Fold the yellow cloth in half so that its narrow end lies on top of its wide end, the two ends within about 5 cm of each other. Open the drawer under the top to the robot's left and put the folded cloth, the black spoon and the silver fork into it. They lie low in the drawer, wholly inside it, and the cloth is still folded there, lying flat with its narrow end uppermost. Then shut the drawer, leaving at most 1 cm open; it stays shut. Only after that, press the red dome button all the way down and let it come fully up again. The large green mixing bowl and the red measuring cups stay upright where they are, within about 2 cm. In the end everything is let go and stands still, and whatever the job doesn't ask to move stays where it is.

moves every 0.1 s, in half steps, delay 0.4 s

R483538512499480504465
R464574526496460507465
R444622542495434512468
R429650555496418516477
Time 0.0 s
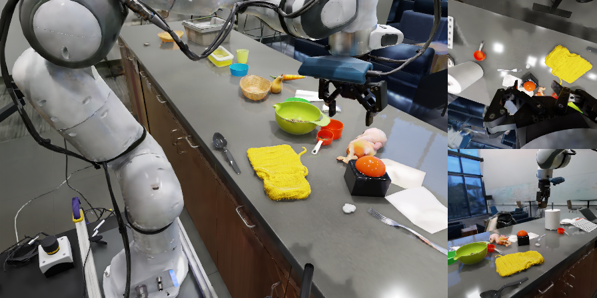C535 R574589402521598498435516575088e447519360

R422666559497410518486
R418670560497406518495
R422666559497406518500
R423662557497408518500
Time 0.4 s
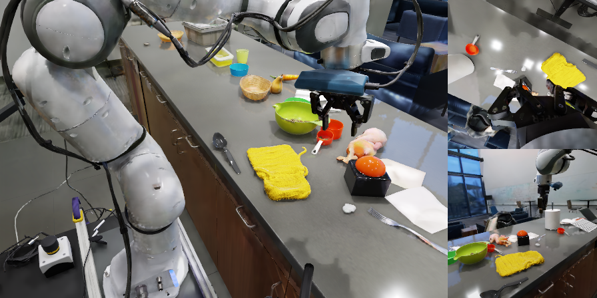C535 R568603406516599498417514555057e449519360

R436638551498422515500
R448616543500434513500
R471570530502456508500
R489534518504476505500
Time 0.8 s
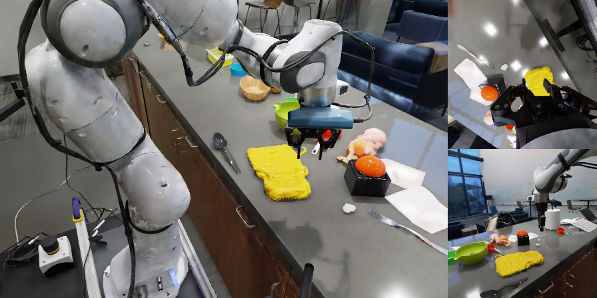C535 R555629415506600499401506510052e454519361

R501508510505490503500
R504496507506494500500
R507494508506496500500
R505494509506498498500
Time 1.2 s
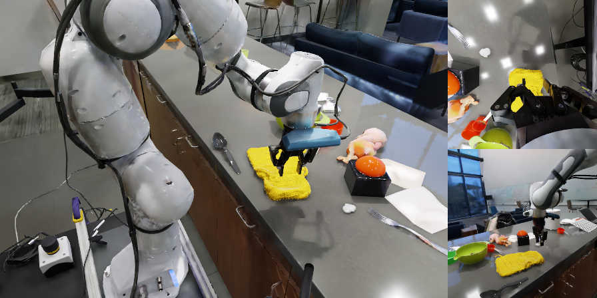C535 R548644419500600497401499483052e461518365

R502494508
R502494506
R499496504
R501496502
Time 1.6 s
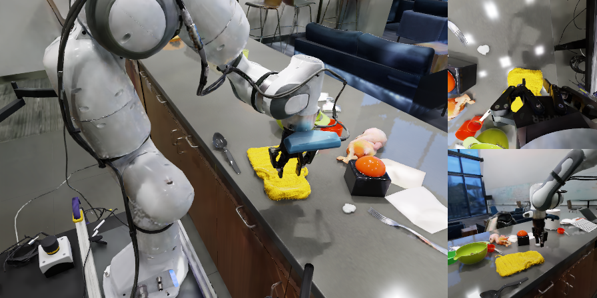C535 R548644419500600498402499481052e462518365

hold
hold
hold
hold
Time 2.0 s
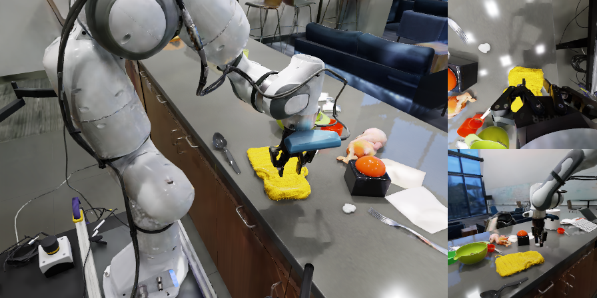C535 R548644420500600500402500481052e462518365

hold
R501526498
R503550495
R501572496
R501586496
R499584498
R499576498
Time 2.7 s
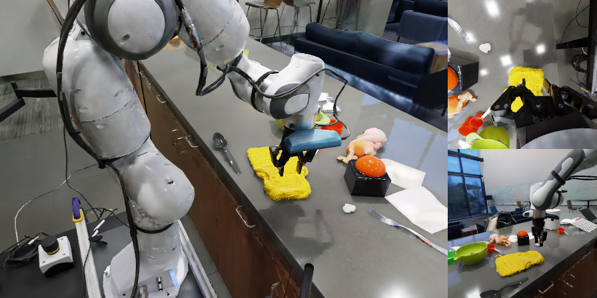C535 R549645420501600500402501481052e463518366

R500560500
R500548500
R498536501
R498528499
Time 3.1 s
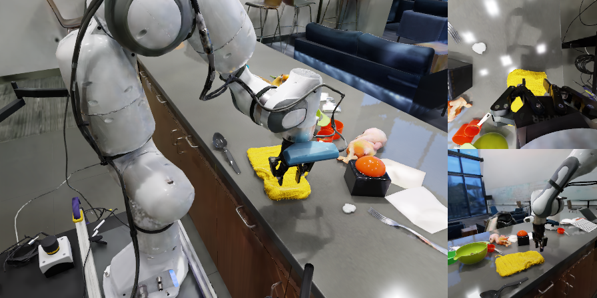C535 R549655420501600500402501481052e467519370

R498520499
R498516499
R496512499
R496512499
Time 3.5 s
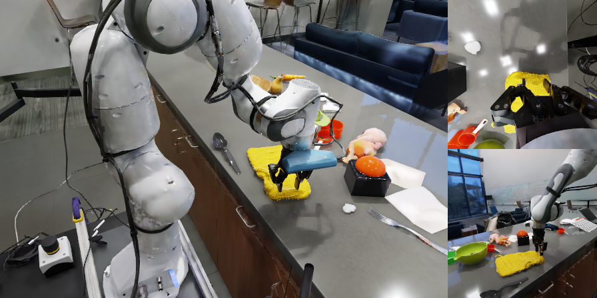C535 R549660420501600500402501481052e471519373

R496512499501500502460
R496512499501500502460
R498510499501500502460
R498508499498500501460
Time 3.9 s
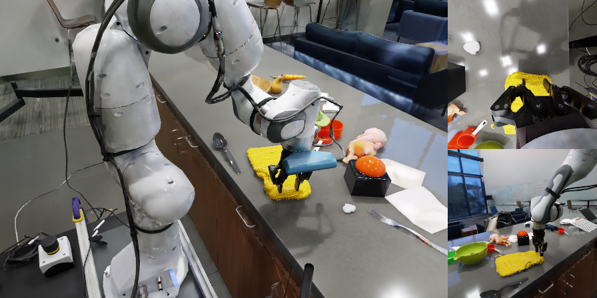C535 R549660420501600500402501481052e472520374

R498504501500500500469
R499506498498500501478
R497506497498500501484
R497506497498500501484
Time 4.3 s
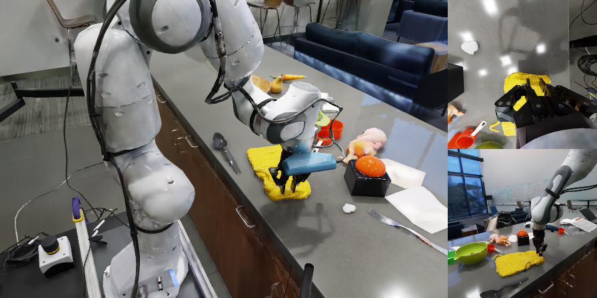C535 R549661420500600500402500481022e472520374

R497506497498500501484
R497506497
R497506497
R497506497
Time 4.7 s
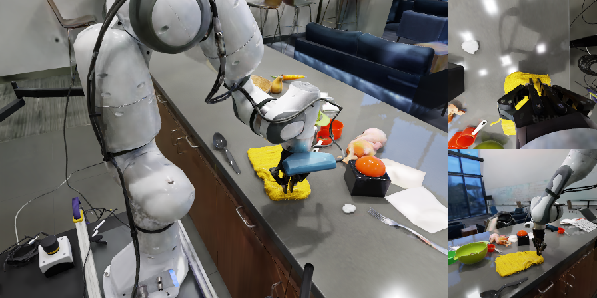C535 R549661420500600501402500481016e472520374

R497506497
R497506497
R497506497
R497506497
R497506497
R497506497
R497506497
R497506497
R497506497
R497506497
R497506497
R497506497
R497506497
R497506497
R495472506492500500490
R494438514483500499490
R489394539469500495490
R489352566460500491490
R488338600452500485490
R488342619445502483490
R487374636438504481490
R490404647432504481490
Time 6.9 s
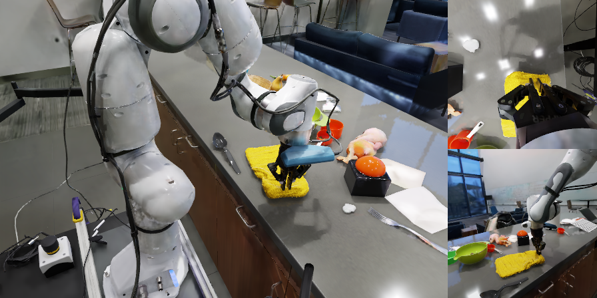C535 R547655423499599488402497480016e470519375

R498462657427504480490
R502508665425506481490
R508548652432506483490
R511572641440508483490
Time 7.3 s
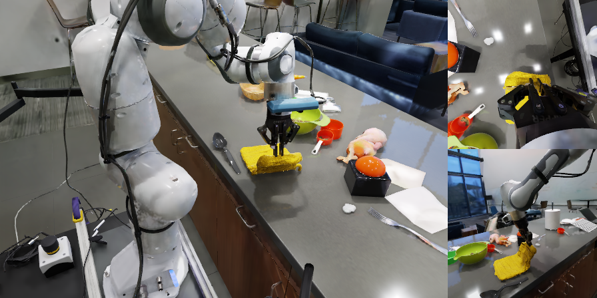C535 R540635441507592461402498478016e471522384

R519566609454508485490
R522548585467508487490
R525514555480508489490
R527486536491508490490
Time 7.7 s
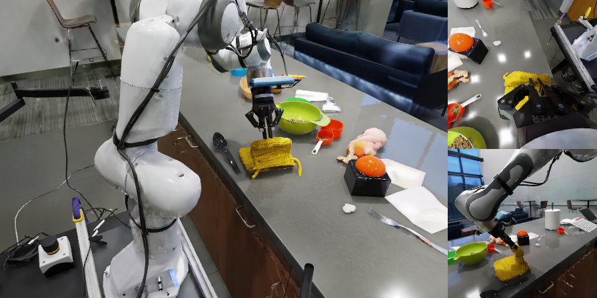C535 R536641462514573433403497477016e482534409

R528480525500508492528
R527478521504506493528
R524478516504504493528
R520476511504504493519
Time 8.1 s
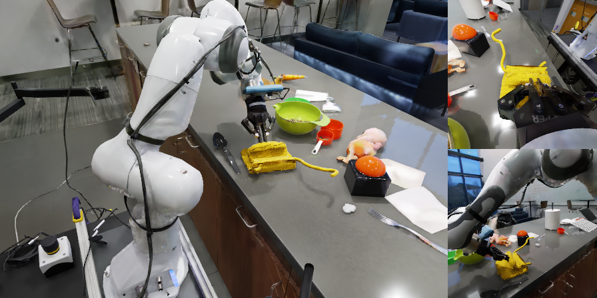C535 R535649470515560422402496478016e487550426

R515474508502504493511
R509478502
R501484498
R497492497
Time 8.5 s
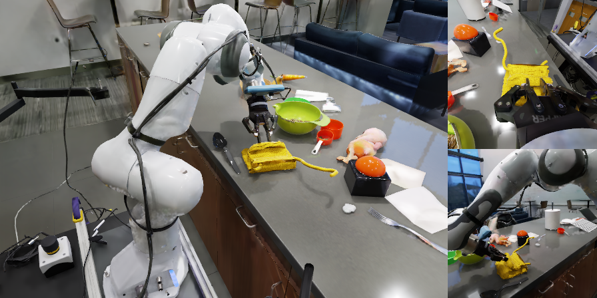C535 R537649472515561422402498480042e488552428

R494498495
R495500497
R495500497
R496500499
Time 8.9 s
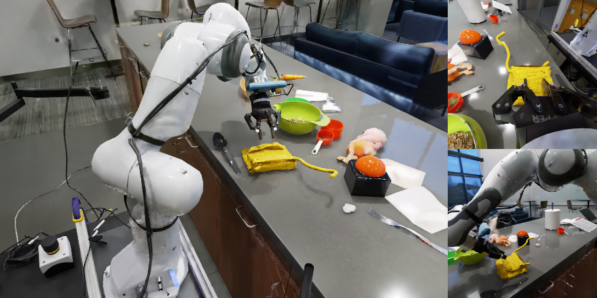C535 R539647473515562423402500481044e488553428

hold
hold
hold
hold
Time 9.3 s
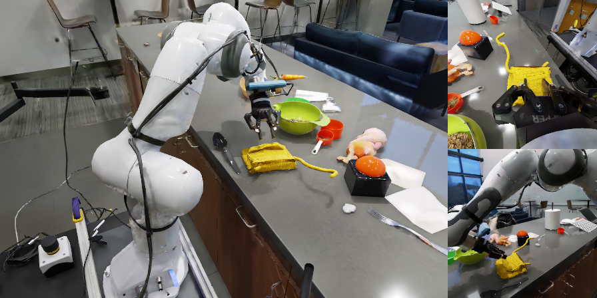C535 R539647473515561422402500481044e488553428

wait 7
R487476527504496501496
R475454556509492502495
R433444568527474500500
R398440569546456501500
R366444555561442500500
R350444529566434499500
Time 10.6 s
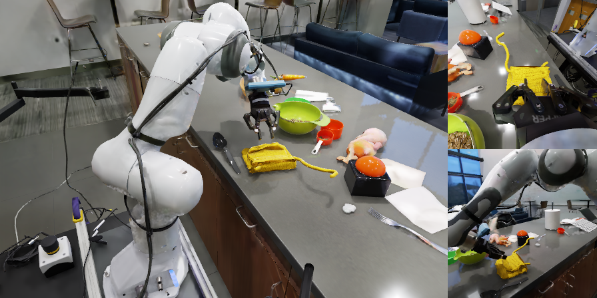C535 R537646474516562423402500480039e487550426

R347448507568432496500
R348456490568432496500
R351480483569432492500
R355494490569434487500
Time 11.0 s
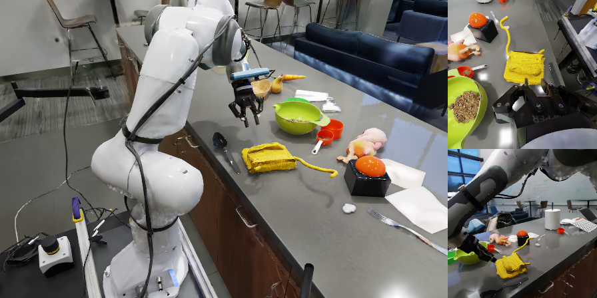C535 R520639490530580448409507459039e478539416

R365512503569442481500
R371524516567450480500
R390536523559462480500
R404542529551470482500
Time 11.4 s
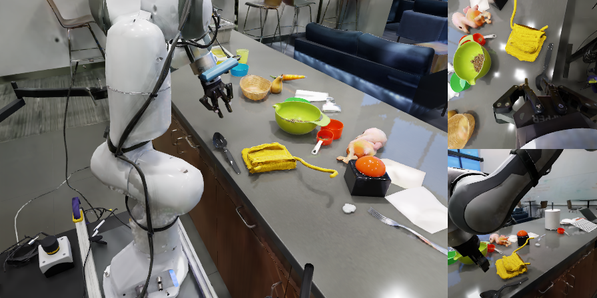C535 R496634495543590494429530437039e464523394

R422548538545480484500
R429554549542486485500
R429578563542492481500
R428598572547496475500
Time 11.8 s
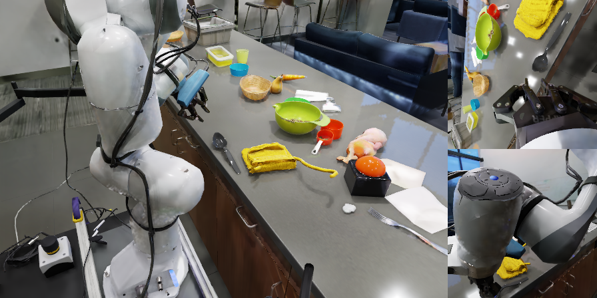C535 R478639498553578533451559436039e457520384

R422620586550500470500
R416640596550504470500
R416662601549508468500
R420680602548512467500
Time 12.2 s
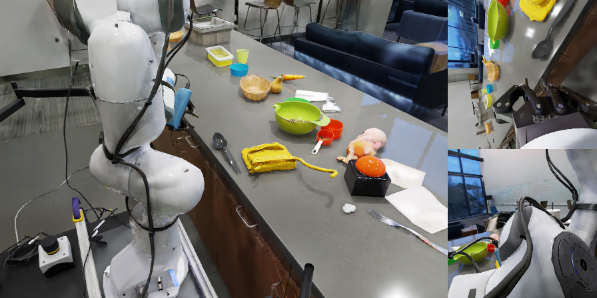C535 R470648501560560553466579449039e458524395

R432692598547514463500
R440696593548516458500
R455674580541516463500
R466646569536516466500
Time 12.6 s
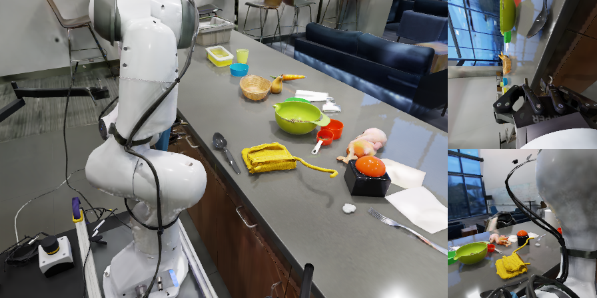C535 R457663512568531566482595474039e456542422

R486596550524512476500
R499550538514510483500
R509520529507508489500
R511502524502506493500
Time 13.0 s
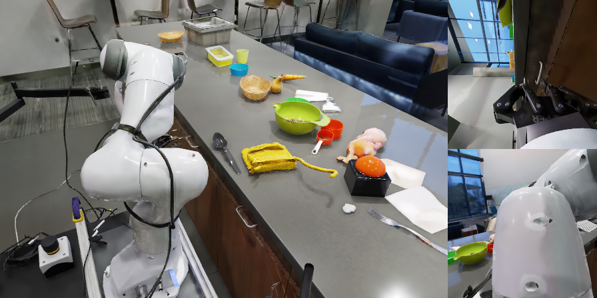C535 R447687521574505567498600496039e445574444

R510498518500504494500
R509502510498504494500
R507506504498502494500
R504510499496502495500
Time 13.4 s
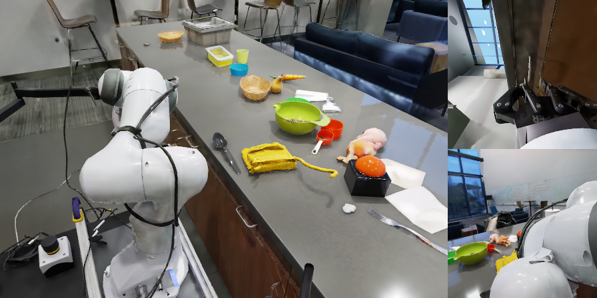C535 R446693525576497565502600502039e439589447

R499510498
R499506496
hold
hold
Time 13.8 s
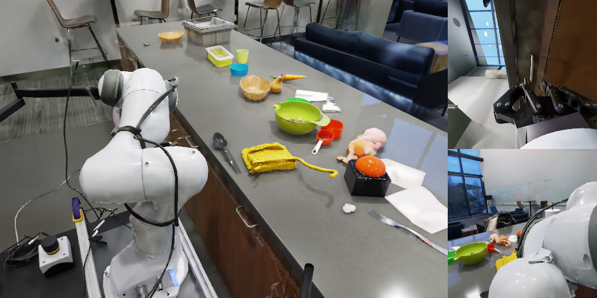C535 R447692527576495565504600503039e439590447

hold
hold
hold
hold
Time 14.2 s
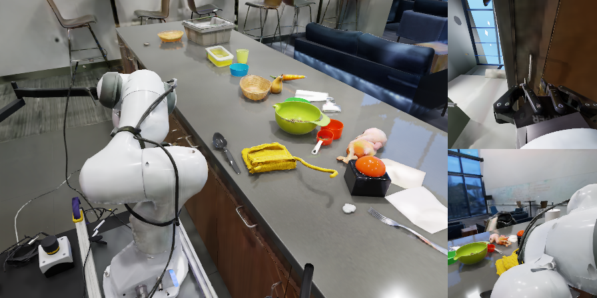C535 R447693526576495564505600502039e438591447

R521494514
R542490527
R558486539
R566486547
R560486547
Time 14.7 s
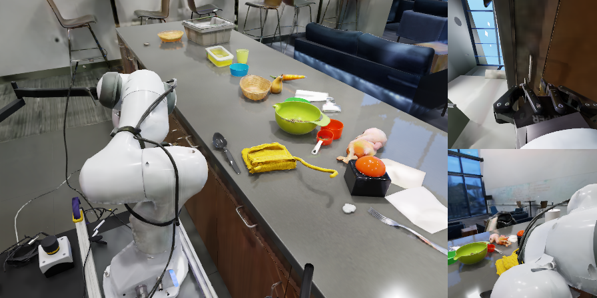C535 R447693526577495564505600502039e438591447

R547490544
R532494536499494502500
R519498530501494502500
R511498522501494502500
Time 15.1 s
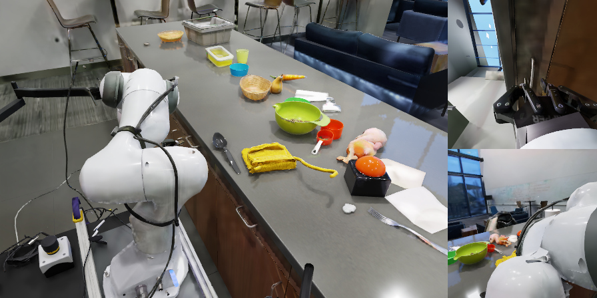C535 R457692531578494562505600502039e441590447

R506500519498494501500
R503500516498492501500
R500502515498492501500
R500502513498494501500
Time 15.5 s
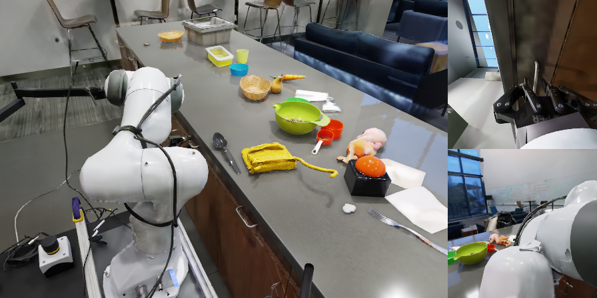C535 R462691535579495562505600503039e443589448

R499502511498494501500
R499500511498494501461
R498502509499494502461
R500502506499496502464
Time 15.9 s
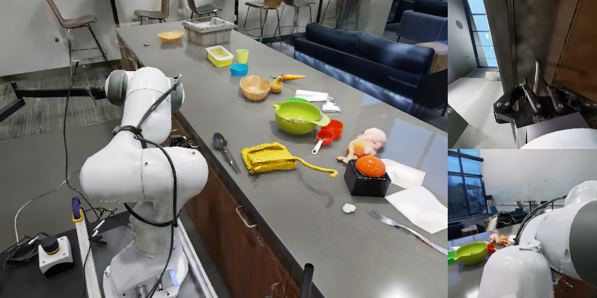C535 R462691536578495562505600502039e444589448

R501500504501496502473
R500500500500498500482
R499496496500498500491
R499496496500500500491
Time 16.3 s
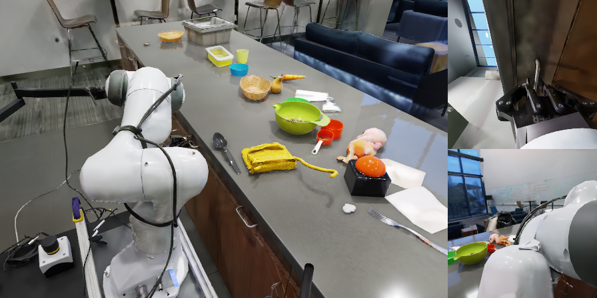C535 R462691537577495563505600502018e444589448

R499496496500500500491
R499496496
R499496496
R499496496
R499496496
R463496480
R426496462
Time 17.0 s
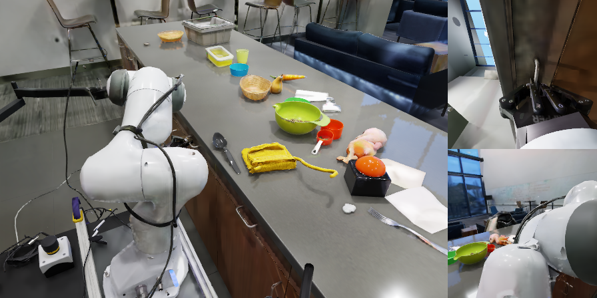C535 R462692537577496564504600502009e445589448

R379496438
R340496419
R315496408
R306494404
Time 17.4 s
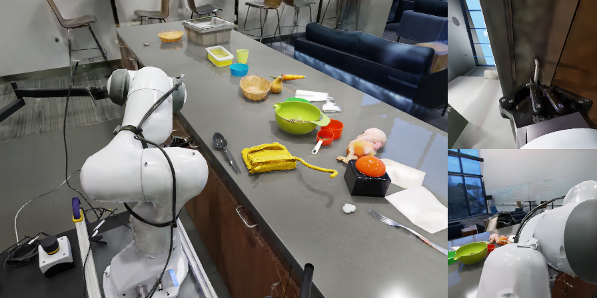C535 R460692536577496564504600501009e443589448

R308496406503502495491
R320494408505504494491
R330494416505506494491
R340494419506510494491
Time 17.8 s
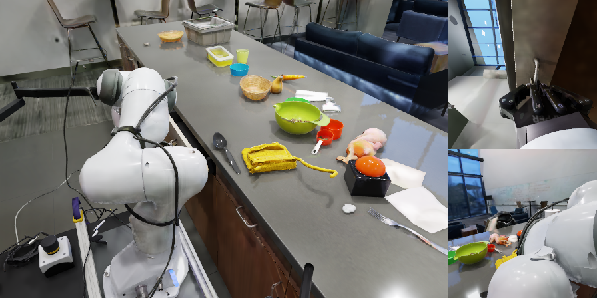C535 R437692525576498565502600500009e435590445

R359496428506510492491
R376496437506512492491
R408496453506512492491
R435496465505512494491
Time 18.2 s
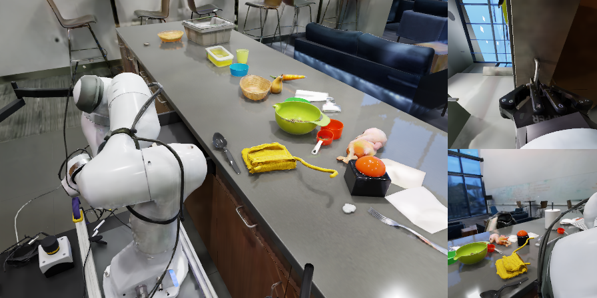C535 R410692512574499568501600500009e420593440

R462496478505512494491
R477496486505512494491
R489496493505512494491
R494496494505512494491
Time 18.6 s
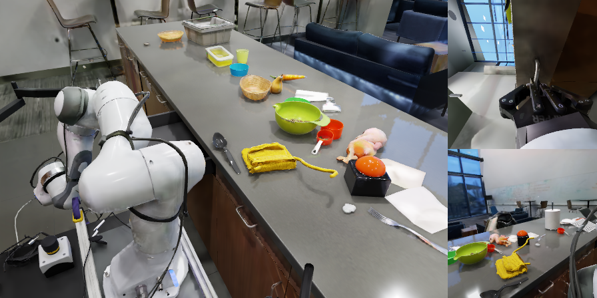C535 R392691503573498568502600500009e411598434

R496496495505512494539
R496496495505510496539
R496498495503510497538
R498506492501510498529
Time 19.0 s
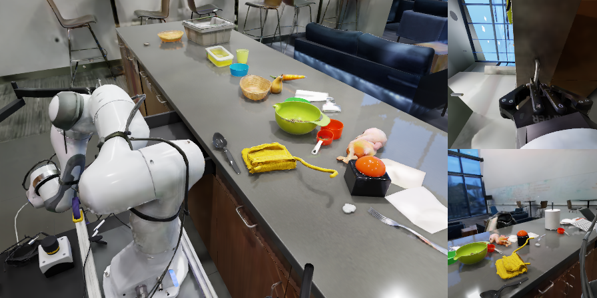C535 R389691502574498568503600501009e408600433

R502510491501508498520
R503512495502506499512
R502508501
R504504505
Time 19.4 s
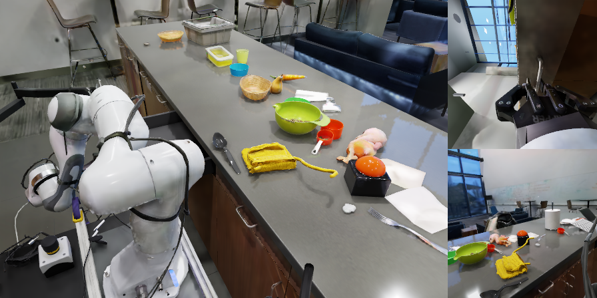C535 R389690502575496566504600501036e407601432

R504498505
R501496504
R500496500
hold
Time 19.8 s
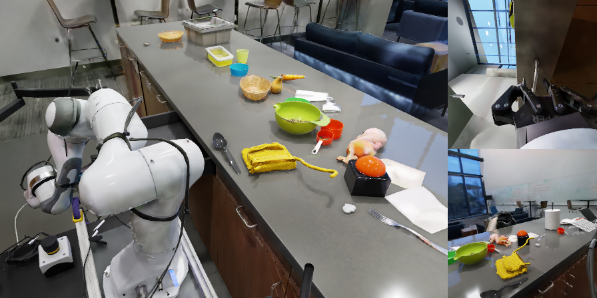C535 R389691501577495564505600502048e406603431

hold
hold
hold
hold
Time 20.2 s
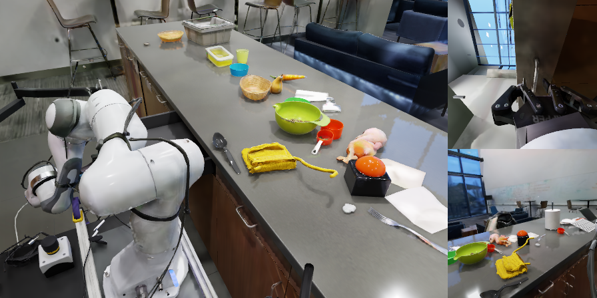C535 R389691501577495564504600502048e405603430

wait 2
R469494474498498501494
R441492449498496501494
R430440435491484498500
R431388431484472496500
R449340442478462496500
R472308454474456495500
R525306472467458502500
R573320484461460508500
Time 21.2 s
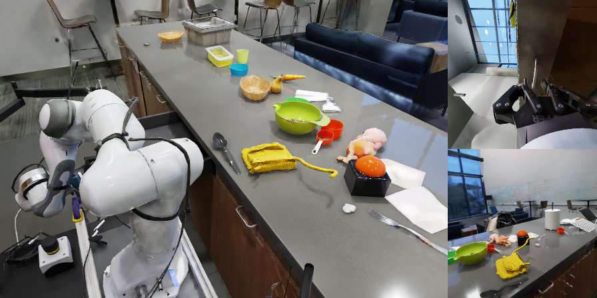C535 R380688494573497568505600500042e404596428

R637374504460474514500
R685422517461486516500
R706462525466498519500
R704482530468504520500
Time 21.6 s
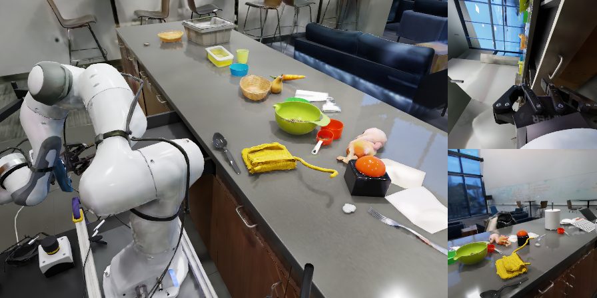C535 R374661488561507579504599488042e412570426

R690488532470508524500
R677484532472510523500
R670480530472510525500
R666476531472510525500
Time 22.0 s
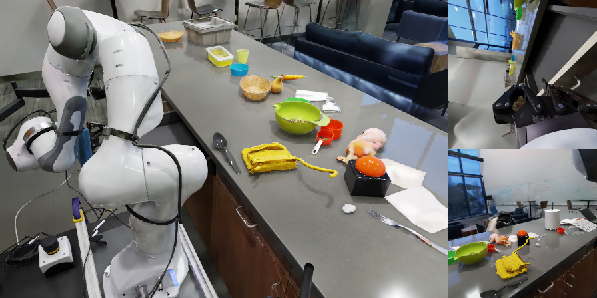C535 R402654493558528576493595470042e435543420

R668472522471512530500
R671468513471516534500
R670462495469520541500
R668456481468524547500
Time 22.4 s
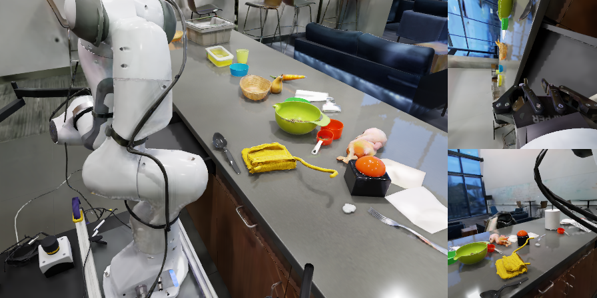C535 R431655498560548564477587456042e451530410

R645452469471522549500
R626452462476520545500
R600456457481518539500
R580462455482516537500
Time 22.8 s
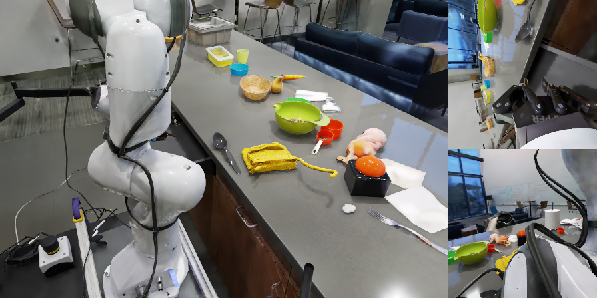C535 R459654498554572544452569446042e458523396

R570466449482514537500
R572466447480514537500
R583462435478518544500
R594460423473524550500
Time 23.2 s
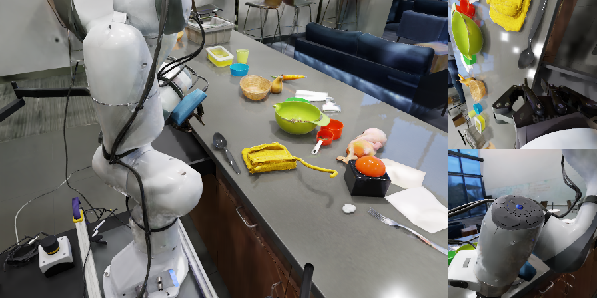C535 R479648492539588526428547448042e458520384

R587460428473522548500
R579460443476518545500
R546472472484508530500
R521486494490500516500
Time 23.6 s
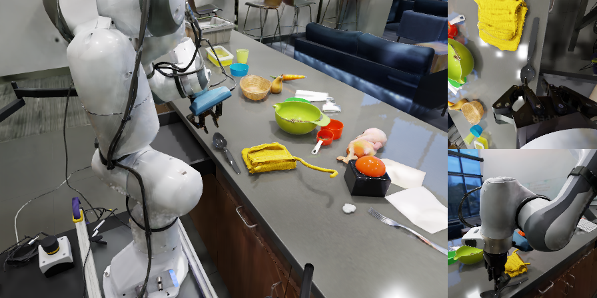C535 R492644481519598511412522457042e458519377

R504496507494494506500
R497502509492492502500
R497502511494492502500
R500502513494492502500
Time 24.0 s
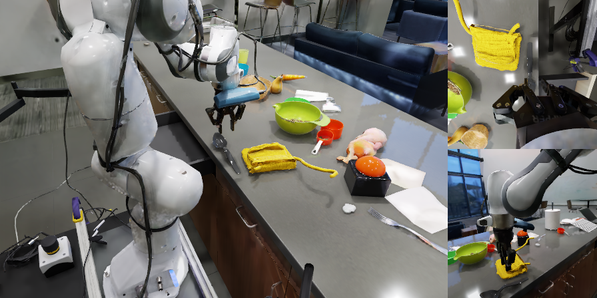C535 R503638473501600503406502466042e459518374

R500502515496494501500
R501502510
R504502505
R504500501
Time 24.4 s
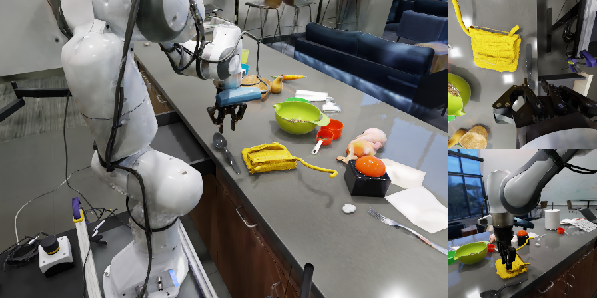C535 R502638473500600501406500465042e460519374

R505498496
R505498494
R505498494
R503498495
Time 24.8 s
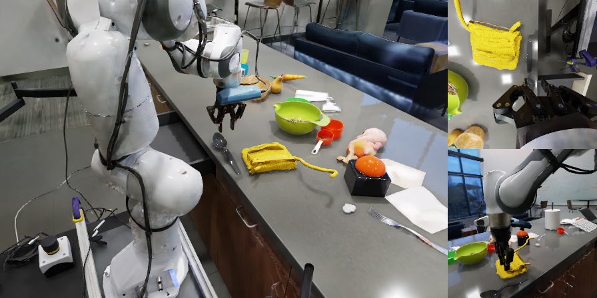C535 R502639475499600500407499463042e461519376

R501498496
R501498496
R499498496
R501498496
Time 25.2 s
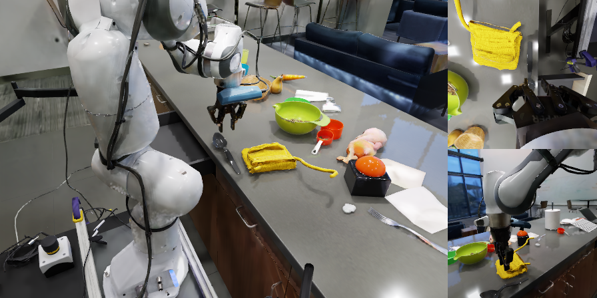C535 R502639475499600500407499463042e461519377

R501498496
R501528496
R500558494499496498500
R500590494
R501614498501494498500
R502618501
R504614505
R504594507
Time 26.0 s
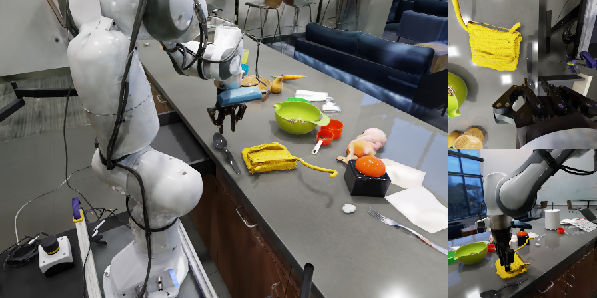C535 R502643474499600499407499462042e462519379

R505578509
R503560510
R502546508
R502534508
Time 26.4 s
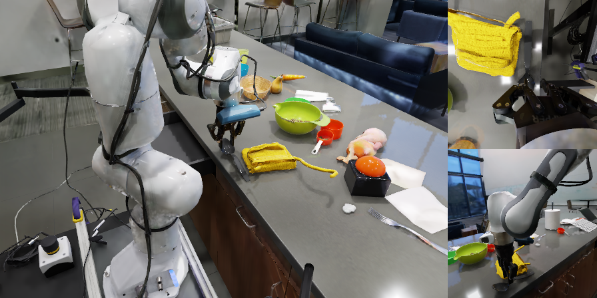C535 R502658473500600499408499460042e466521386

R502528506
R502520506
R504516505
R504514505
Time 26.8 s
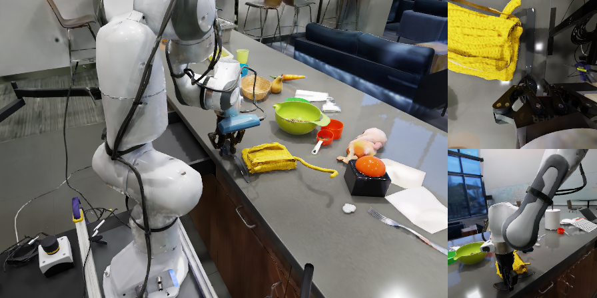C535 R502665473499600499409499460042e469522391

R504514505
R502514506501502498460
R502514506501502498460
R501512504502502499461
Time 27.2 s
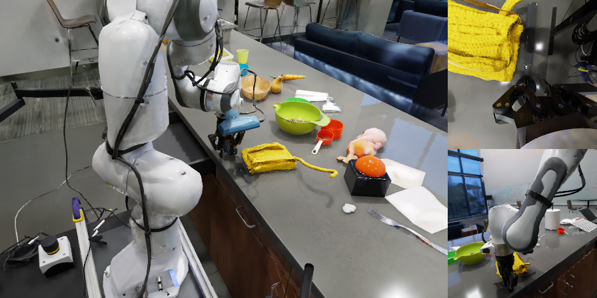C535 R502666473499600499409499459042e470523392

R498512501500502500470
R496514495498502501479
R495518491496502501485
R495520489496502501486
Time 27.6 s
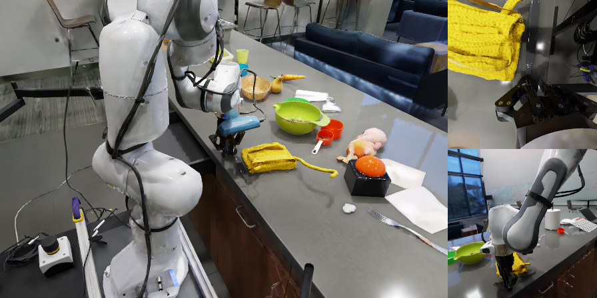C535 R503666474501600500409501459021e470523392

R495520489497502503486
R495520489497502503486
R495520489
R495520489
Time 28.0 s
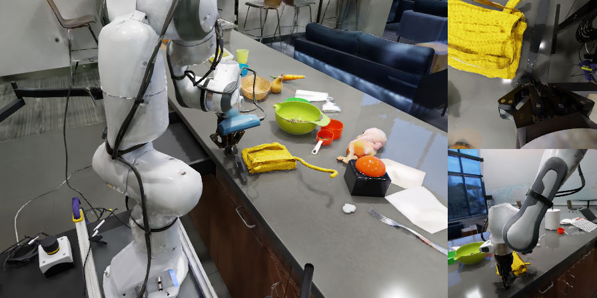C535 R503665475501600501409502460014e470523392

R495520489
R495520489
R495520489
R495520489
R495520489
R495520489
R495520489
R493520490
R493520490
R493520490
R493520490
R493520490
R493520490
R493520490
R493520490
R491484490
R489448491497504503490
R444440507497526503490
R398442521495546504491
R359464537497562505494
R339480549499570504494
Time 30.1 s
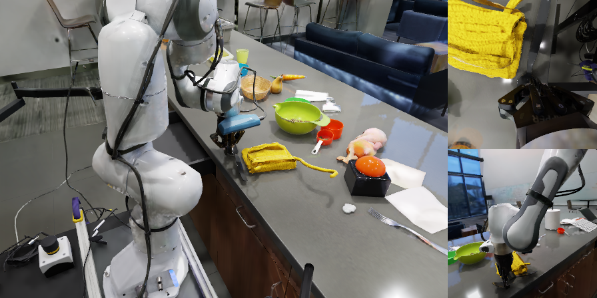C535 R503663475502600502408503460009e469522391

R340492551499574504495
R344498551499574504495
R352502555497574505495
R357506558497574505495
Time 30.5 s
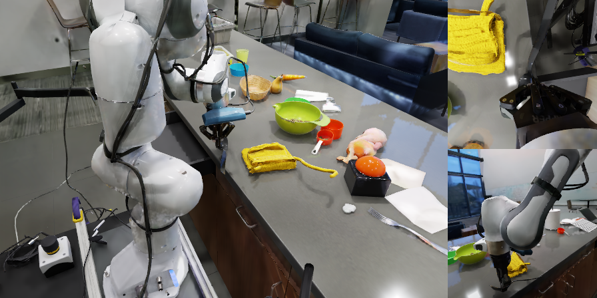C535 R487658480502600501401502485006e465521388

R362512561497574503495
R365516560496572501495
R383536556496570501495
R399554552496566501495
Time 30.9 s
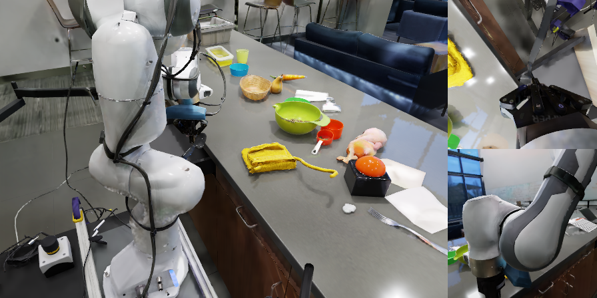C535 R464658487501600501402501522006e462522392

R439582539496554501495
R474604531497542503495
R499616523496526501495
R510618520498516501495
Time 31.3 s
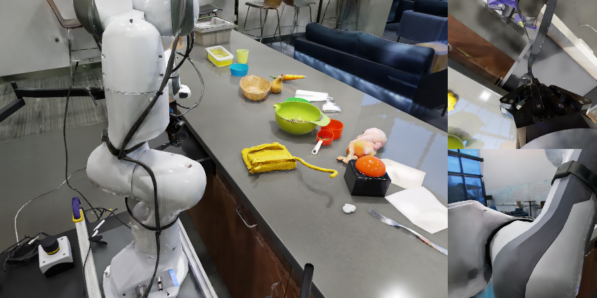C535 R444662493501600501416500555006e461525401

R507610517498508499495
R501602516
R498584515
R498570515
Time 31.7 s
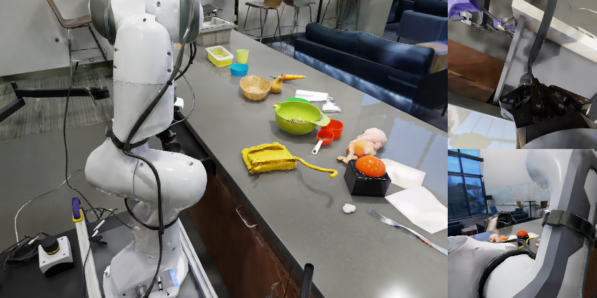C535 R441677495499600500427500568006e462532413

R498554515
R500542513
R502530512
R504530507
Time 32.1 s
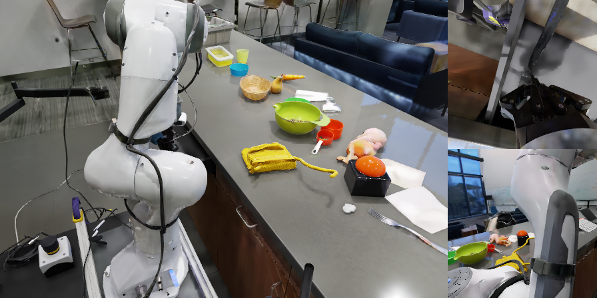C535 R441690496499600499428500569005e463538422

R504528505
R506526505
R506526505499502498532
R506524505499502498532
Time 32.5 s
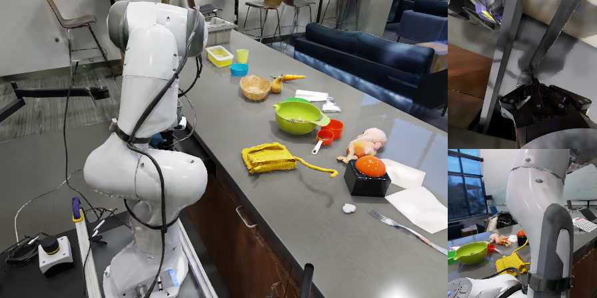C535 R441693497499600500428500569005e463541424

R506524505499502498530
R506516506499502496521
R504506507499500496513
R502498508
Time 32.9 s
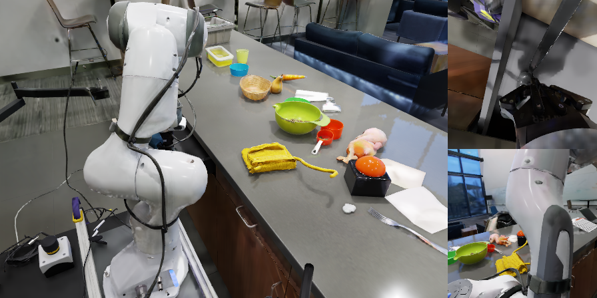C535 R440694497499600500428499569015e463542425

R501494504
R502494499
R503496495
R505496494
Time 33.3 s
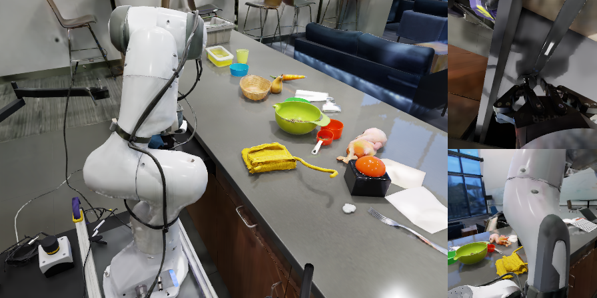C535 R441697497499600499428500570037e462543427

R505496494
R503496495
R501494498
R501494498
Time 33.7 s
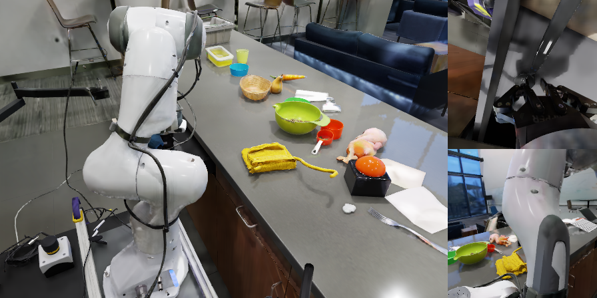C535 R441697498500600499428500570037e462544427

R501494498
R499496498
R499496498
hold
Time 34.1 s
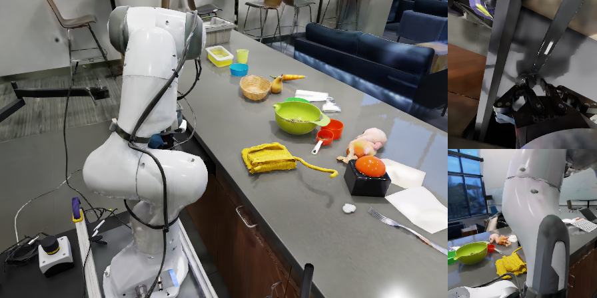C535 R441697498500600499428501570037e462544427

hold
hold
R499500496
R499500496
R499500496
R499500496
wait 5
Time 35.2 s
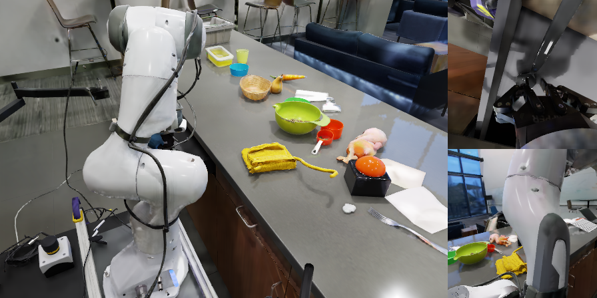C535 R441696497500600499428501570037e462543427

R502468499501502502505
R503434497499502504505
R494416481487516519500
R488410466473530535500
R481422458468538545500
R479438458465540550500
R477456467472534544500
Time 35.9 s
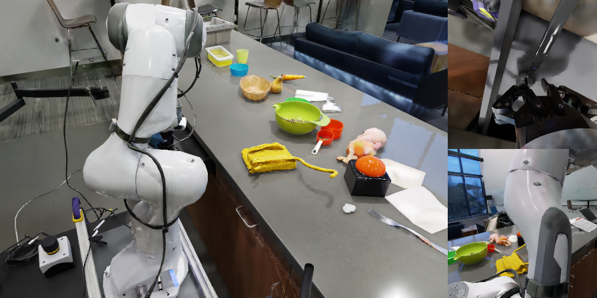C535 R441691497498600497430501571042e464540424

R475468478477528540500
R477482494485518527500
R481488506493510519500
R483494513497506511500
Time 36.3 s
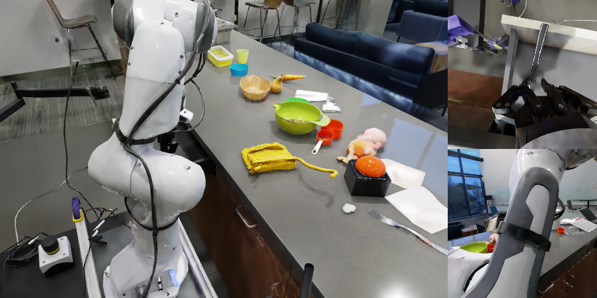C535 R439680489476595483446501584042e470535417

R484496517499504511500
R487496519500502508500
R489496520500502508500
R491498517500502508500
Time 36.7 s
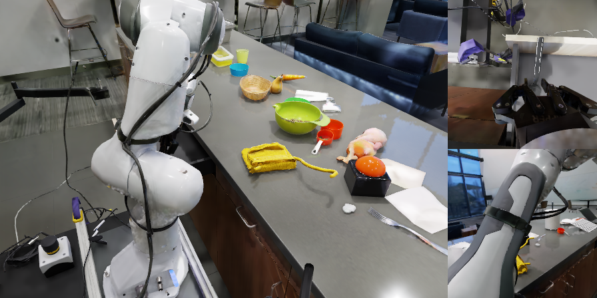C535 R438678486466592479451502587042e473535416

R494502514
R496506507
R499506502
R498504501
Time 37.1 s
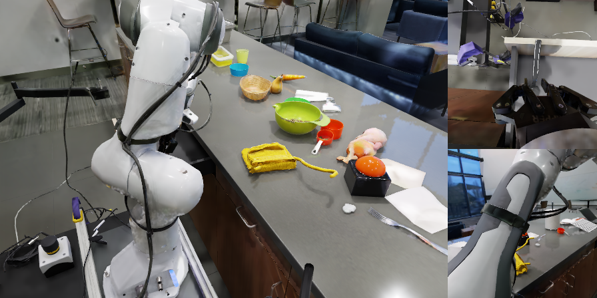C535 R436677488464591479452501588042e473535416

hold
hold
hold
hold
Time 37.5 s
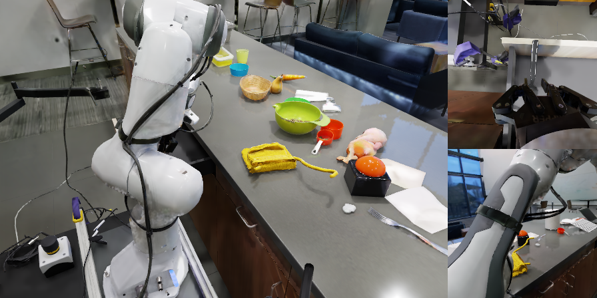C535 R436678489462590479452500588042e474536417

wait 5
R496518495
R489538493501502498500
R485556492
R479570492503504495500
R481568491
R485560492
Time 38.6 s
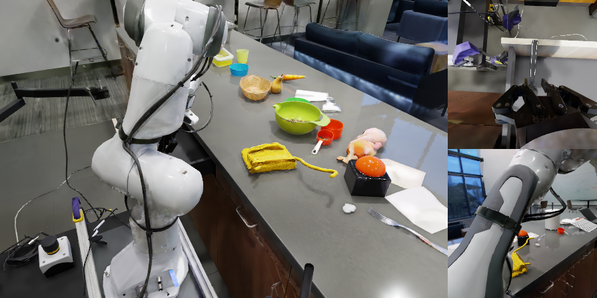C535 R436678489462590479452500588042e474537418

R492548494
R499536496
R501526498500502494500
R504520499500502494500
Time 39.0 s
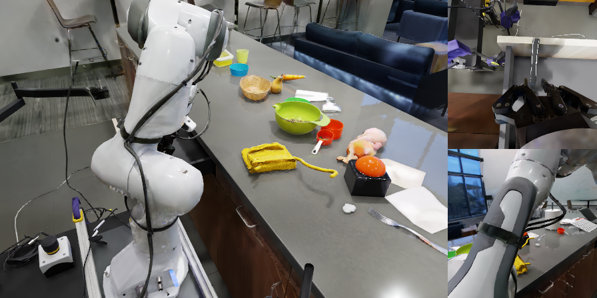C535 R432685487461590480453499588042e475540421

R506518500500502494460
R506516500500502494460
R506516500500502494461
R504516499501500496470
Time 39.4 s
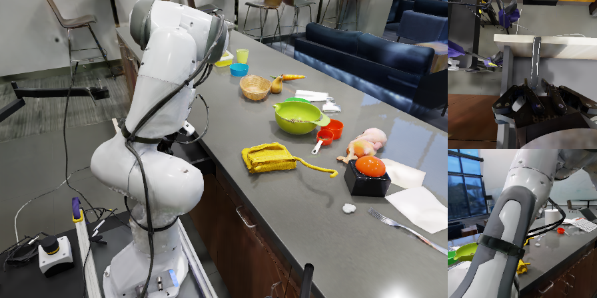C535 R431688487461590480453500588042e475541423

R502512499501500496480
R502512499501500498482
R502512499501500498482
R502512499501500498482
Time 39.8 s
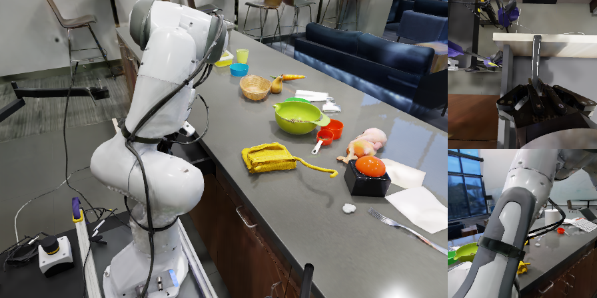C535 R431688487462590480454500589018e475542423

R501512498
R501512498
R501512498
R501512498
R501512498
R501512498
R501512498
R501512498
R501512498
R501512498
R501512498
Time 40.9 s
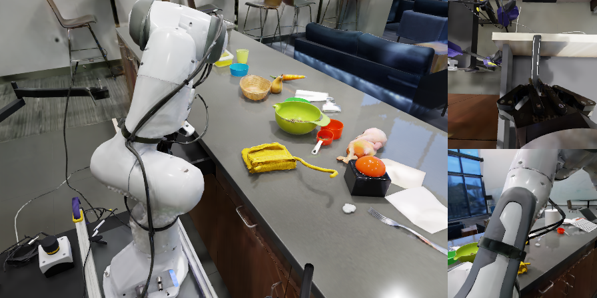C535 R431688487462590480454500589018e474541423

R501510498
R501510498
R501510498
R501510498
R501510498
R501510498
R523496514510492484490
R545480530519484473490
R546486534528476460490
R536490531532474453490
R526496523535472450490
R520498517535472450490
R521498513532474455490
R522496510530476460490
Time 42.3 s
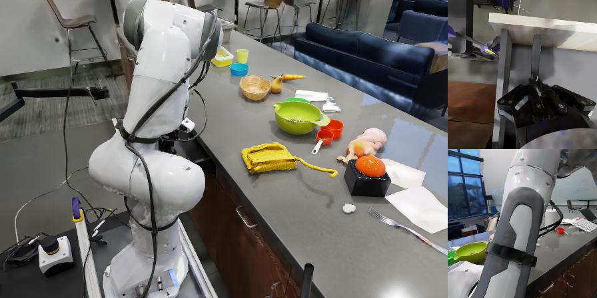C535 R438689493479597489446498584018e469540423

R520504504519486473490
R516514499510492486490
R514518498503498495490
R516524499
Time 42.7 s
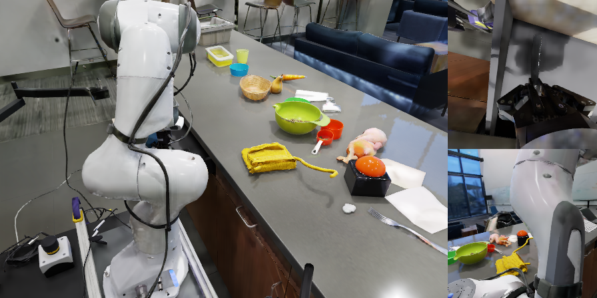C535 R439692497505600506433499574018e457539423

R515524500
R511520501
R507512502
R506506505
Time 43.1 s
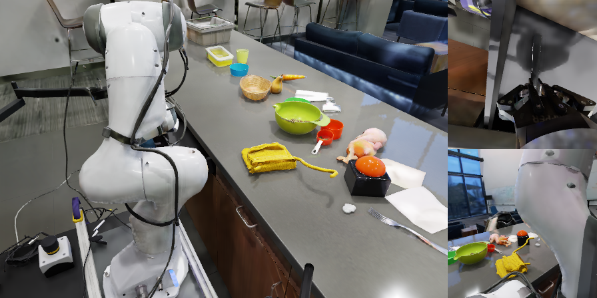C535 R440694497510599510431500572018e451540423

R506506505499500498519
R506506505499500498519
R506506505499500498519
R504504505499500498518
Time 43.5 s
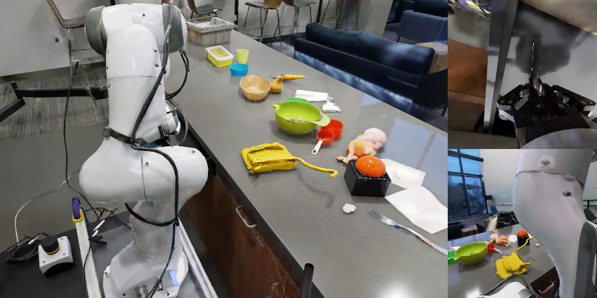C535 R441696497510599510431500572018e451541424

R504502505500500500509
hold
hold
hold
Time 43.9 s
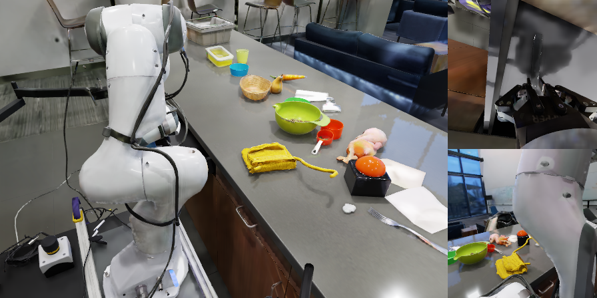C535 R441696497511599510431500572036e451541425

hold
hold
hold
hold
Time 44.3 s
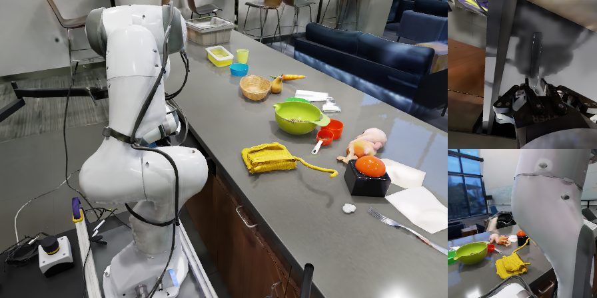C535 R441697497511599510431500572037e451542425

hold
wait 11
R498460494
R497422489
R520392475495500512520
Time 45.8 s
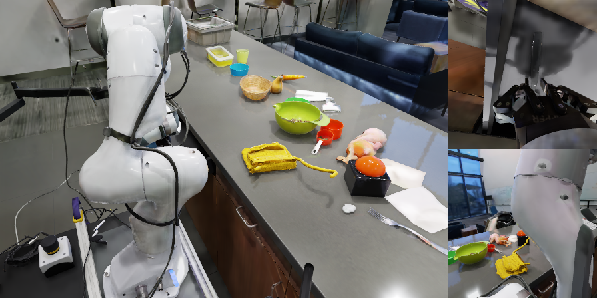C535 R441697497511599510431500572037e452541424

R547372461490502524520
R574374446487502533517
R593382441488502537509
R604388431491502538500
R606392424493504540500
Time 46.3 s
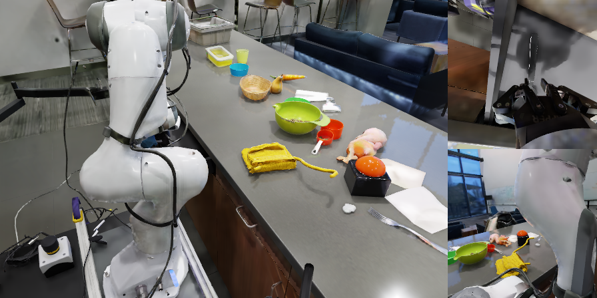C535 R441686498505600508431498572049e456536418

R613398418500510534500
R621402415508516527500
R625414410517522516500
R628424407525528507500
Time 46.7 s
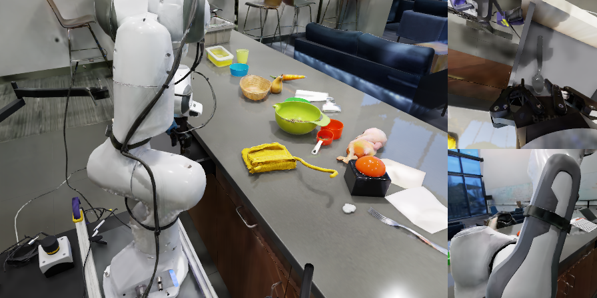C535 R458670491485599502433488574058e465527403

R632432404530534501500
R633434401531536499500
R638436404534538496500
R641436407536538493500
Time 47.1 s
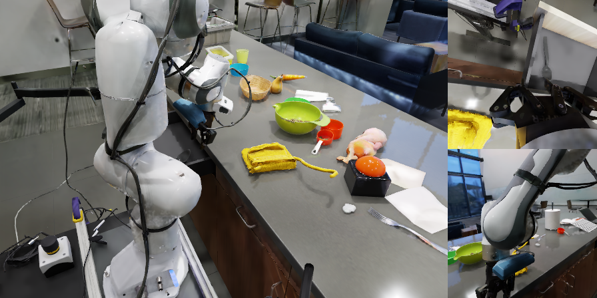C535 R479657480475596510442477578058e464521387

R642438411536538493500
R641440413536538493500
R645450420539540499500
R651460425544540501500
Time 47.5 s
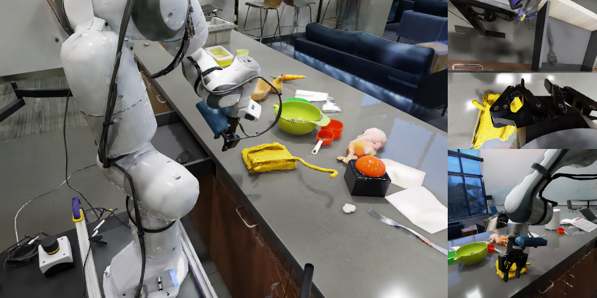C535 R502649466479594528456465583058e459519373

R642492444550538508500
R631520462555532515500
R600548493549522518500
R582568515541514519500
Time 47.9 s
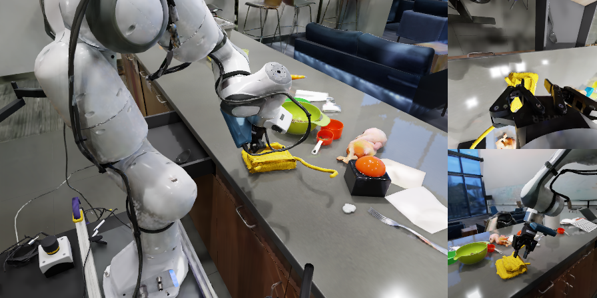C535 R525641454488587548471450582058e457518365

R559560524525508513500
R542546523511506507500
R532526517503504503500
R525508513
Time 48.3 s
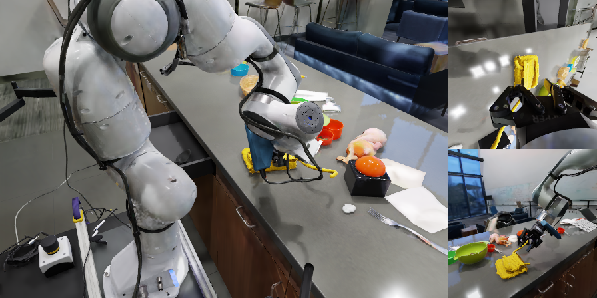C535 R538643448489568572486427567058e465519366

R520498511502506501500
R517498509502506501500
R512502507
R507504502
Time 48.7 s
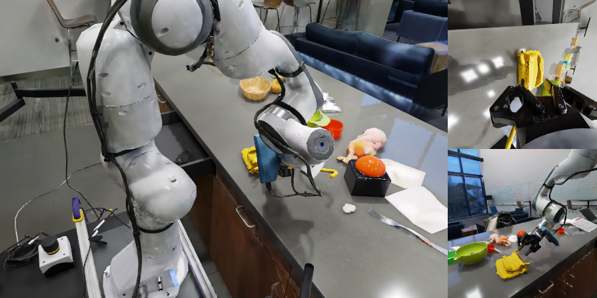C535 R542649450487566574488424564058e474520373

R502506501
R500504500
hold
hold
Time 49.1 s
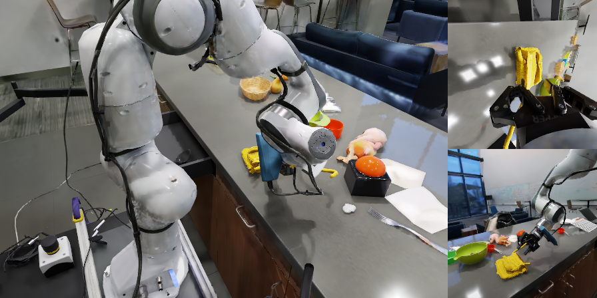C535 R544648451488565576490424564058e475520374

hold
hold
R492520500
R486540502502504499500
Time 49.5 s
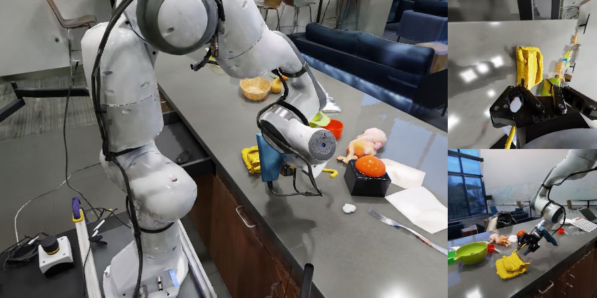C535 R544649451488565575490424564058e476520375

R480556502
R475566499500504500500
R477562499
R482552501
R485538507
R490526514
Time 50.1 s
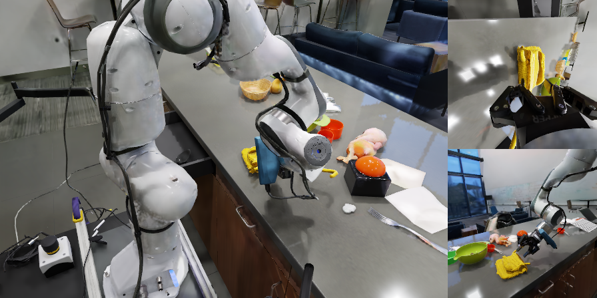C535 R543654452490563577492423563058e478521378

R492516523
R493510531
R493506533
R493506533
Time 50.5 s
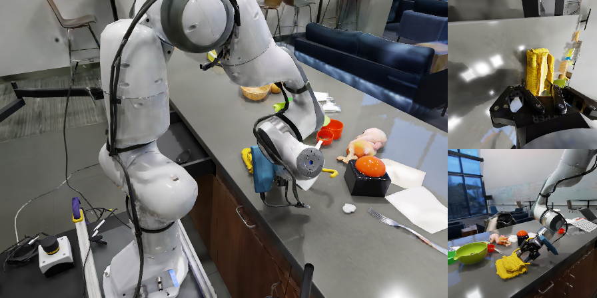C535 R541661452491564577493423563058e481523382

R494506523
R497506511
R499506504
R500506500
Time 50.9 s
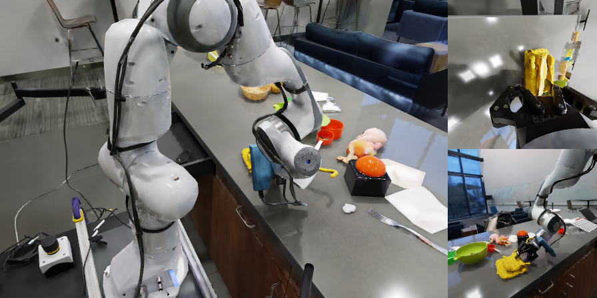C535 R540661457490563577493422562058e482524384

R498506501496500499460
R498506501496500499460
R498506501496502499460
R500504500498502499460
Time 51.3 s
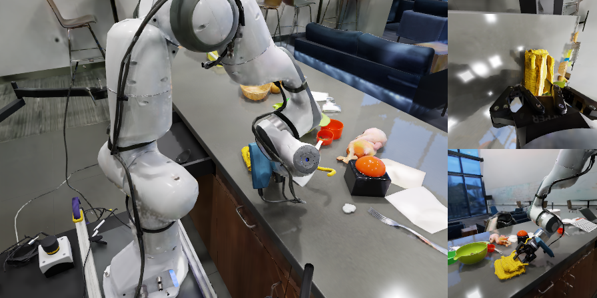C535 R540661458490563577492422562058e483524385

R499502498498502499460
R501502496498500501460
R500502494498500501460
R500502494
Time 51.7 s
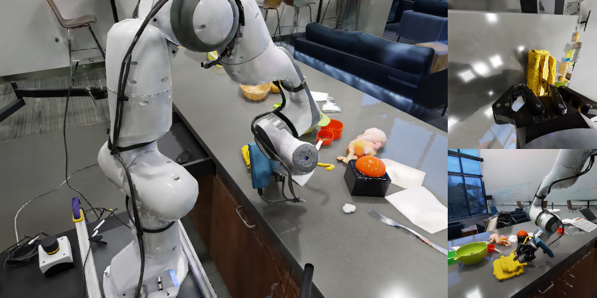C535 R540662459491563577492423563044e482524386

R500502494
R500502494
R500502494
R499476498
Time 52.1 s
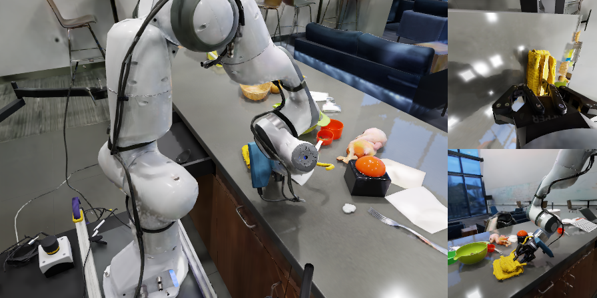C535 R540662459491564577492423563044e482524386

R499452504
R497428509
R494406516
R490418516
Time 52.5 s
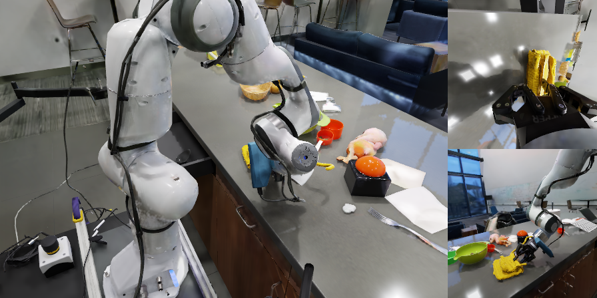C535 R540662459491564576492423563044e482523385

R486440510
R483464505
R479482500
R477488501
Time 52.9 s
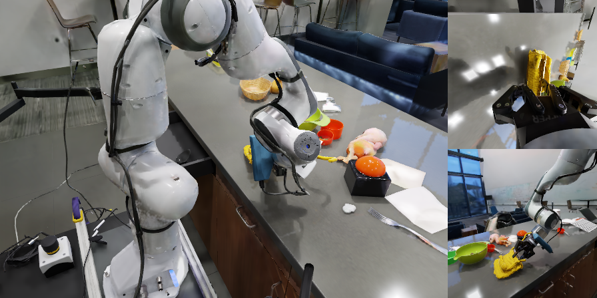C535 R542654460492566575492425565042e478522382

R479488500
R482486501
R484486503
R489488503
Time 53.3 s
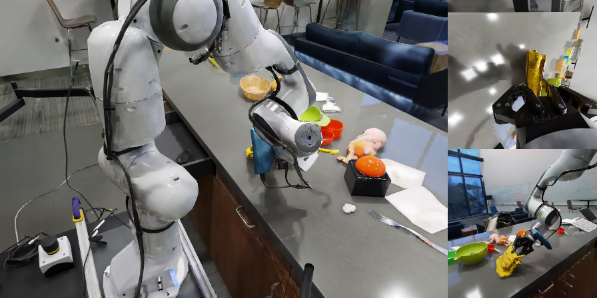C535 R542651460492565575492424565042e476521379

R493492504
hold
hold
R504502499
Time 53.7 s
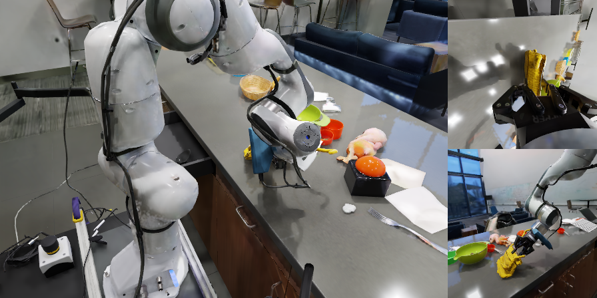C535 R540650460491565576492424564042e475520378

R506504498
R504504499
R504504501
R502504501
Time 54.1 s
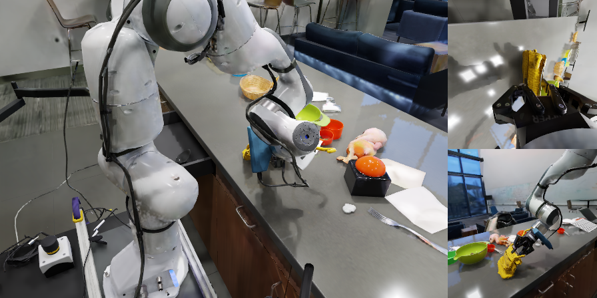C535 R539649461490564576492423564042e474520377

R502504501
R502504501
R502504501
R503462503496500499490
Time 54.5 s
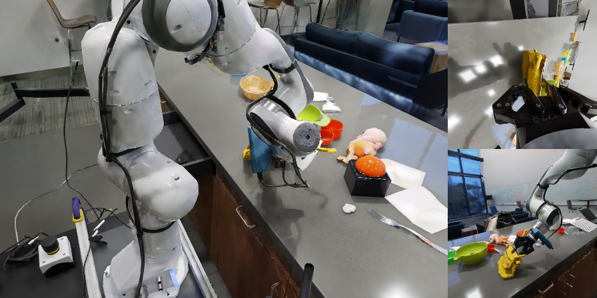C535 R539649460491564576492423563042e474520377

R502422506491500498490
R486368510484492494490
R469328516480484489490
R424324519473462481490
R388338517468444476490
R354372523468432478490
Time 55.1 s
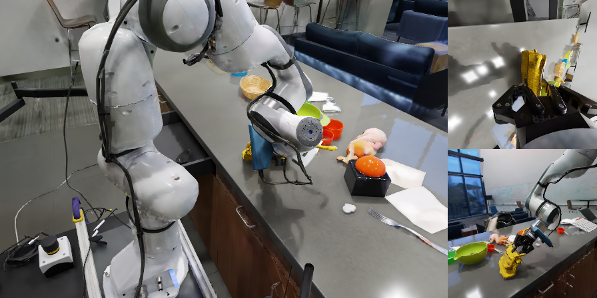C535 R539644460487568573491426567042e470520372

R342402529468430483490
R339438547474434489490
R338462566477440494490
R341484584485448500490
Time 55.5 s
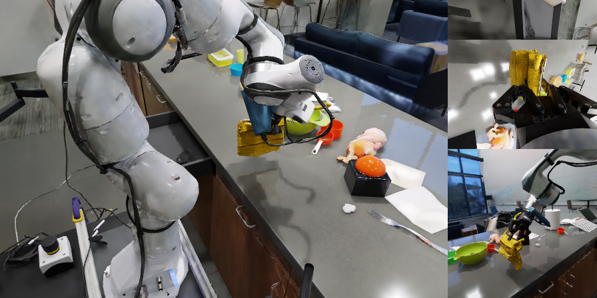C535 R524620464475579556465439571042e457519361

R343500596489452503490
R348510605490456509490
R348514611493458511490
R346514618494460514490
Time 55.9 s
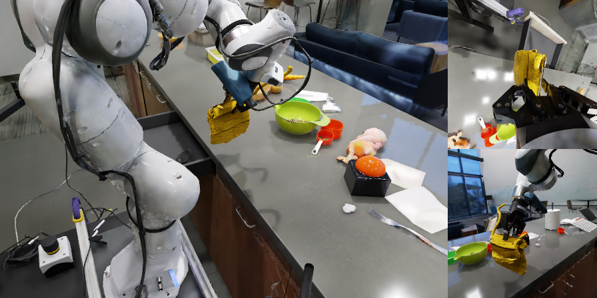C535 R497612471463586536440449562042e452519358

R341512623494462516490
R338514627497464518490
R339516630498468520490
R344530635500476521490
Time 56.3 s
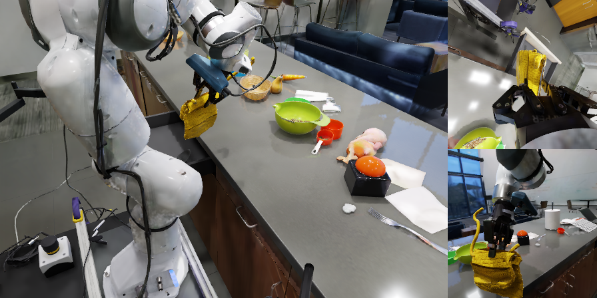C535 R474615484455587521428451548042e455519367

R351544641504486520490
R366566649508502519490
R375582653512512517490
R388598653515526516490
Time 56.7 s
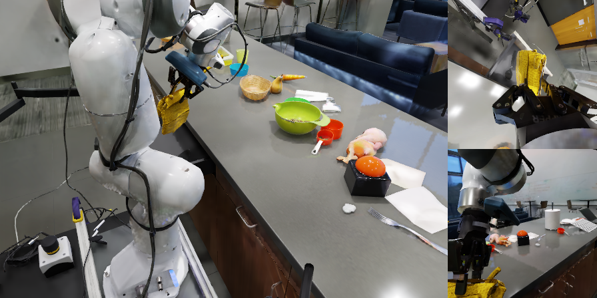C535 R450618498448585510422448536042e460520382

R398606652518536518490
R405612650518542518490
R409616649520544517490
R413618648521544514490
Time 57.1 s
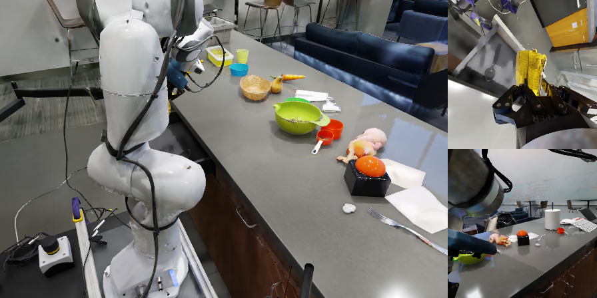C535 R432630517443581515426442534042e463525400

R416620649521544514490
R461616600515536508490
R507610550507528502490
R554598500501518498490
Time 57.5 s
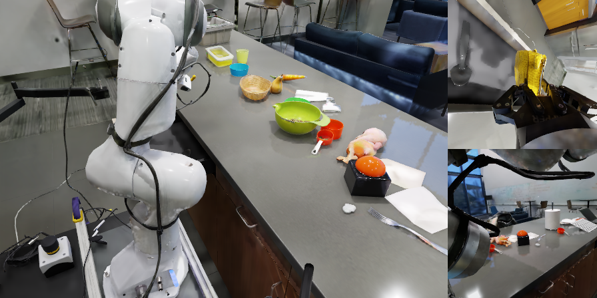C535 R418648536444576534437435543042e463536417

R580580467499512496490
R584570454497508497490
R580572440496504495490
R565572439496504495490
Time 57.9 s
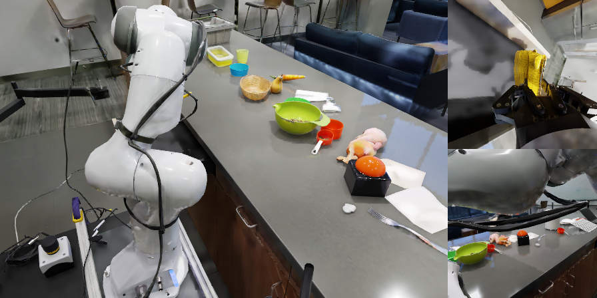C535 R415668543450575544444434550042e464548431

R552572443496502493490
R538566453496504493490
R534578454493504492490
R523570464494502494490
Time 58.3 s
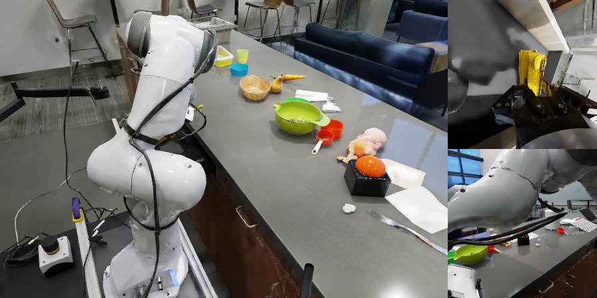C535 R428680536453577543443436552042e470551433

R506552477
R497528489498502501515
R494516494498502501517
R494512495500502500520
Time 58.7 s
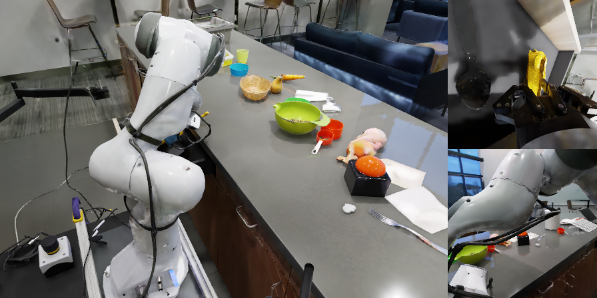C535 R434687531456579542441439553043e474553433

R495508497500502500514
R496502501500504500505
R498494507
R500492508
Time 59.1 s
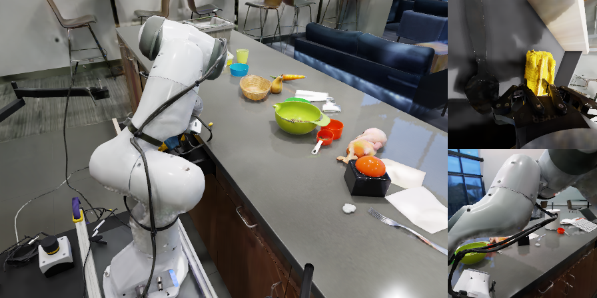C535 R434690529455580540441440554053e475555434

R502492508
R503496503
R502498501
hold
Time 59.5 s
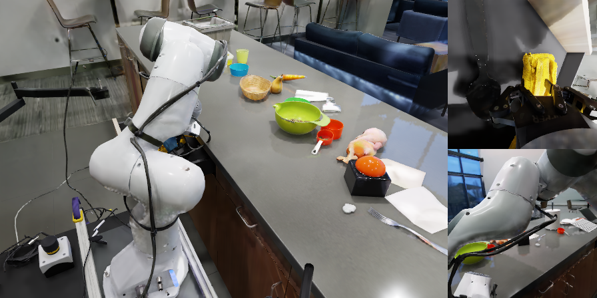C535 R433691529456580541441440555058e475556435

hold
hold
hold
hold
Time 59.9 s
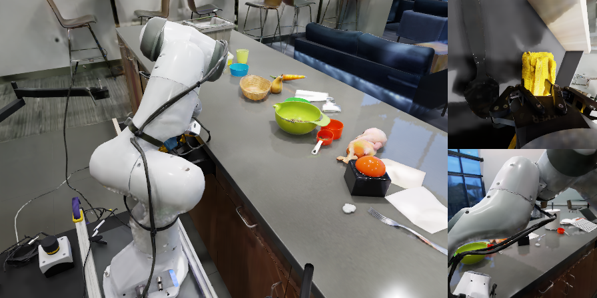C535 R434690529456580541442440555058e476556435

hold
R512466484500500500460
R525432472500500500460
R488404493500498500460
R443384517500498500460
R401422547498498501464
R377472564495498497472
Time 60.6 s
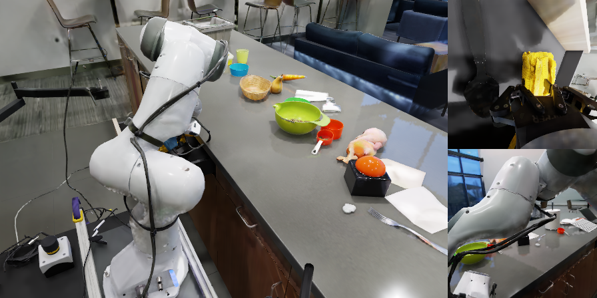C535 R435689530457580542442440555046e475554434

R398526562495498497481
R430564559495500497491
R472576544
R500576534
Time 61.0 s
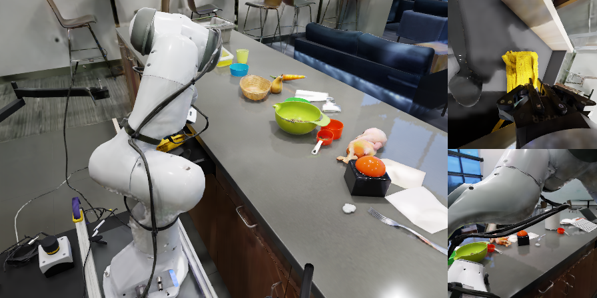C535 R424676536455578543442438553009e470550432

R510560526
R509544522
R505528517
R505522511
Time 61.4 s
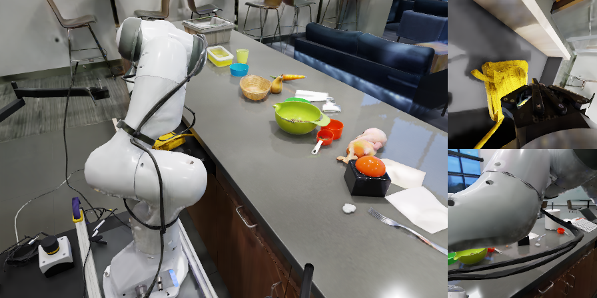C535 R414683541455579541442439554000e462556437

R506520506
R507520504
R509518502
R509518502
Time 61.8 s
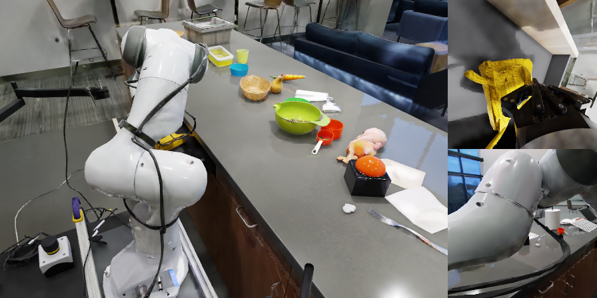C535 R414687543455579541443439555000e463561440

R508518500
R508516498
R507516496
R505514494
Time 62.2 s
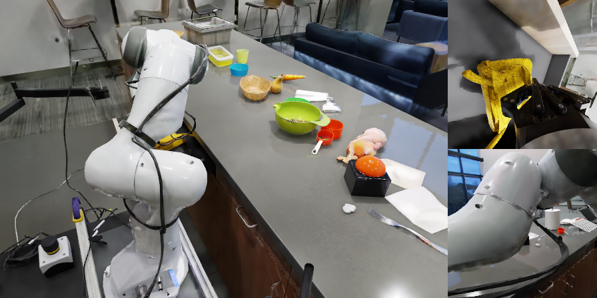C535 R414687544455579542442439554000e463561440

R504514493
R503512491
R503512491
R503512489
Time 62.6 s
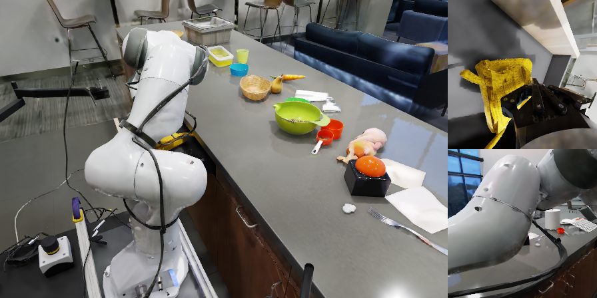C535 R414688545456579542442439553000e463562440

R503512489
R503512489
R503512489
R521482473
R539452455496502499500
R576430420487514498532
R608412386479526498532
R625402360472536498529
R630398344468540497520
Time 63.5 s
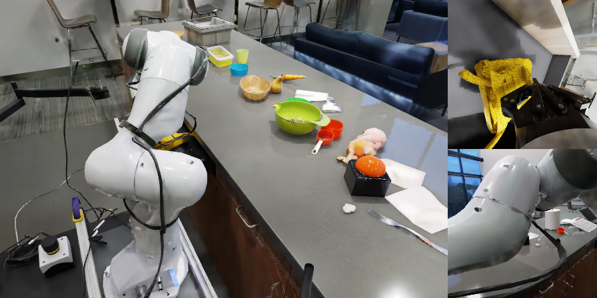C535 R415688544456579542442439553000e463560439

R627396334466542500511
R622396329465544500500
R617398329465544500500
R613402328467544502500
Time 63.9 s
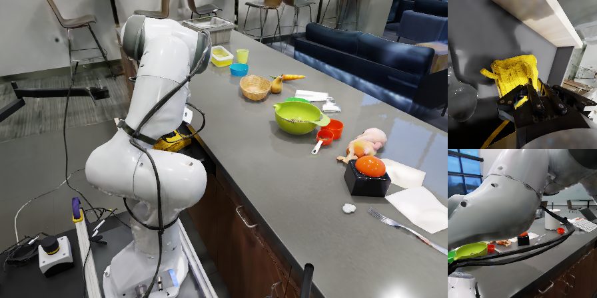C535 R433680533465584541449446567029e465548430

R611408328471542502500
R609414329476540503500
R610422331480536504500
R610426333483534505500
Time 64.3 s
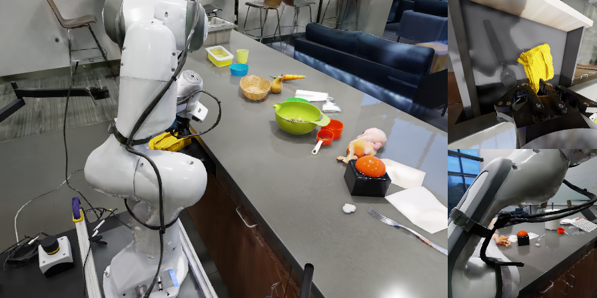C535 R454670515475591534464459584031e464533414

R611432337487532506500
R612434339489530505500
R611436341491528505500
R607438344493526504500
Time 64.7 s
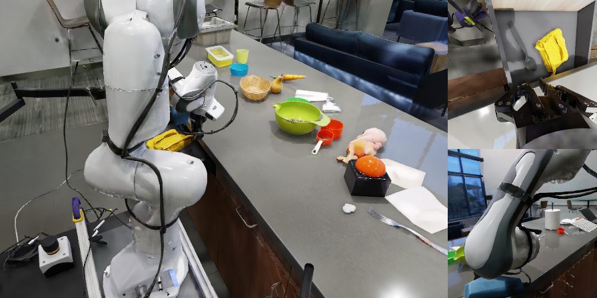C535 R474662496483594529480468593031e464524397

R604440347494526506500
R603442350495528506500
R601442352495528506500
R600444355495528506500
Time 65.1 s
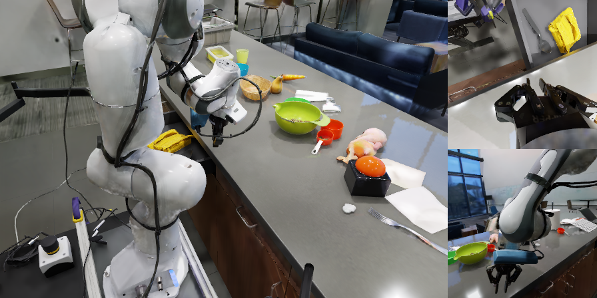C535 R496655477488596526492473596031e464520380

R599444357495526504500
R598446362495526504500
R597448366497526503500
R598448370497526505500
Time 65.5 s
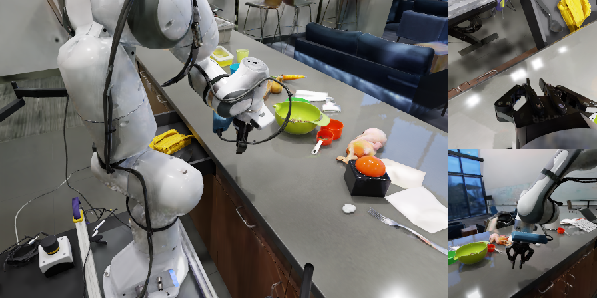C535 R518649457492596525505475597031e462518368

R605450376497524505500
R612454378495524506500
R618462385494524506500
R626474391492524507500
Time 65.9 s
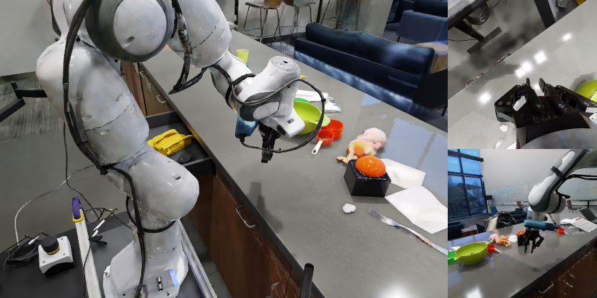C535 R537643437497597523518477596031e459519361

R634488399490524507500
R641500405488524508500
R647512414488526510500
R651520419486526510500
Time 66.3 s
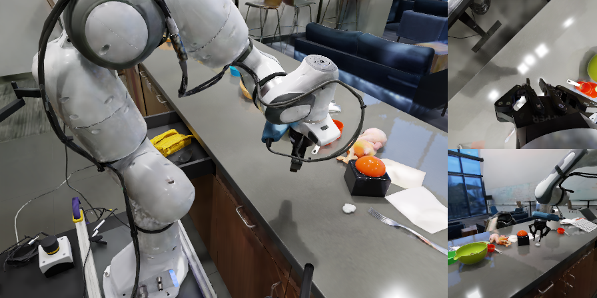C535 R557637419502598522531479593031e461519361

R656528428487528512500
R660534435487528512500
R662538442489530512500
R665538446489532512500
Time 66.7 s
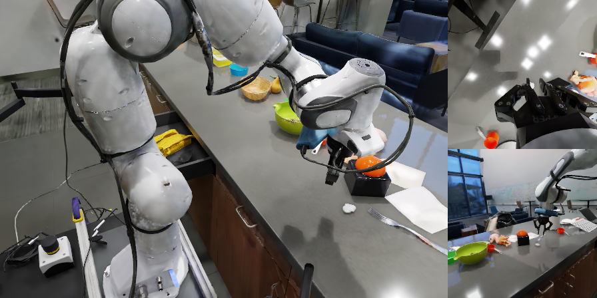C535 R580638403505599515544484589031e474520369

R662538449491534513500
R661534451491534513500
R638526460493530511500
R620520470497526509500
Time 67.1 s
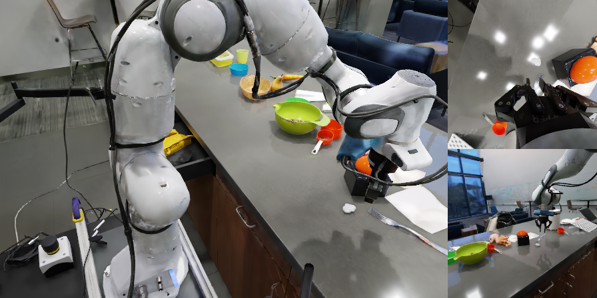C535 R604644391505600506555492583031e493527379

R576506489500518508500
R540494502504514507500
R514484510506510506500
R498476515508508506500
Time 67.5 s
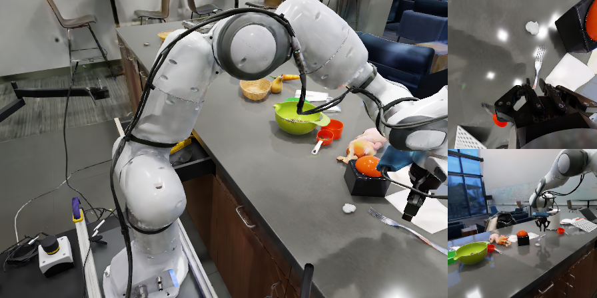C535 R625651382503600498566499575031e510539385

R491474513508508506500
R489474512508508506500
R490478507507506504500
R489486505505504503500
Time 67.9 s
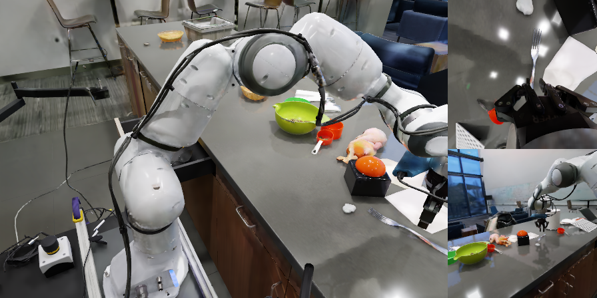C535 R632653381502600496568501574031e517546387

R490492503
R490496503
R492498502
R494500502
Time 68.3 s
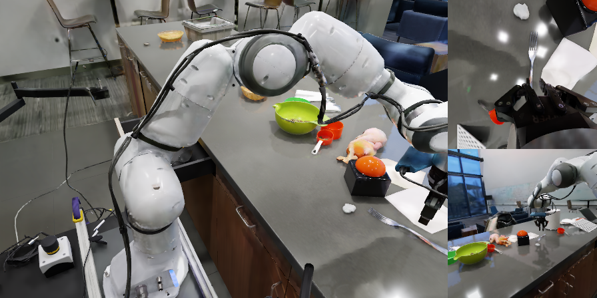C535 R632650382501600499570500572031e517546387

R494500500
R494502500
R494502500
R496502501
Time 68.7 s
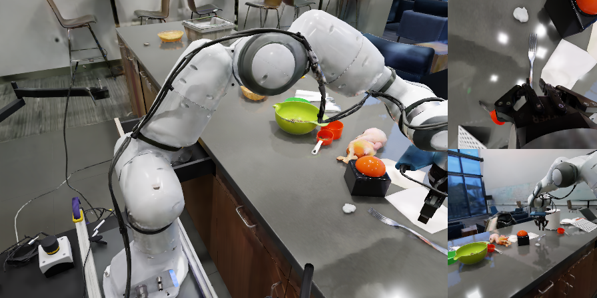C535 R631650382500600499570500571031e517546387

hold
hold
hold
hold
hold
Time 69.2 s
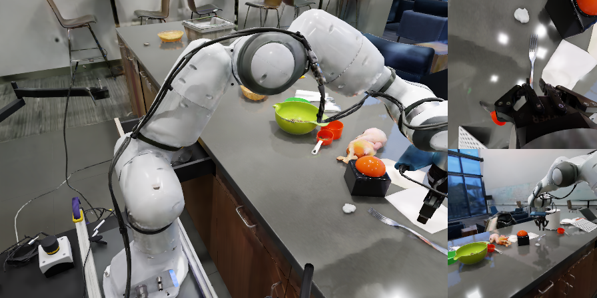C535 R630650382500600500570501571031e517546386

hold
hold
hold
hold
hold
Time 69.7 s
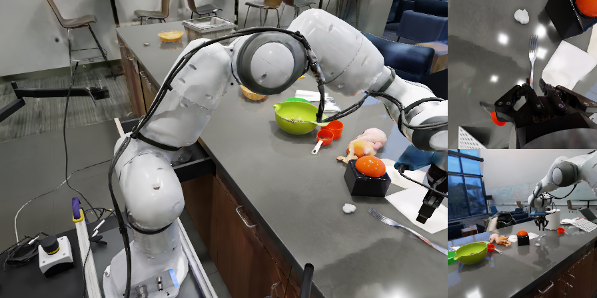C535 R630650383500600500570500571031e516545386

hold
R501524502
R501548504
R504568505500498500500
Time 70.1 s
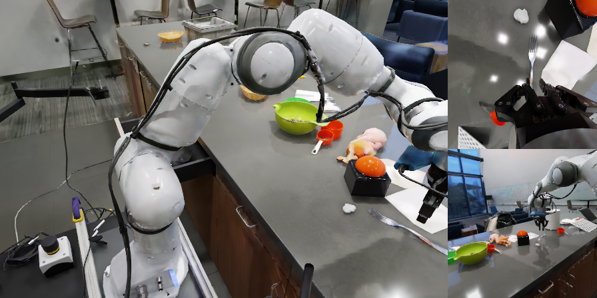C535 R631650383500600500570500571031e516545386

R506582506
R509580503
R513572500
R513556496
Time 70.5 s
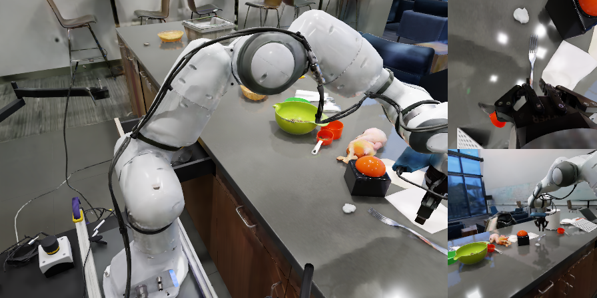C535 R630653383500600500570500571031e517546387

R513542496
R513530496
R511524497
R512518498
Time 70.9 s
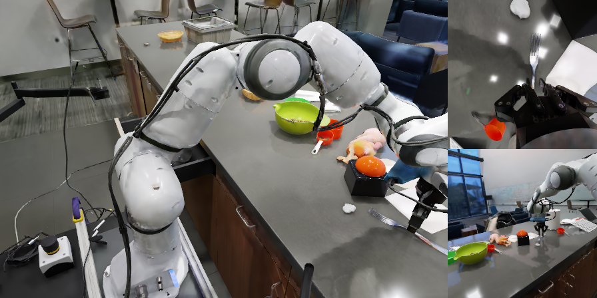C535 R629664384500600499570501571031e519549388

R512514498
R512512498
R511512497
R511512497502498499469
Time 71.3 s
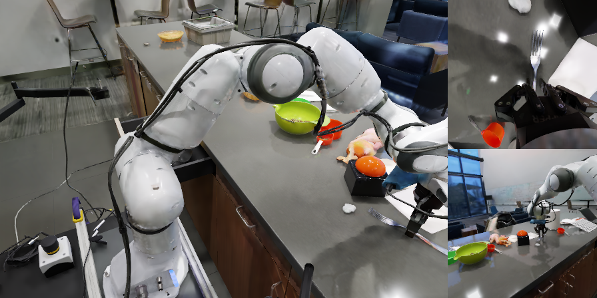C535 R630666384500600499570501571031e520551388

R511510497502498499469
R510508499502498499472
R508506500500498500481
R507500502500498500490
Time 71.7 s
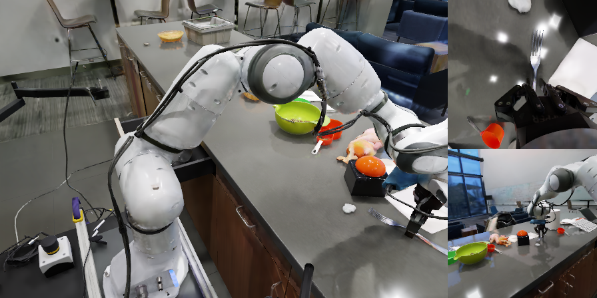C535 R630667384500600500570500571028e521551388

R507500502500498500492
R505500503500500500492
R504500501500500500492
hold
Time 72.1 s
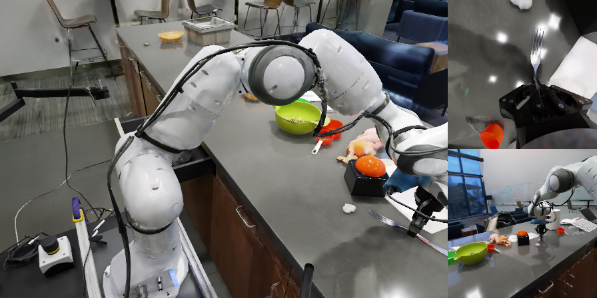C535 R630667383501600500569499572008e521551388

hold
hold
hold
hold
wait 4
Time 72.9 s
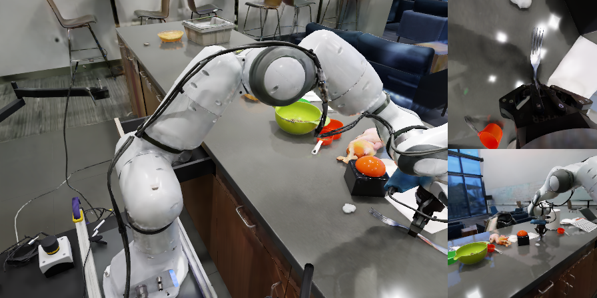C535 R631667384501600500569499572008e521552388

R492460500
R485420500
R444392517498488501492
R400372530497478497492
R350390550494468494492
R310416564494460494492
R287440571493456492492
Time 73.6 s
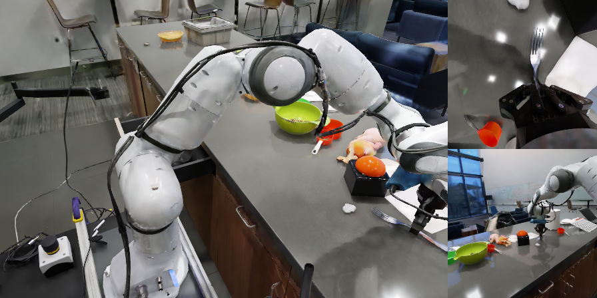C535 R632662385502600501568498573008e518548388

R279456571495454489492
R278462567497454489492
R280462567498454488492
R283462570498456488492
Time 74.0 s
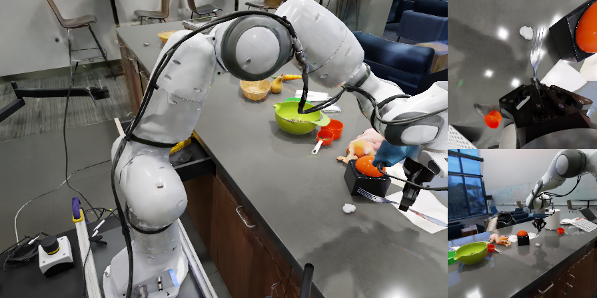C535 R616648395505600498555499584008e503535386

R287464575500456487492
R290472578500458487492
R295478581502460487492
R301488581502462487492
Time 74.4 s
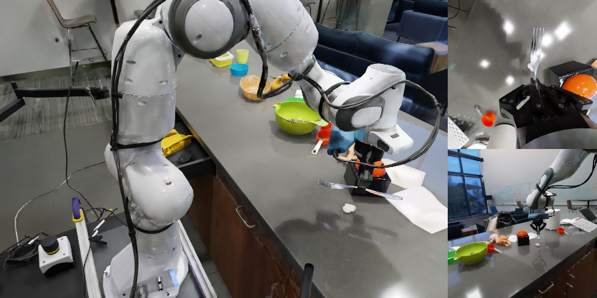C535 R590644406510599496533500594008e483523378

R305494582502462487492
R312502582503464489492
R316508583501466489492
R322516583502468491492
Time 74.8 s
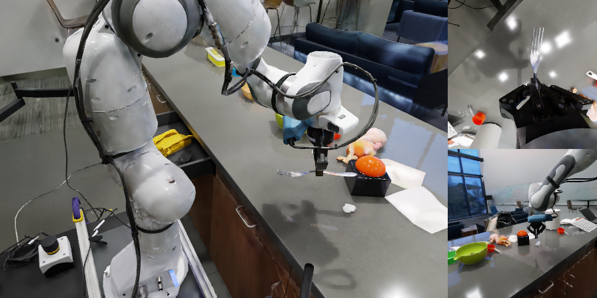C535 R563640421515599498512500599008e466519367

R327522584502470491492
R334530586502472493492
R338536587502474493492
R341540588503474495492
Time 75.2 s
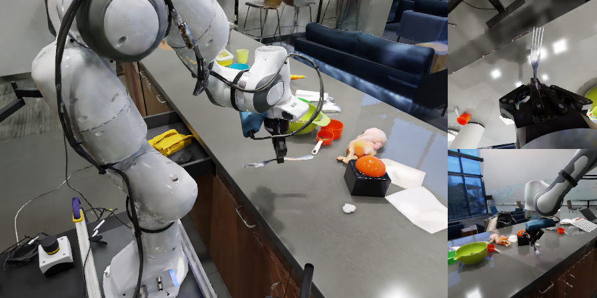C535 R537641436518598501493501600008e456519361

R342544592503476497492
R342550594504476499492
R343552596502478499492
R347552601501478502492
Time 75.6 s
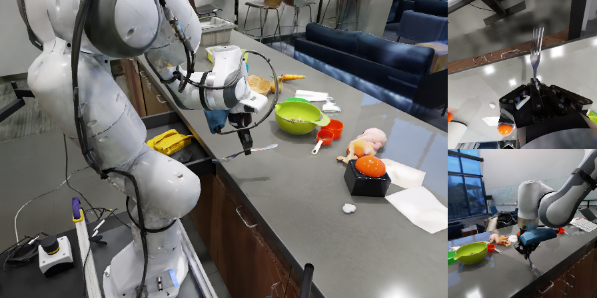C535 R513645451521598503478501597008e453519362

R350548606500476500492
R353548609500476500492
R354550611499476498492
R354552611500476500492
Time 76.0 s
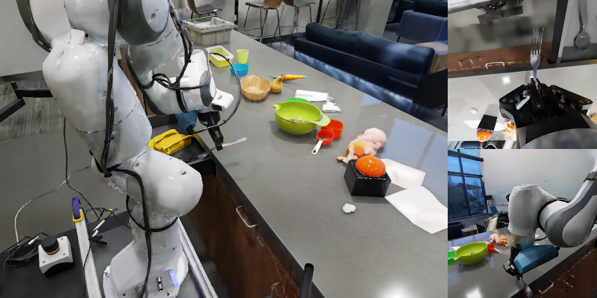C535 R490651466521597507465501594008e454519370

R352554612500476500492
R360556609496474501492
R365558608494472502492
R385564602488466510492
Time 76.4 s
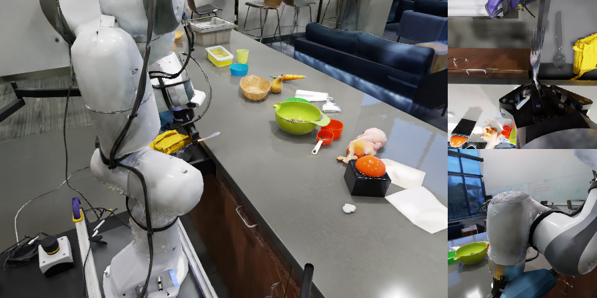C535 R467657482521597511452501588008e457520384

R400570599482460516492
R430578586477454520492
R449582574473452523492
R467598550479464519492
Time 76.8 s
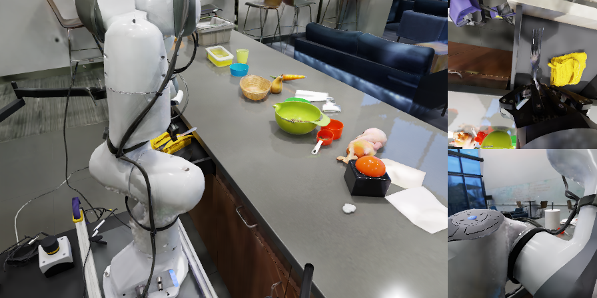C535 R446663497516598513440499580008e463526402

R476610532484474515492
R483616513490484507492
R489614503494490502492
R493594504499492498492
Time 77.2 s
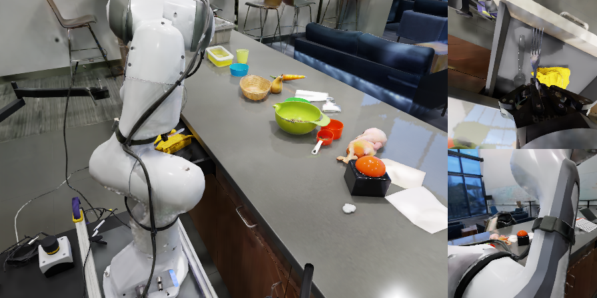C535 R437673509504600505424500565008e469537418

R495576504501494496492
R497552503503494495492
R497540503503496495492
R496534501503496495492
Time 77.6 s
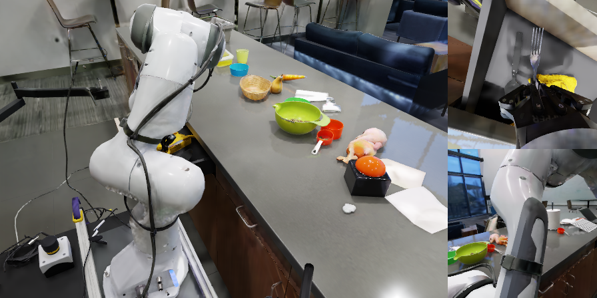C535 R436690510497600499422498562008e474547429

R496534501503496495492
R496530499505496494492
R496528499505496494492
R495528497503496495518
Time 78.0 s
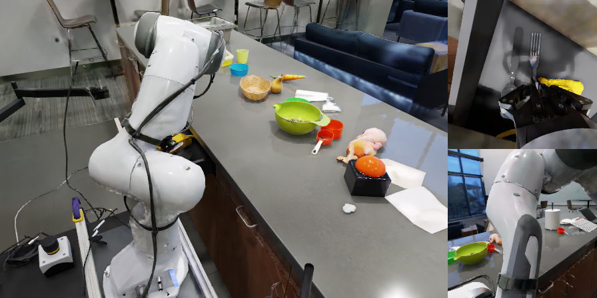C535 R436694511497600499421499561008e474551432

R495528497503496495518
R495528497503496495518
R497524497503496495509
R498512499503498495500
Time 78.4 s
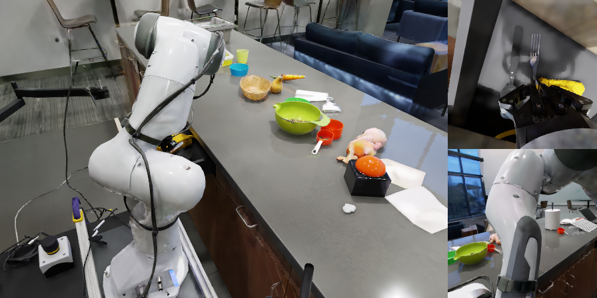C535 R436694511497600499421499561008e474552433

hold
R502492501
R504490501
R506490498
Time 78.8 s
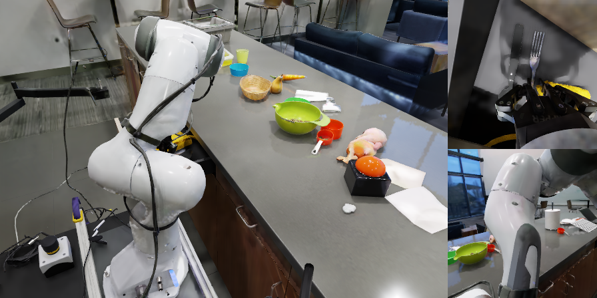C535 R435699511498600499420499560026e473554434

R505492496
R505492494
R505494494
R502496493
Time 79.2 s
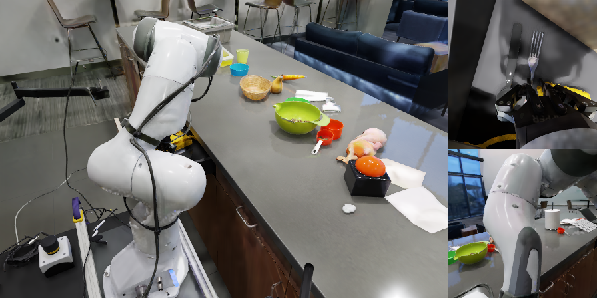C535 R435699511499600500420499560026e472554434

R502498491
R501498489
R502500491
R502500493
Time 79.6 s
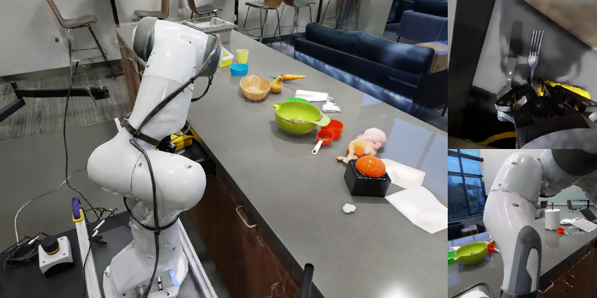C535 R435698512499600501420499560026e472554434

R501500496
hold
hold
hold
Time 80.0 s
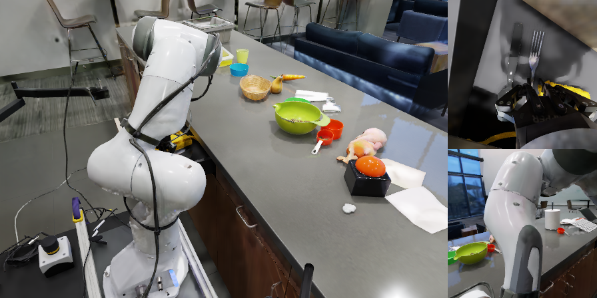C535 R435698511500600500420499560026e472553434

hold
R499462498
R497424497
R468394464501500489474
R438378427502500480474
R409380392504500472477
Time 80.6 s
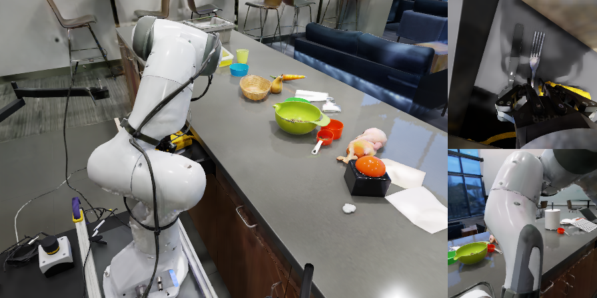C535 R435698511500600500420500560026e471551433

R394386371507500467486
R390398366509498468495
R393410367513498473500
R395428373515496481500
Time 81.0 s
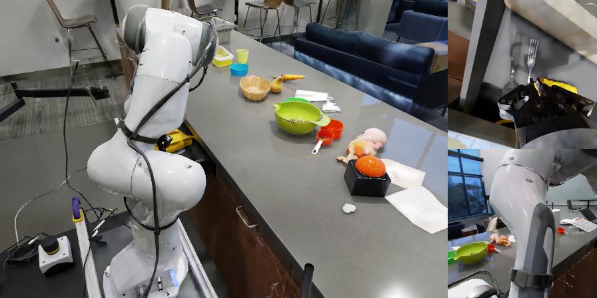C535 R429684506507600502420504560005e466543425

R392442378515496489500
R398474383514496492500
R401500386515496493500
R448562419508498493500
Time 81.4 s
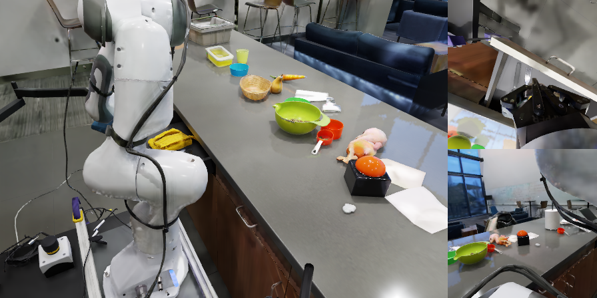C535 R410670486520598507421512560000e453531411

R489614451502500493500
R523638485498504494500
R533648505493506498500
R533614519496506499500
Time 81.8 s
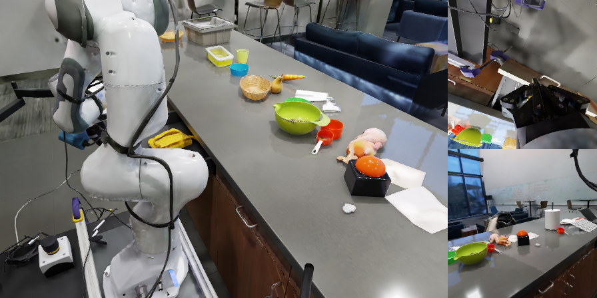C535 R395668468525596516420511560000e446528404

R528574531499504498500
R539538547508504493500
R551516558514504490500
R574508565518506482500
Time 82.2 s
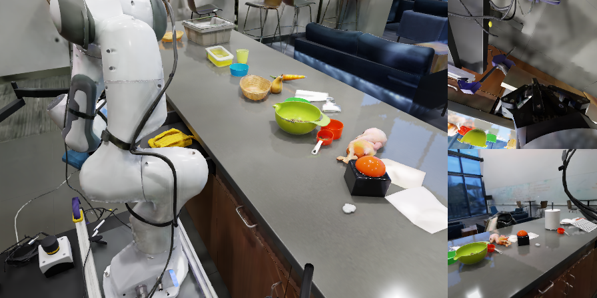C535 R404685465531594515423515562000e444532411

R599506572520506475500
R621506580523508472500
R631506586522510470500
R632508585522510470500
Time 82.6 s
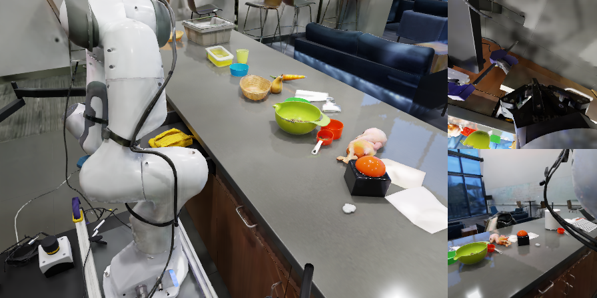C535 R413689470536591519426516566000e445535416

R630510584522510470500
R625514581522510470500
R621516580520510471500
R618518579520510471500
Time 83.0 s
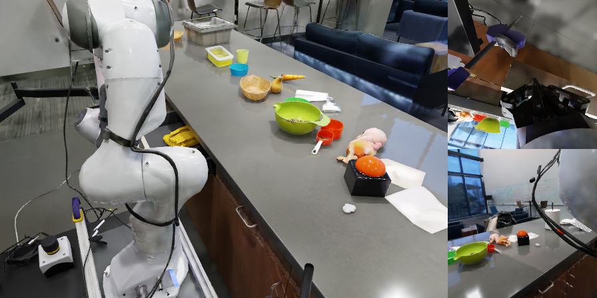C535 R433688480550583527432517571000e446536417

R618520579520510471500
R614520578519508471500
R611522575519508471500
R591522566511504480500
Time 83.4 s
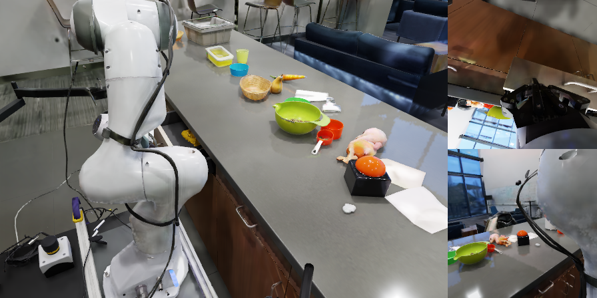C535 R453687490563571533440517578000e447539421

R572524558505502488500
R549524546
R536524537
R524524530
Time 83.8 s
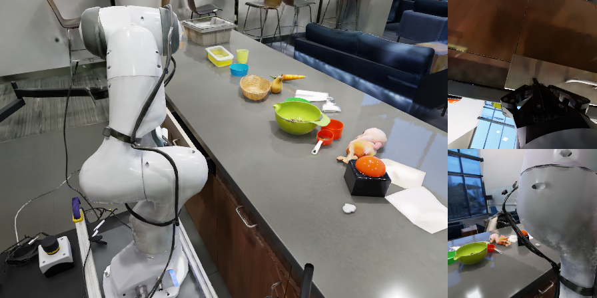C535 R471687498573558536446517583000e448543426

R516526526
R511528522496496501500
R508530520494496502500
R508530520495496504500
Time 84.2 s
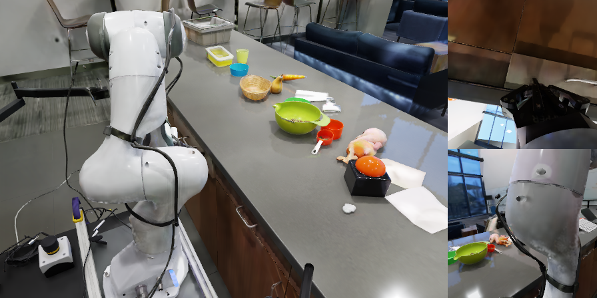C535 R479686503576555536448516584000e450545428

R508530520495496504500
R506530519495496504500
R505530517495496504500
R505528517494498502500
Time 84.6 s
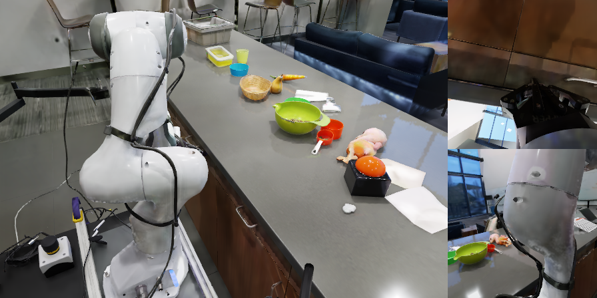C535 R481686504576554536448516584000e451546429

R505528517494498502500
R505528517494498502500
R505528517494498502500
R507526515
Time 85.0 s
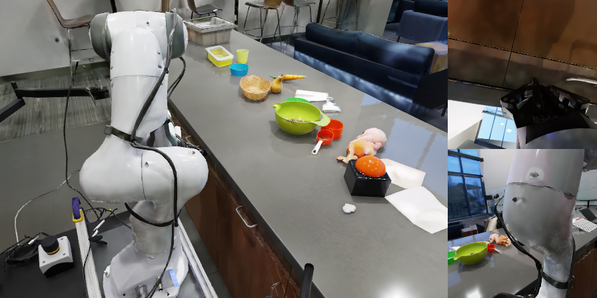C535 R481686504575554537448516584000e451546429

R508520512
R509512510
R511504507
R512500505
R512498505
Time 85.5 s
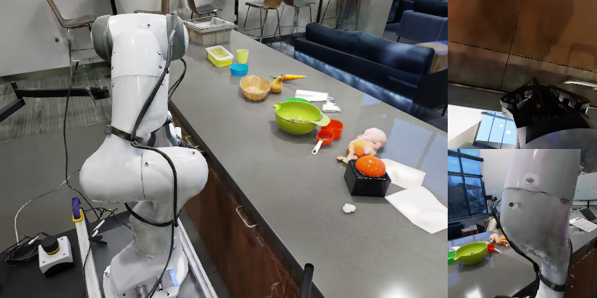C535 R480689505574556537447516583000e451547430

R512498505
R512498505
R512498505
R512498505
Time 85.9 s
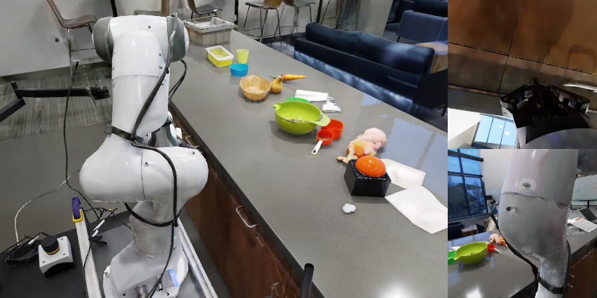C535 R480690506574556537446517583000e451546429

R512498505
R512498505
R512498505
R483482484
R454466464
R449428430485512513500
R447390393471524528500
R469356369460534541500
R492338362457536551500
R537344359461528551500
R565362357466520552500
R596396360476510545500
R611422370485502540500
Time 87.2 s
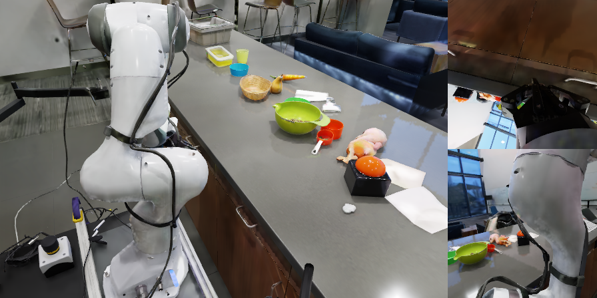C535 R476677495568572513458524587000e455536418

R618442379491496538500
R618452387493494538500
R617454396495492537500
R613452405496492535500
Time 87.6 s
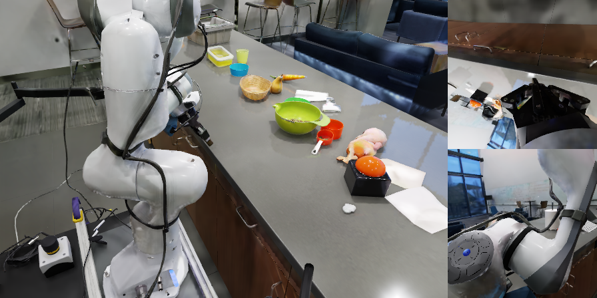C535 R493658481551586496460528587000e462524396

R611454412496492535500
R607456418498492536500
R610456427498492536500
R611454433496492537500
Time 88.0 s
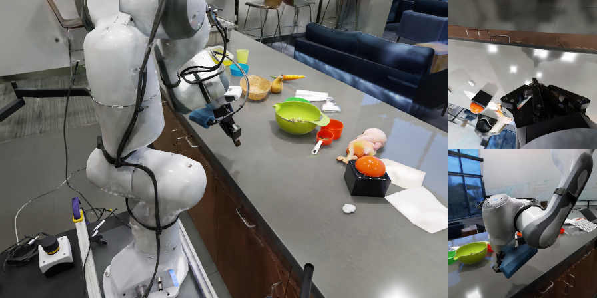C535 R519650467536593493454524585000e466520382

R614454440494492535500
R616458448493490533500
R621464457495490531500
R625470464496490528500
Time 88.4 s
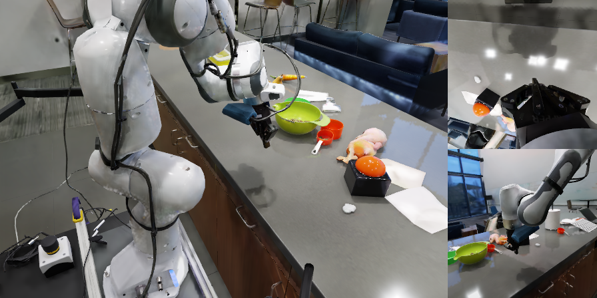C535 R542643454521598494448516584000e469519376

R629474471499490525500
R633476478501490523500
R635478484503488518500
R639478489505488515500
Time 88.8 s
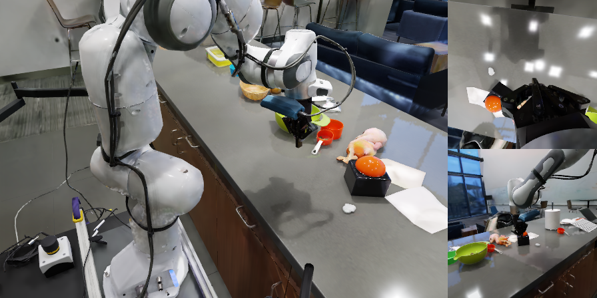C535 R566634443509599493444511582000e475521378

R636480494506488513500
R635482499508488512500
R615486507507488510500
R594490515507490510500
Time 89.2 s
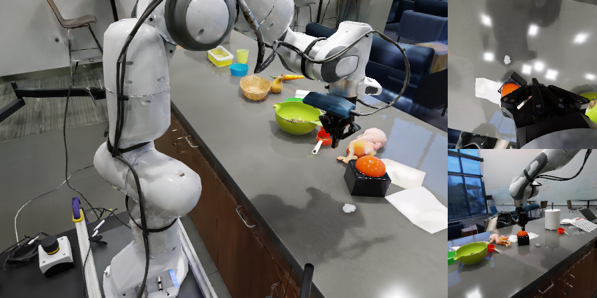C535 R590628434505600495440507579000e485525387

R550498529507492510500
R517504541505494511500
R489506547505496511500
R477506549507498510500
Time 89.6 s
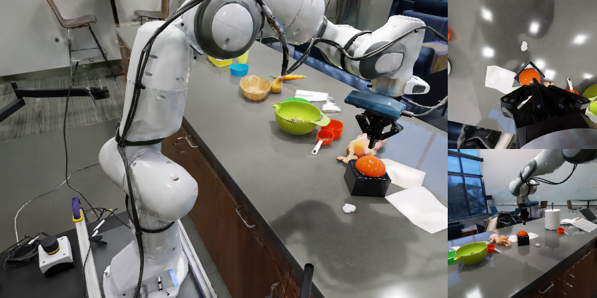C535 R612624427504600498436505577000e496532393

R472504544507498510500
R469504541507498510500
R474502533506498506500
R484502522
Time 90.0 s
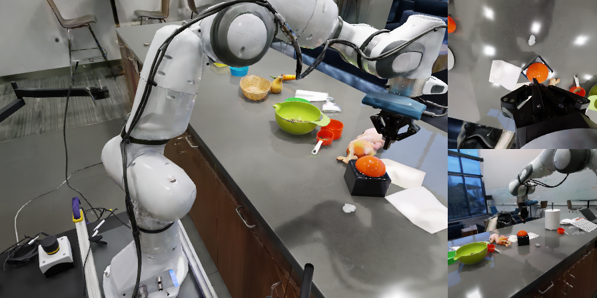C535 R618624427504600497435505576000e501536396

R490502509
R494500502
hold
hold
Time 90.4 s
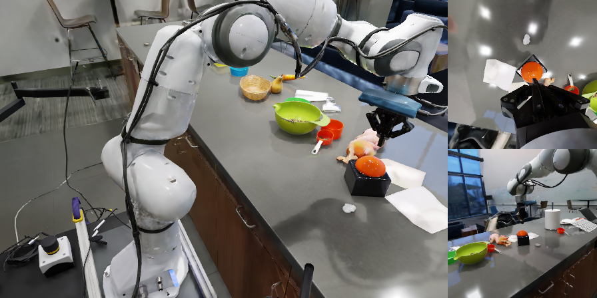C535 R615625431500600500434500575000e501536396

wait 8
R498528499
R498556501498502501500
R501574502
R507582504
R512570505
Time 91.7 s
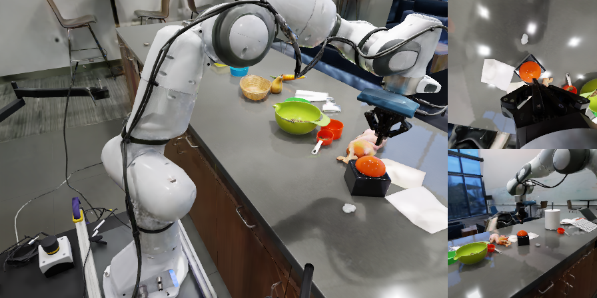C535 R614625432500600500434499575000e501537397

R512558507
R512544507
R512538507
R512536507
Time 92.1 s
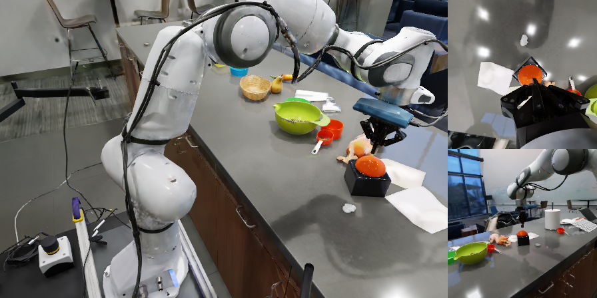C535 R613635431498600499435500576000e502538398

R512538507
R512534507
R512530507
R512530507
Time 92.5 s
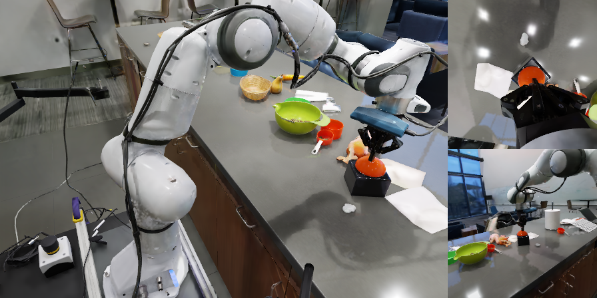C535 R613639431499600499435500576000e503539399

R512530507
R510530505
R510530505
R507530504
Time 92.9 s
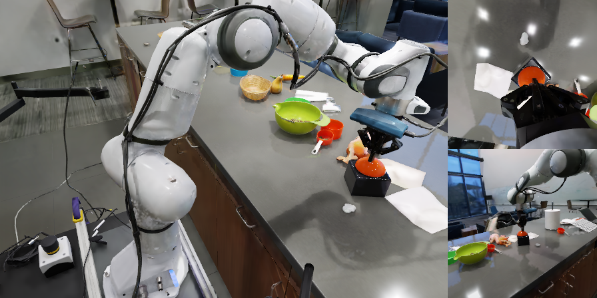C535 R613640431499600499435500576000e503539399

R507530502
R505530503
R505530503
R505530503
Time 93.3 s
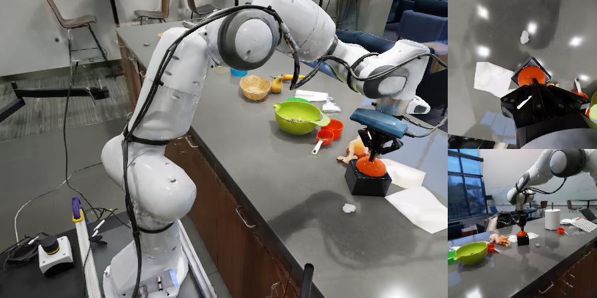C535 R614640432500600500435500576000e503539399

R505530503
R505530503
R505530503
R504532501
R502536501
R502536501
R502536501
R502536499
R500536500
R500536500
R500536500
R500536500
R500536500
R500536500
R500536500
R500536500
R500536500
R500536500
R500526500
R500516500
R500516500
R500516500
R500516500
R500516500
R500516500
R500516500
R500516500
R500516500
R500516500
R500516500
R500516500
R500516500
R500516500
R502476501501500502540
R505434503501500502540
R504388501499500502540
R504346499499500502540
R503346495498502501540
R500362487496502499540
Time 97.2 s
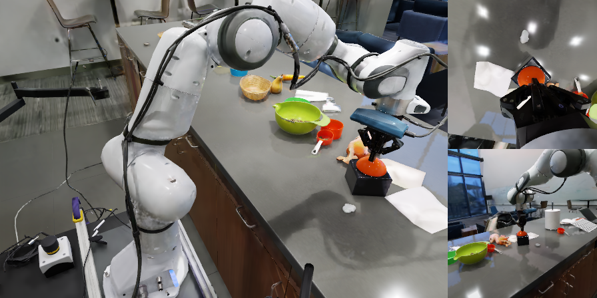C535 R614639432500600500434500576012e503538398

R499408484494504500540
R499448484492504500540
R499474484492504502533
R501482483492504502525
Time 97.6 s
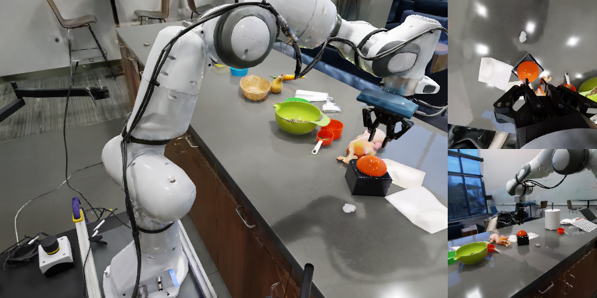C535 R615621434500600503433498575046e502537396

R502482485492504500516
R504482486492504500508
R503484491494504500500
R503486495
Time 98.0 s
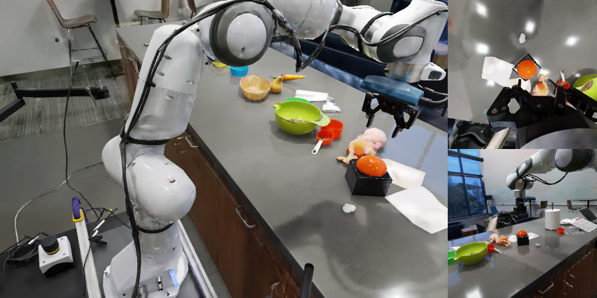C535 R614616434500600503433497575080e500535395

R503492497
hold
hold
R501504502
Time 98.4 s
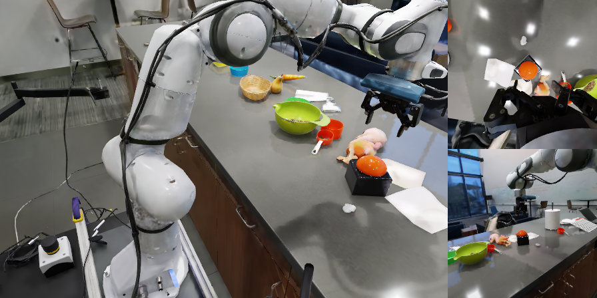C535 R614614432500600500435499576088e501535395

R501504502
hold
hold
hold
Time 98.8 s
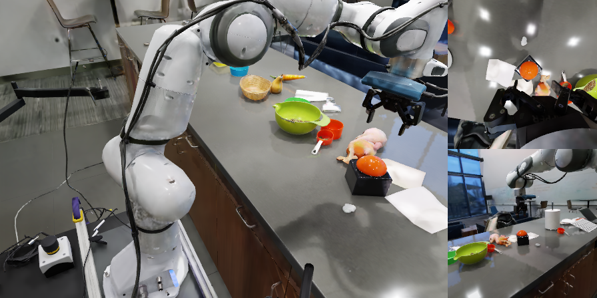C535 R615614432499600500435500576088e501535395

hold
hold
hold
hold
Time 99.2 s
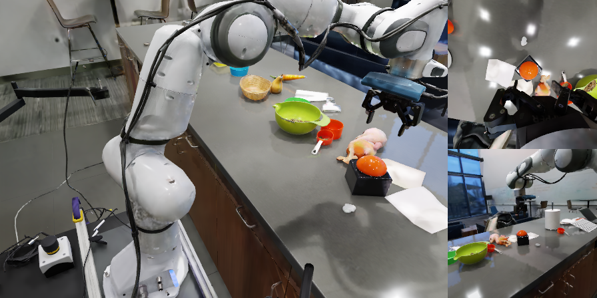C535 R615614432499600500435500576088e501536395

hold
hold
hold
hold
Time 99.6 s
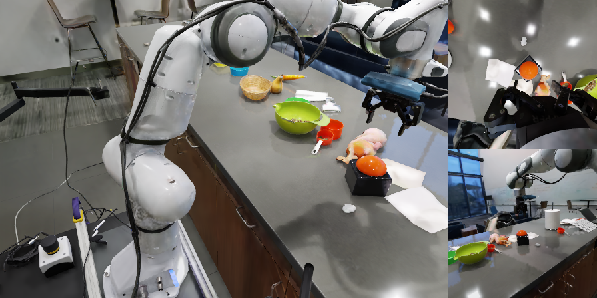C535 R615614432499600500435500576088e501536395

hold
hold
hold
hold
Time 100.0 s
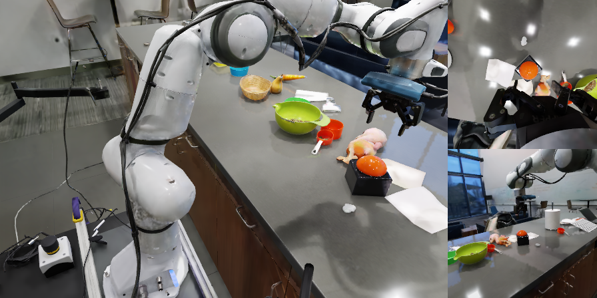C535 R615614432499600500435500576088e501536395

done
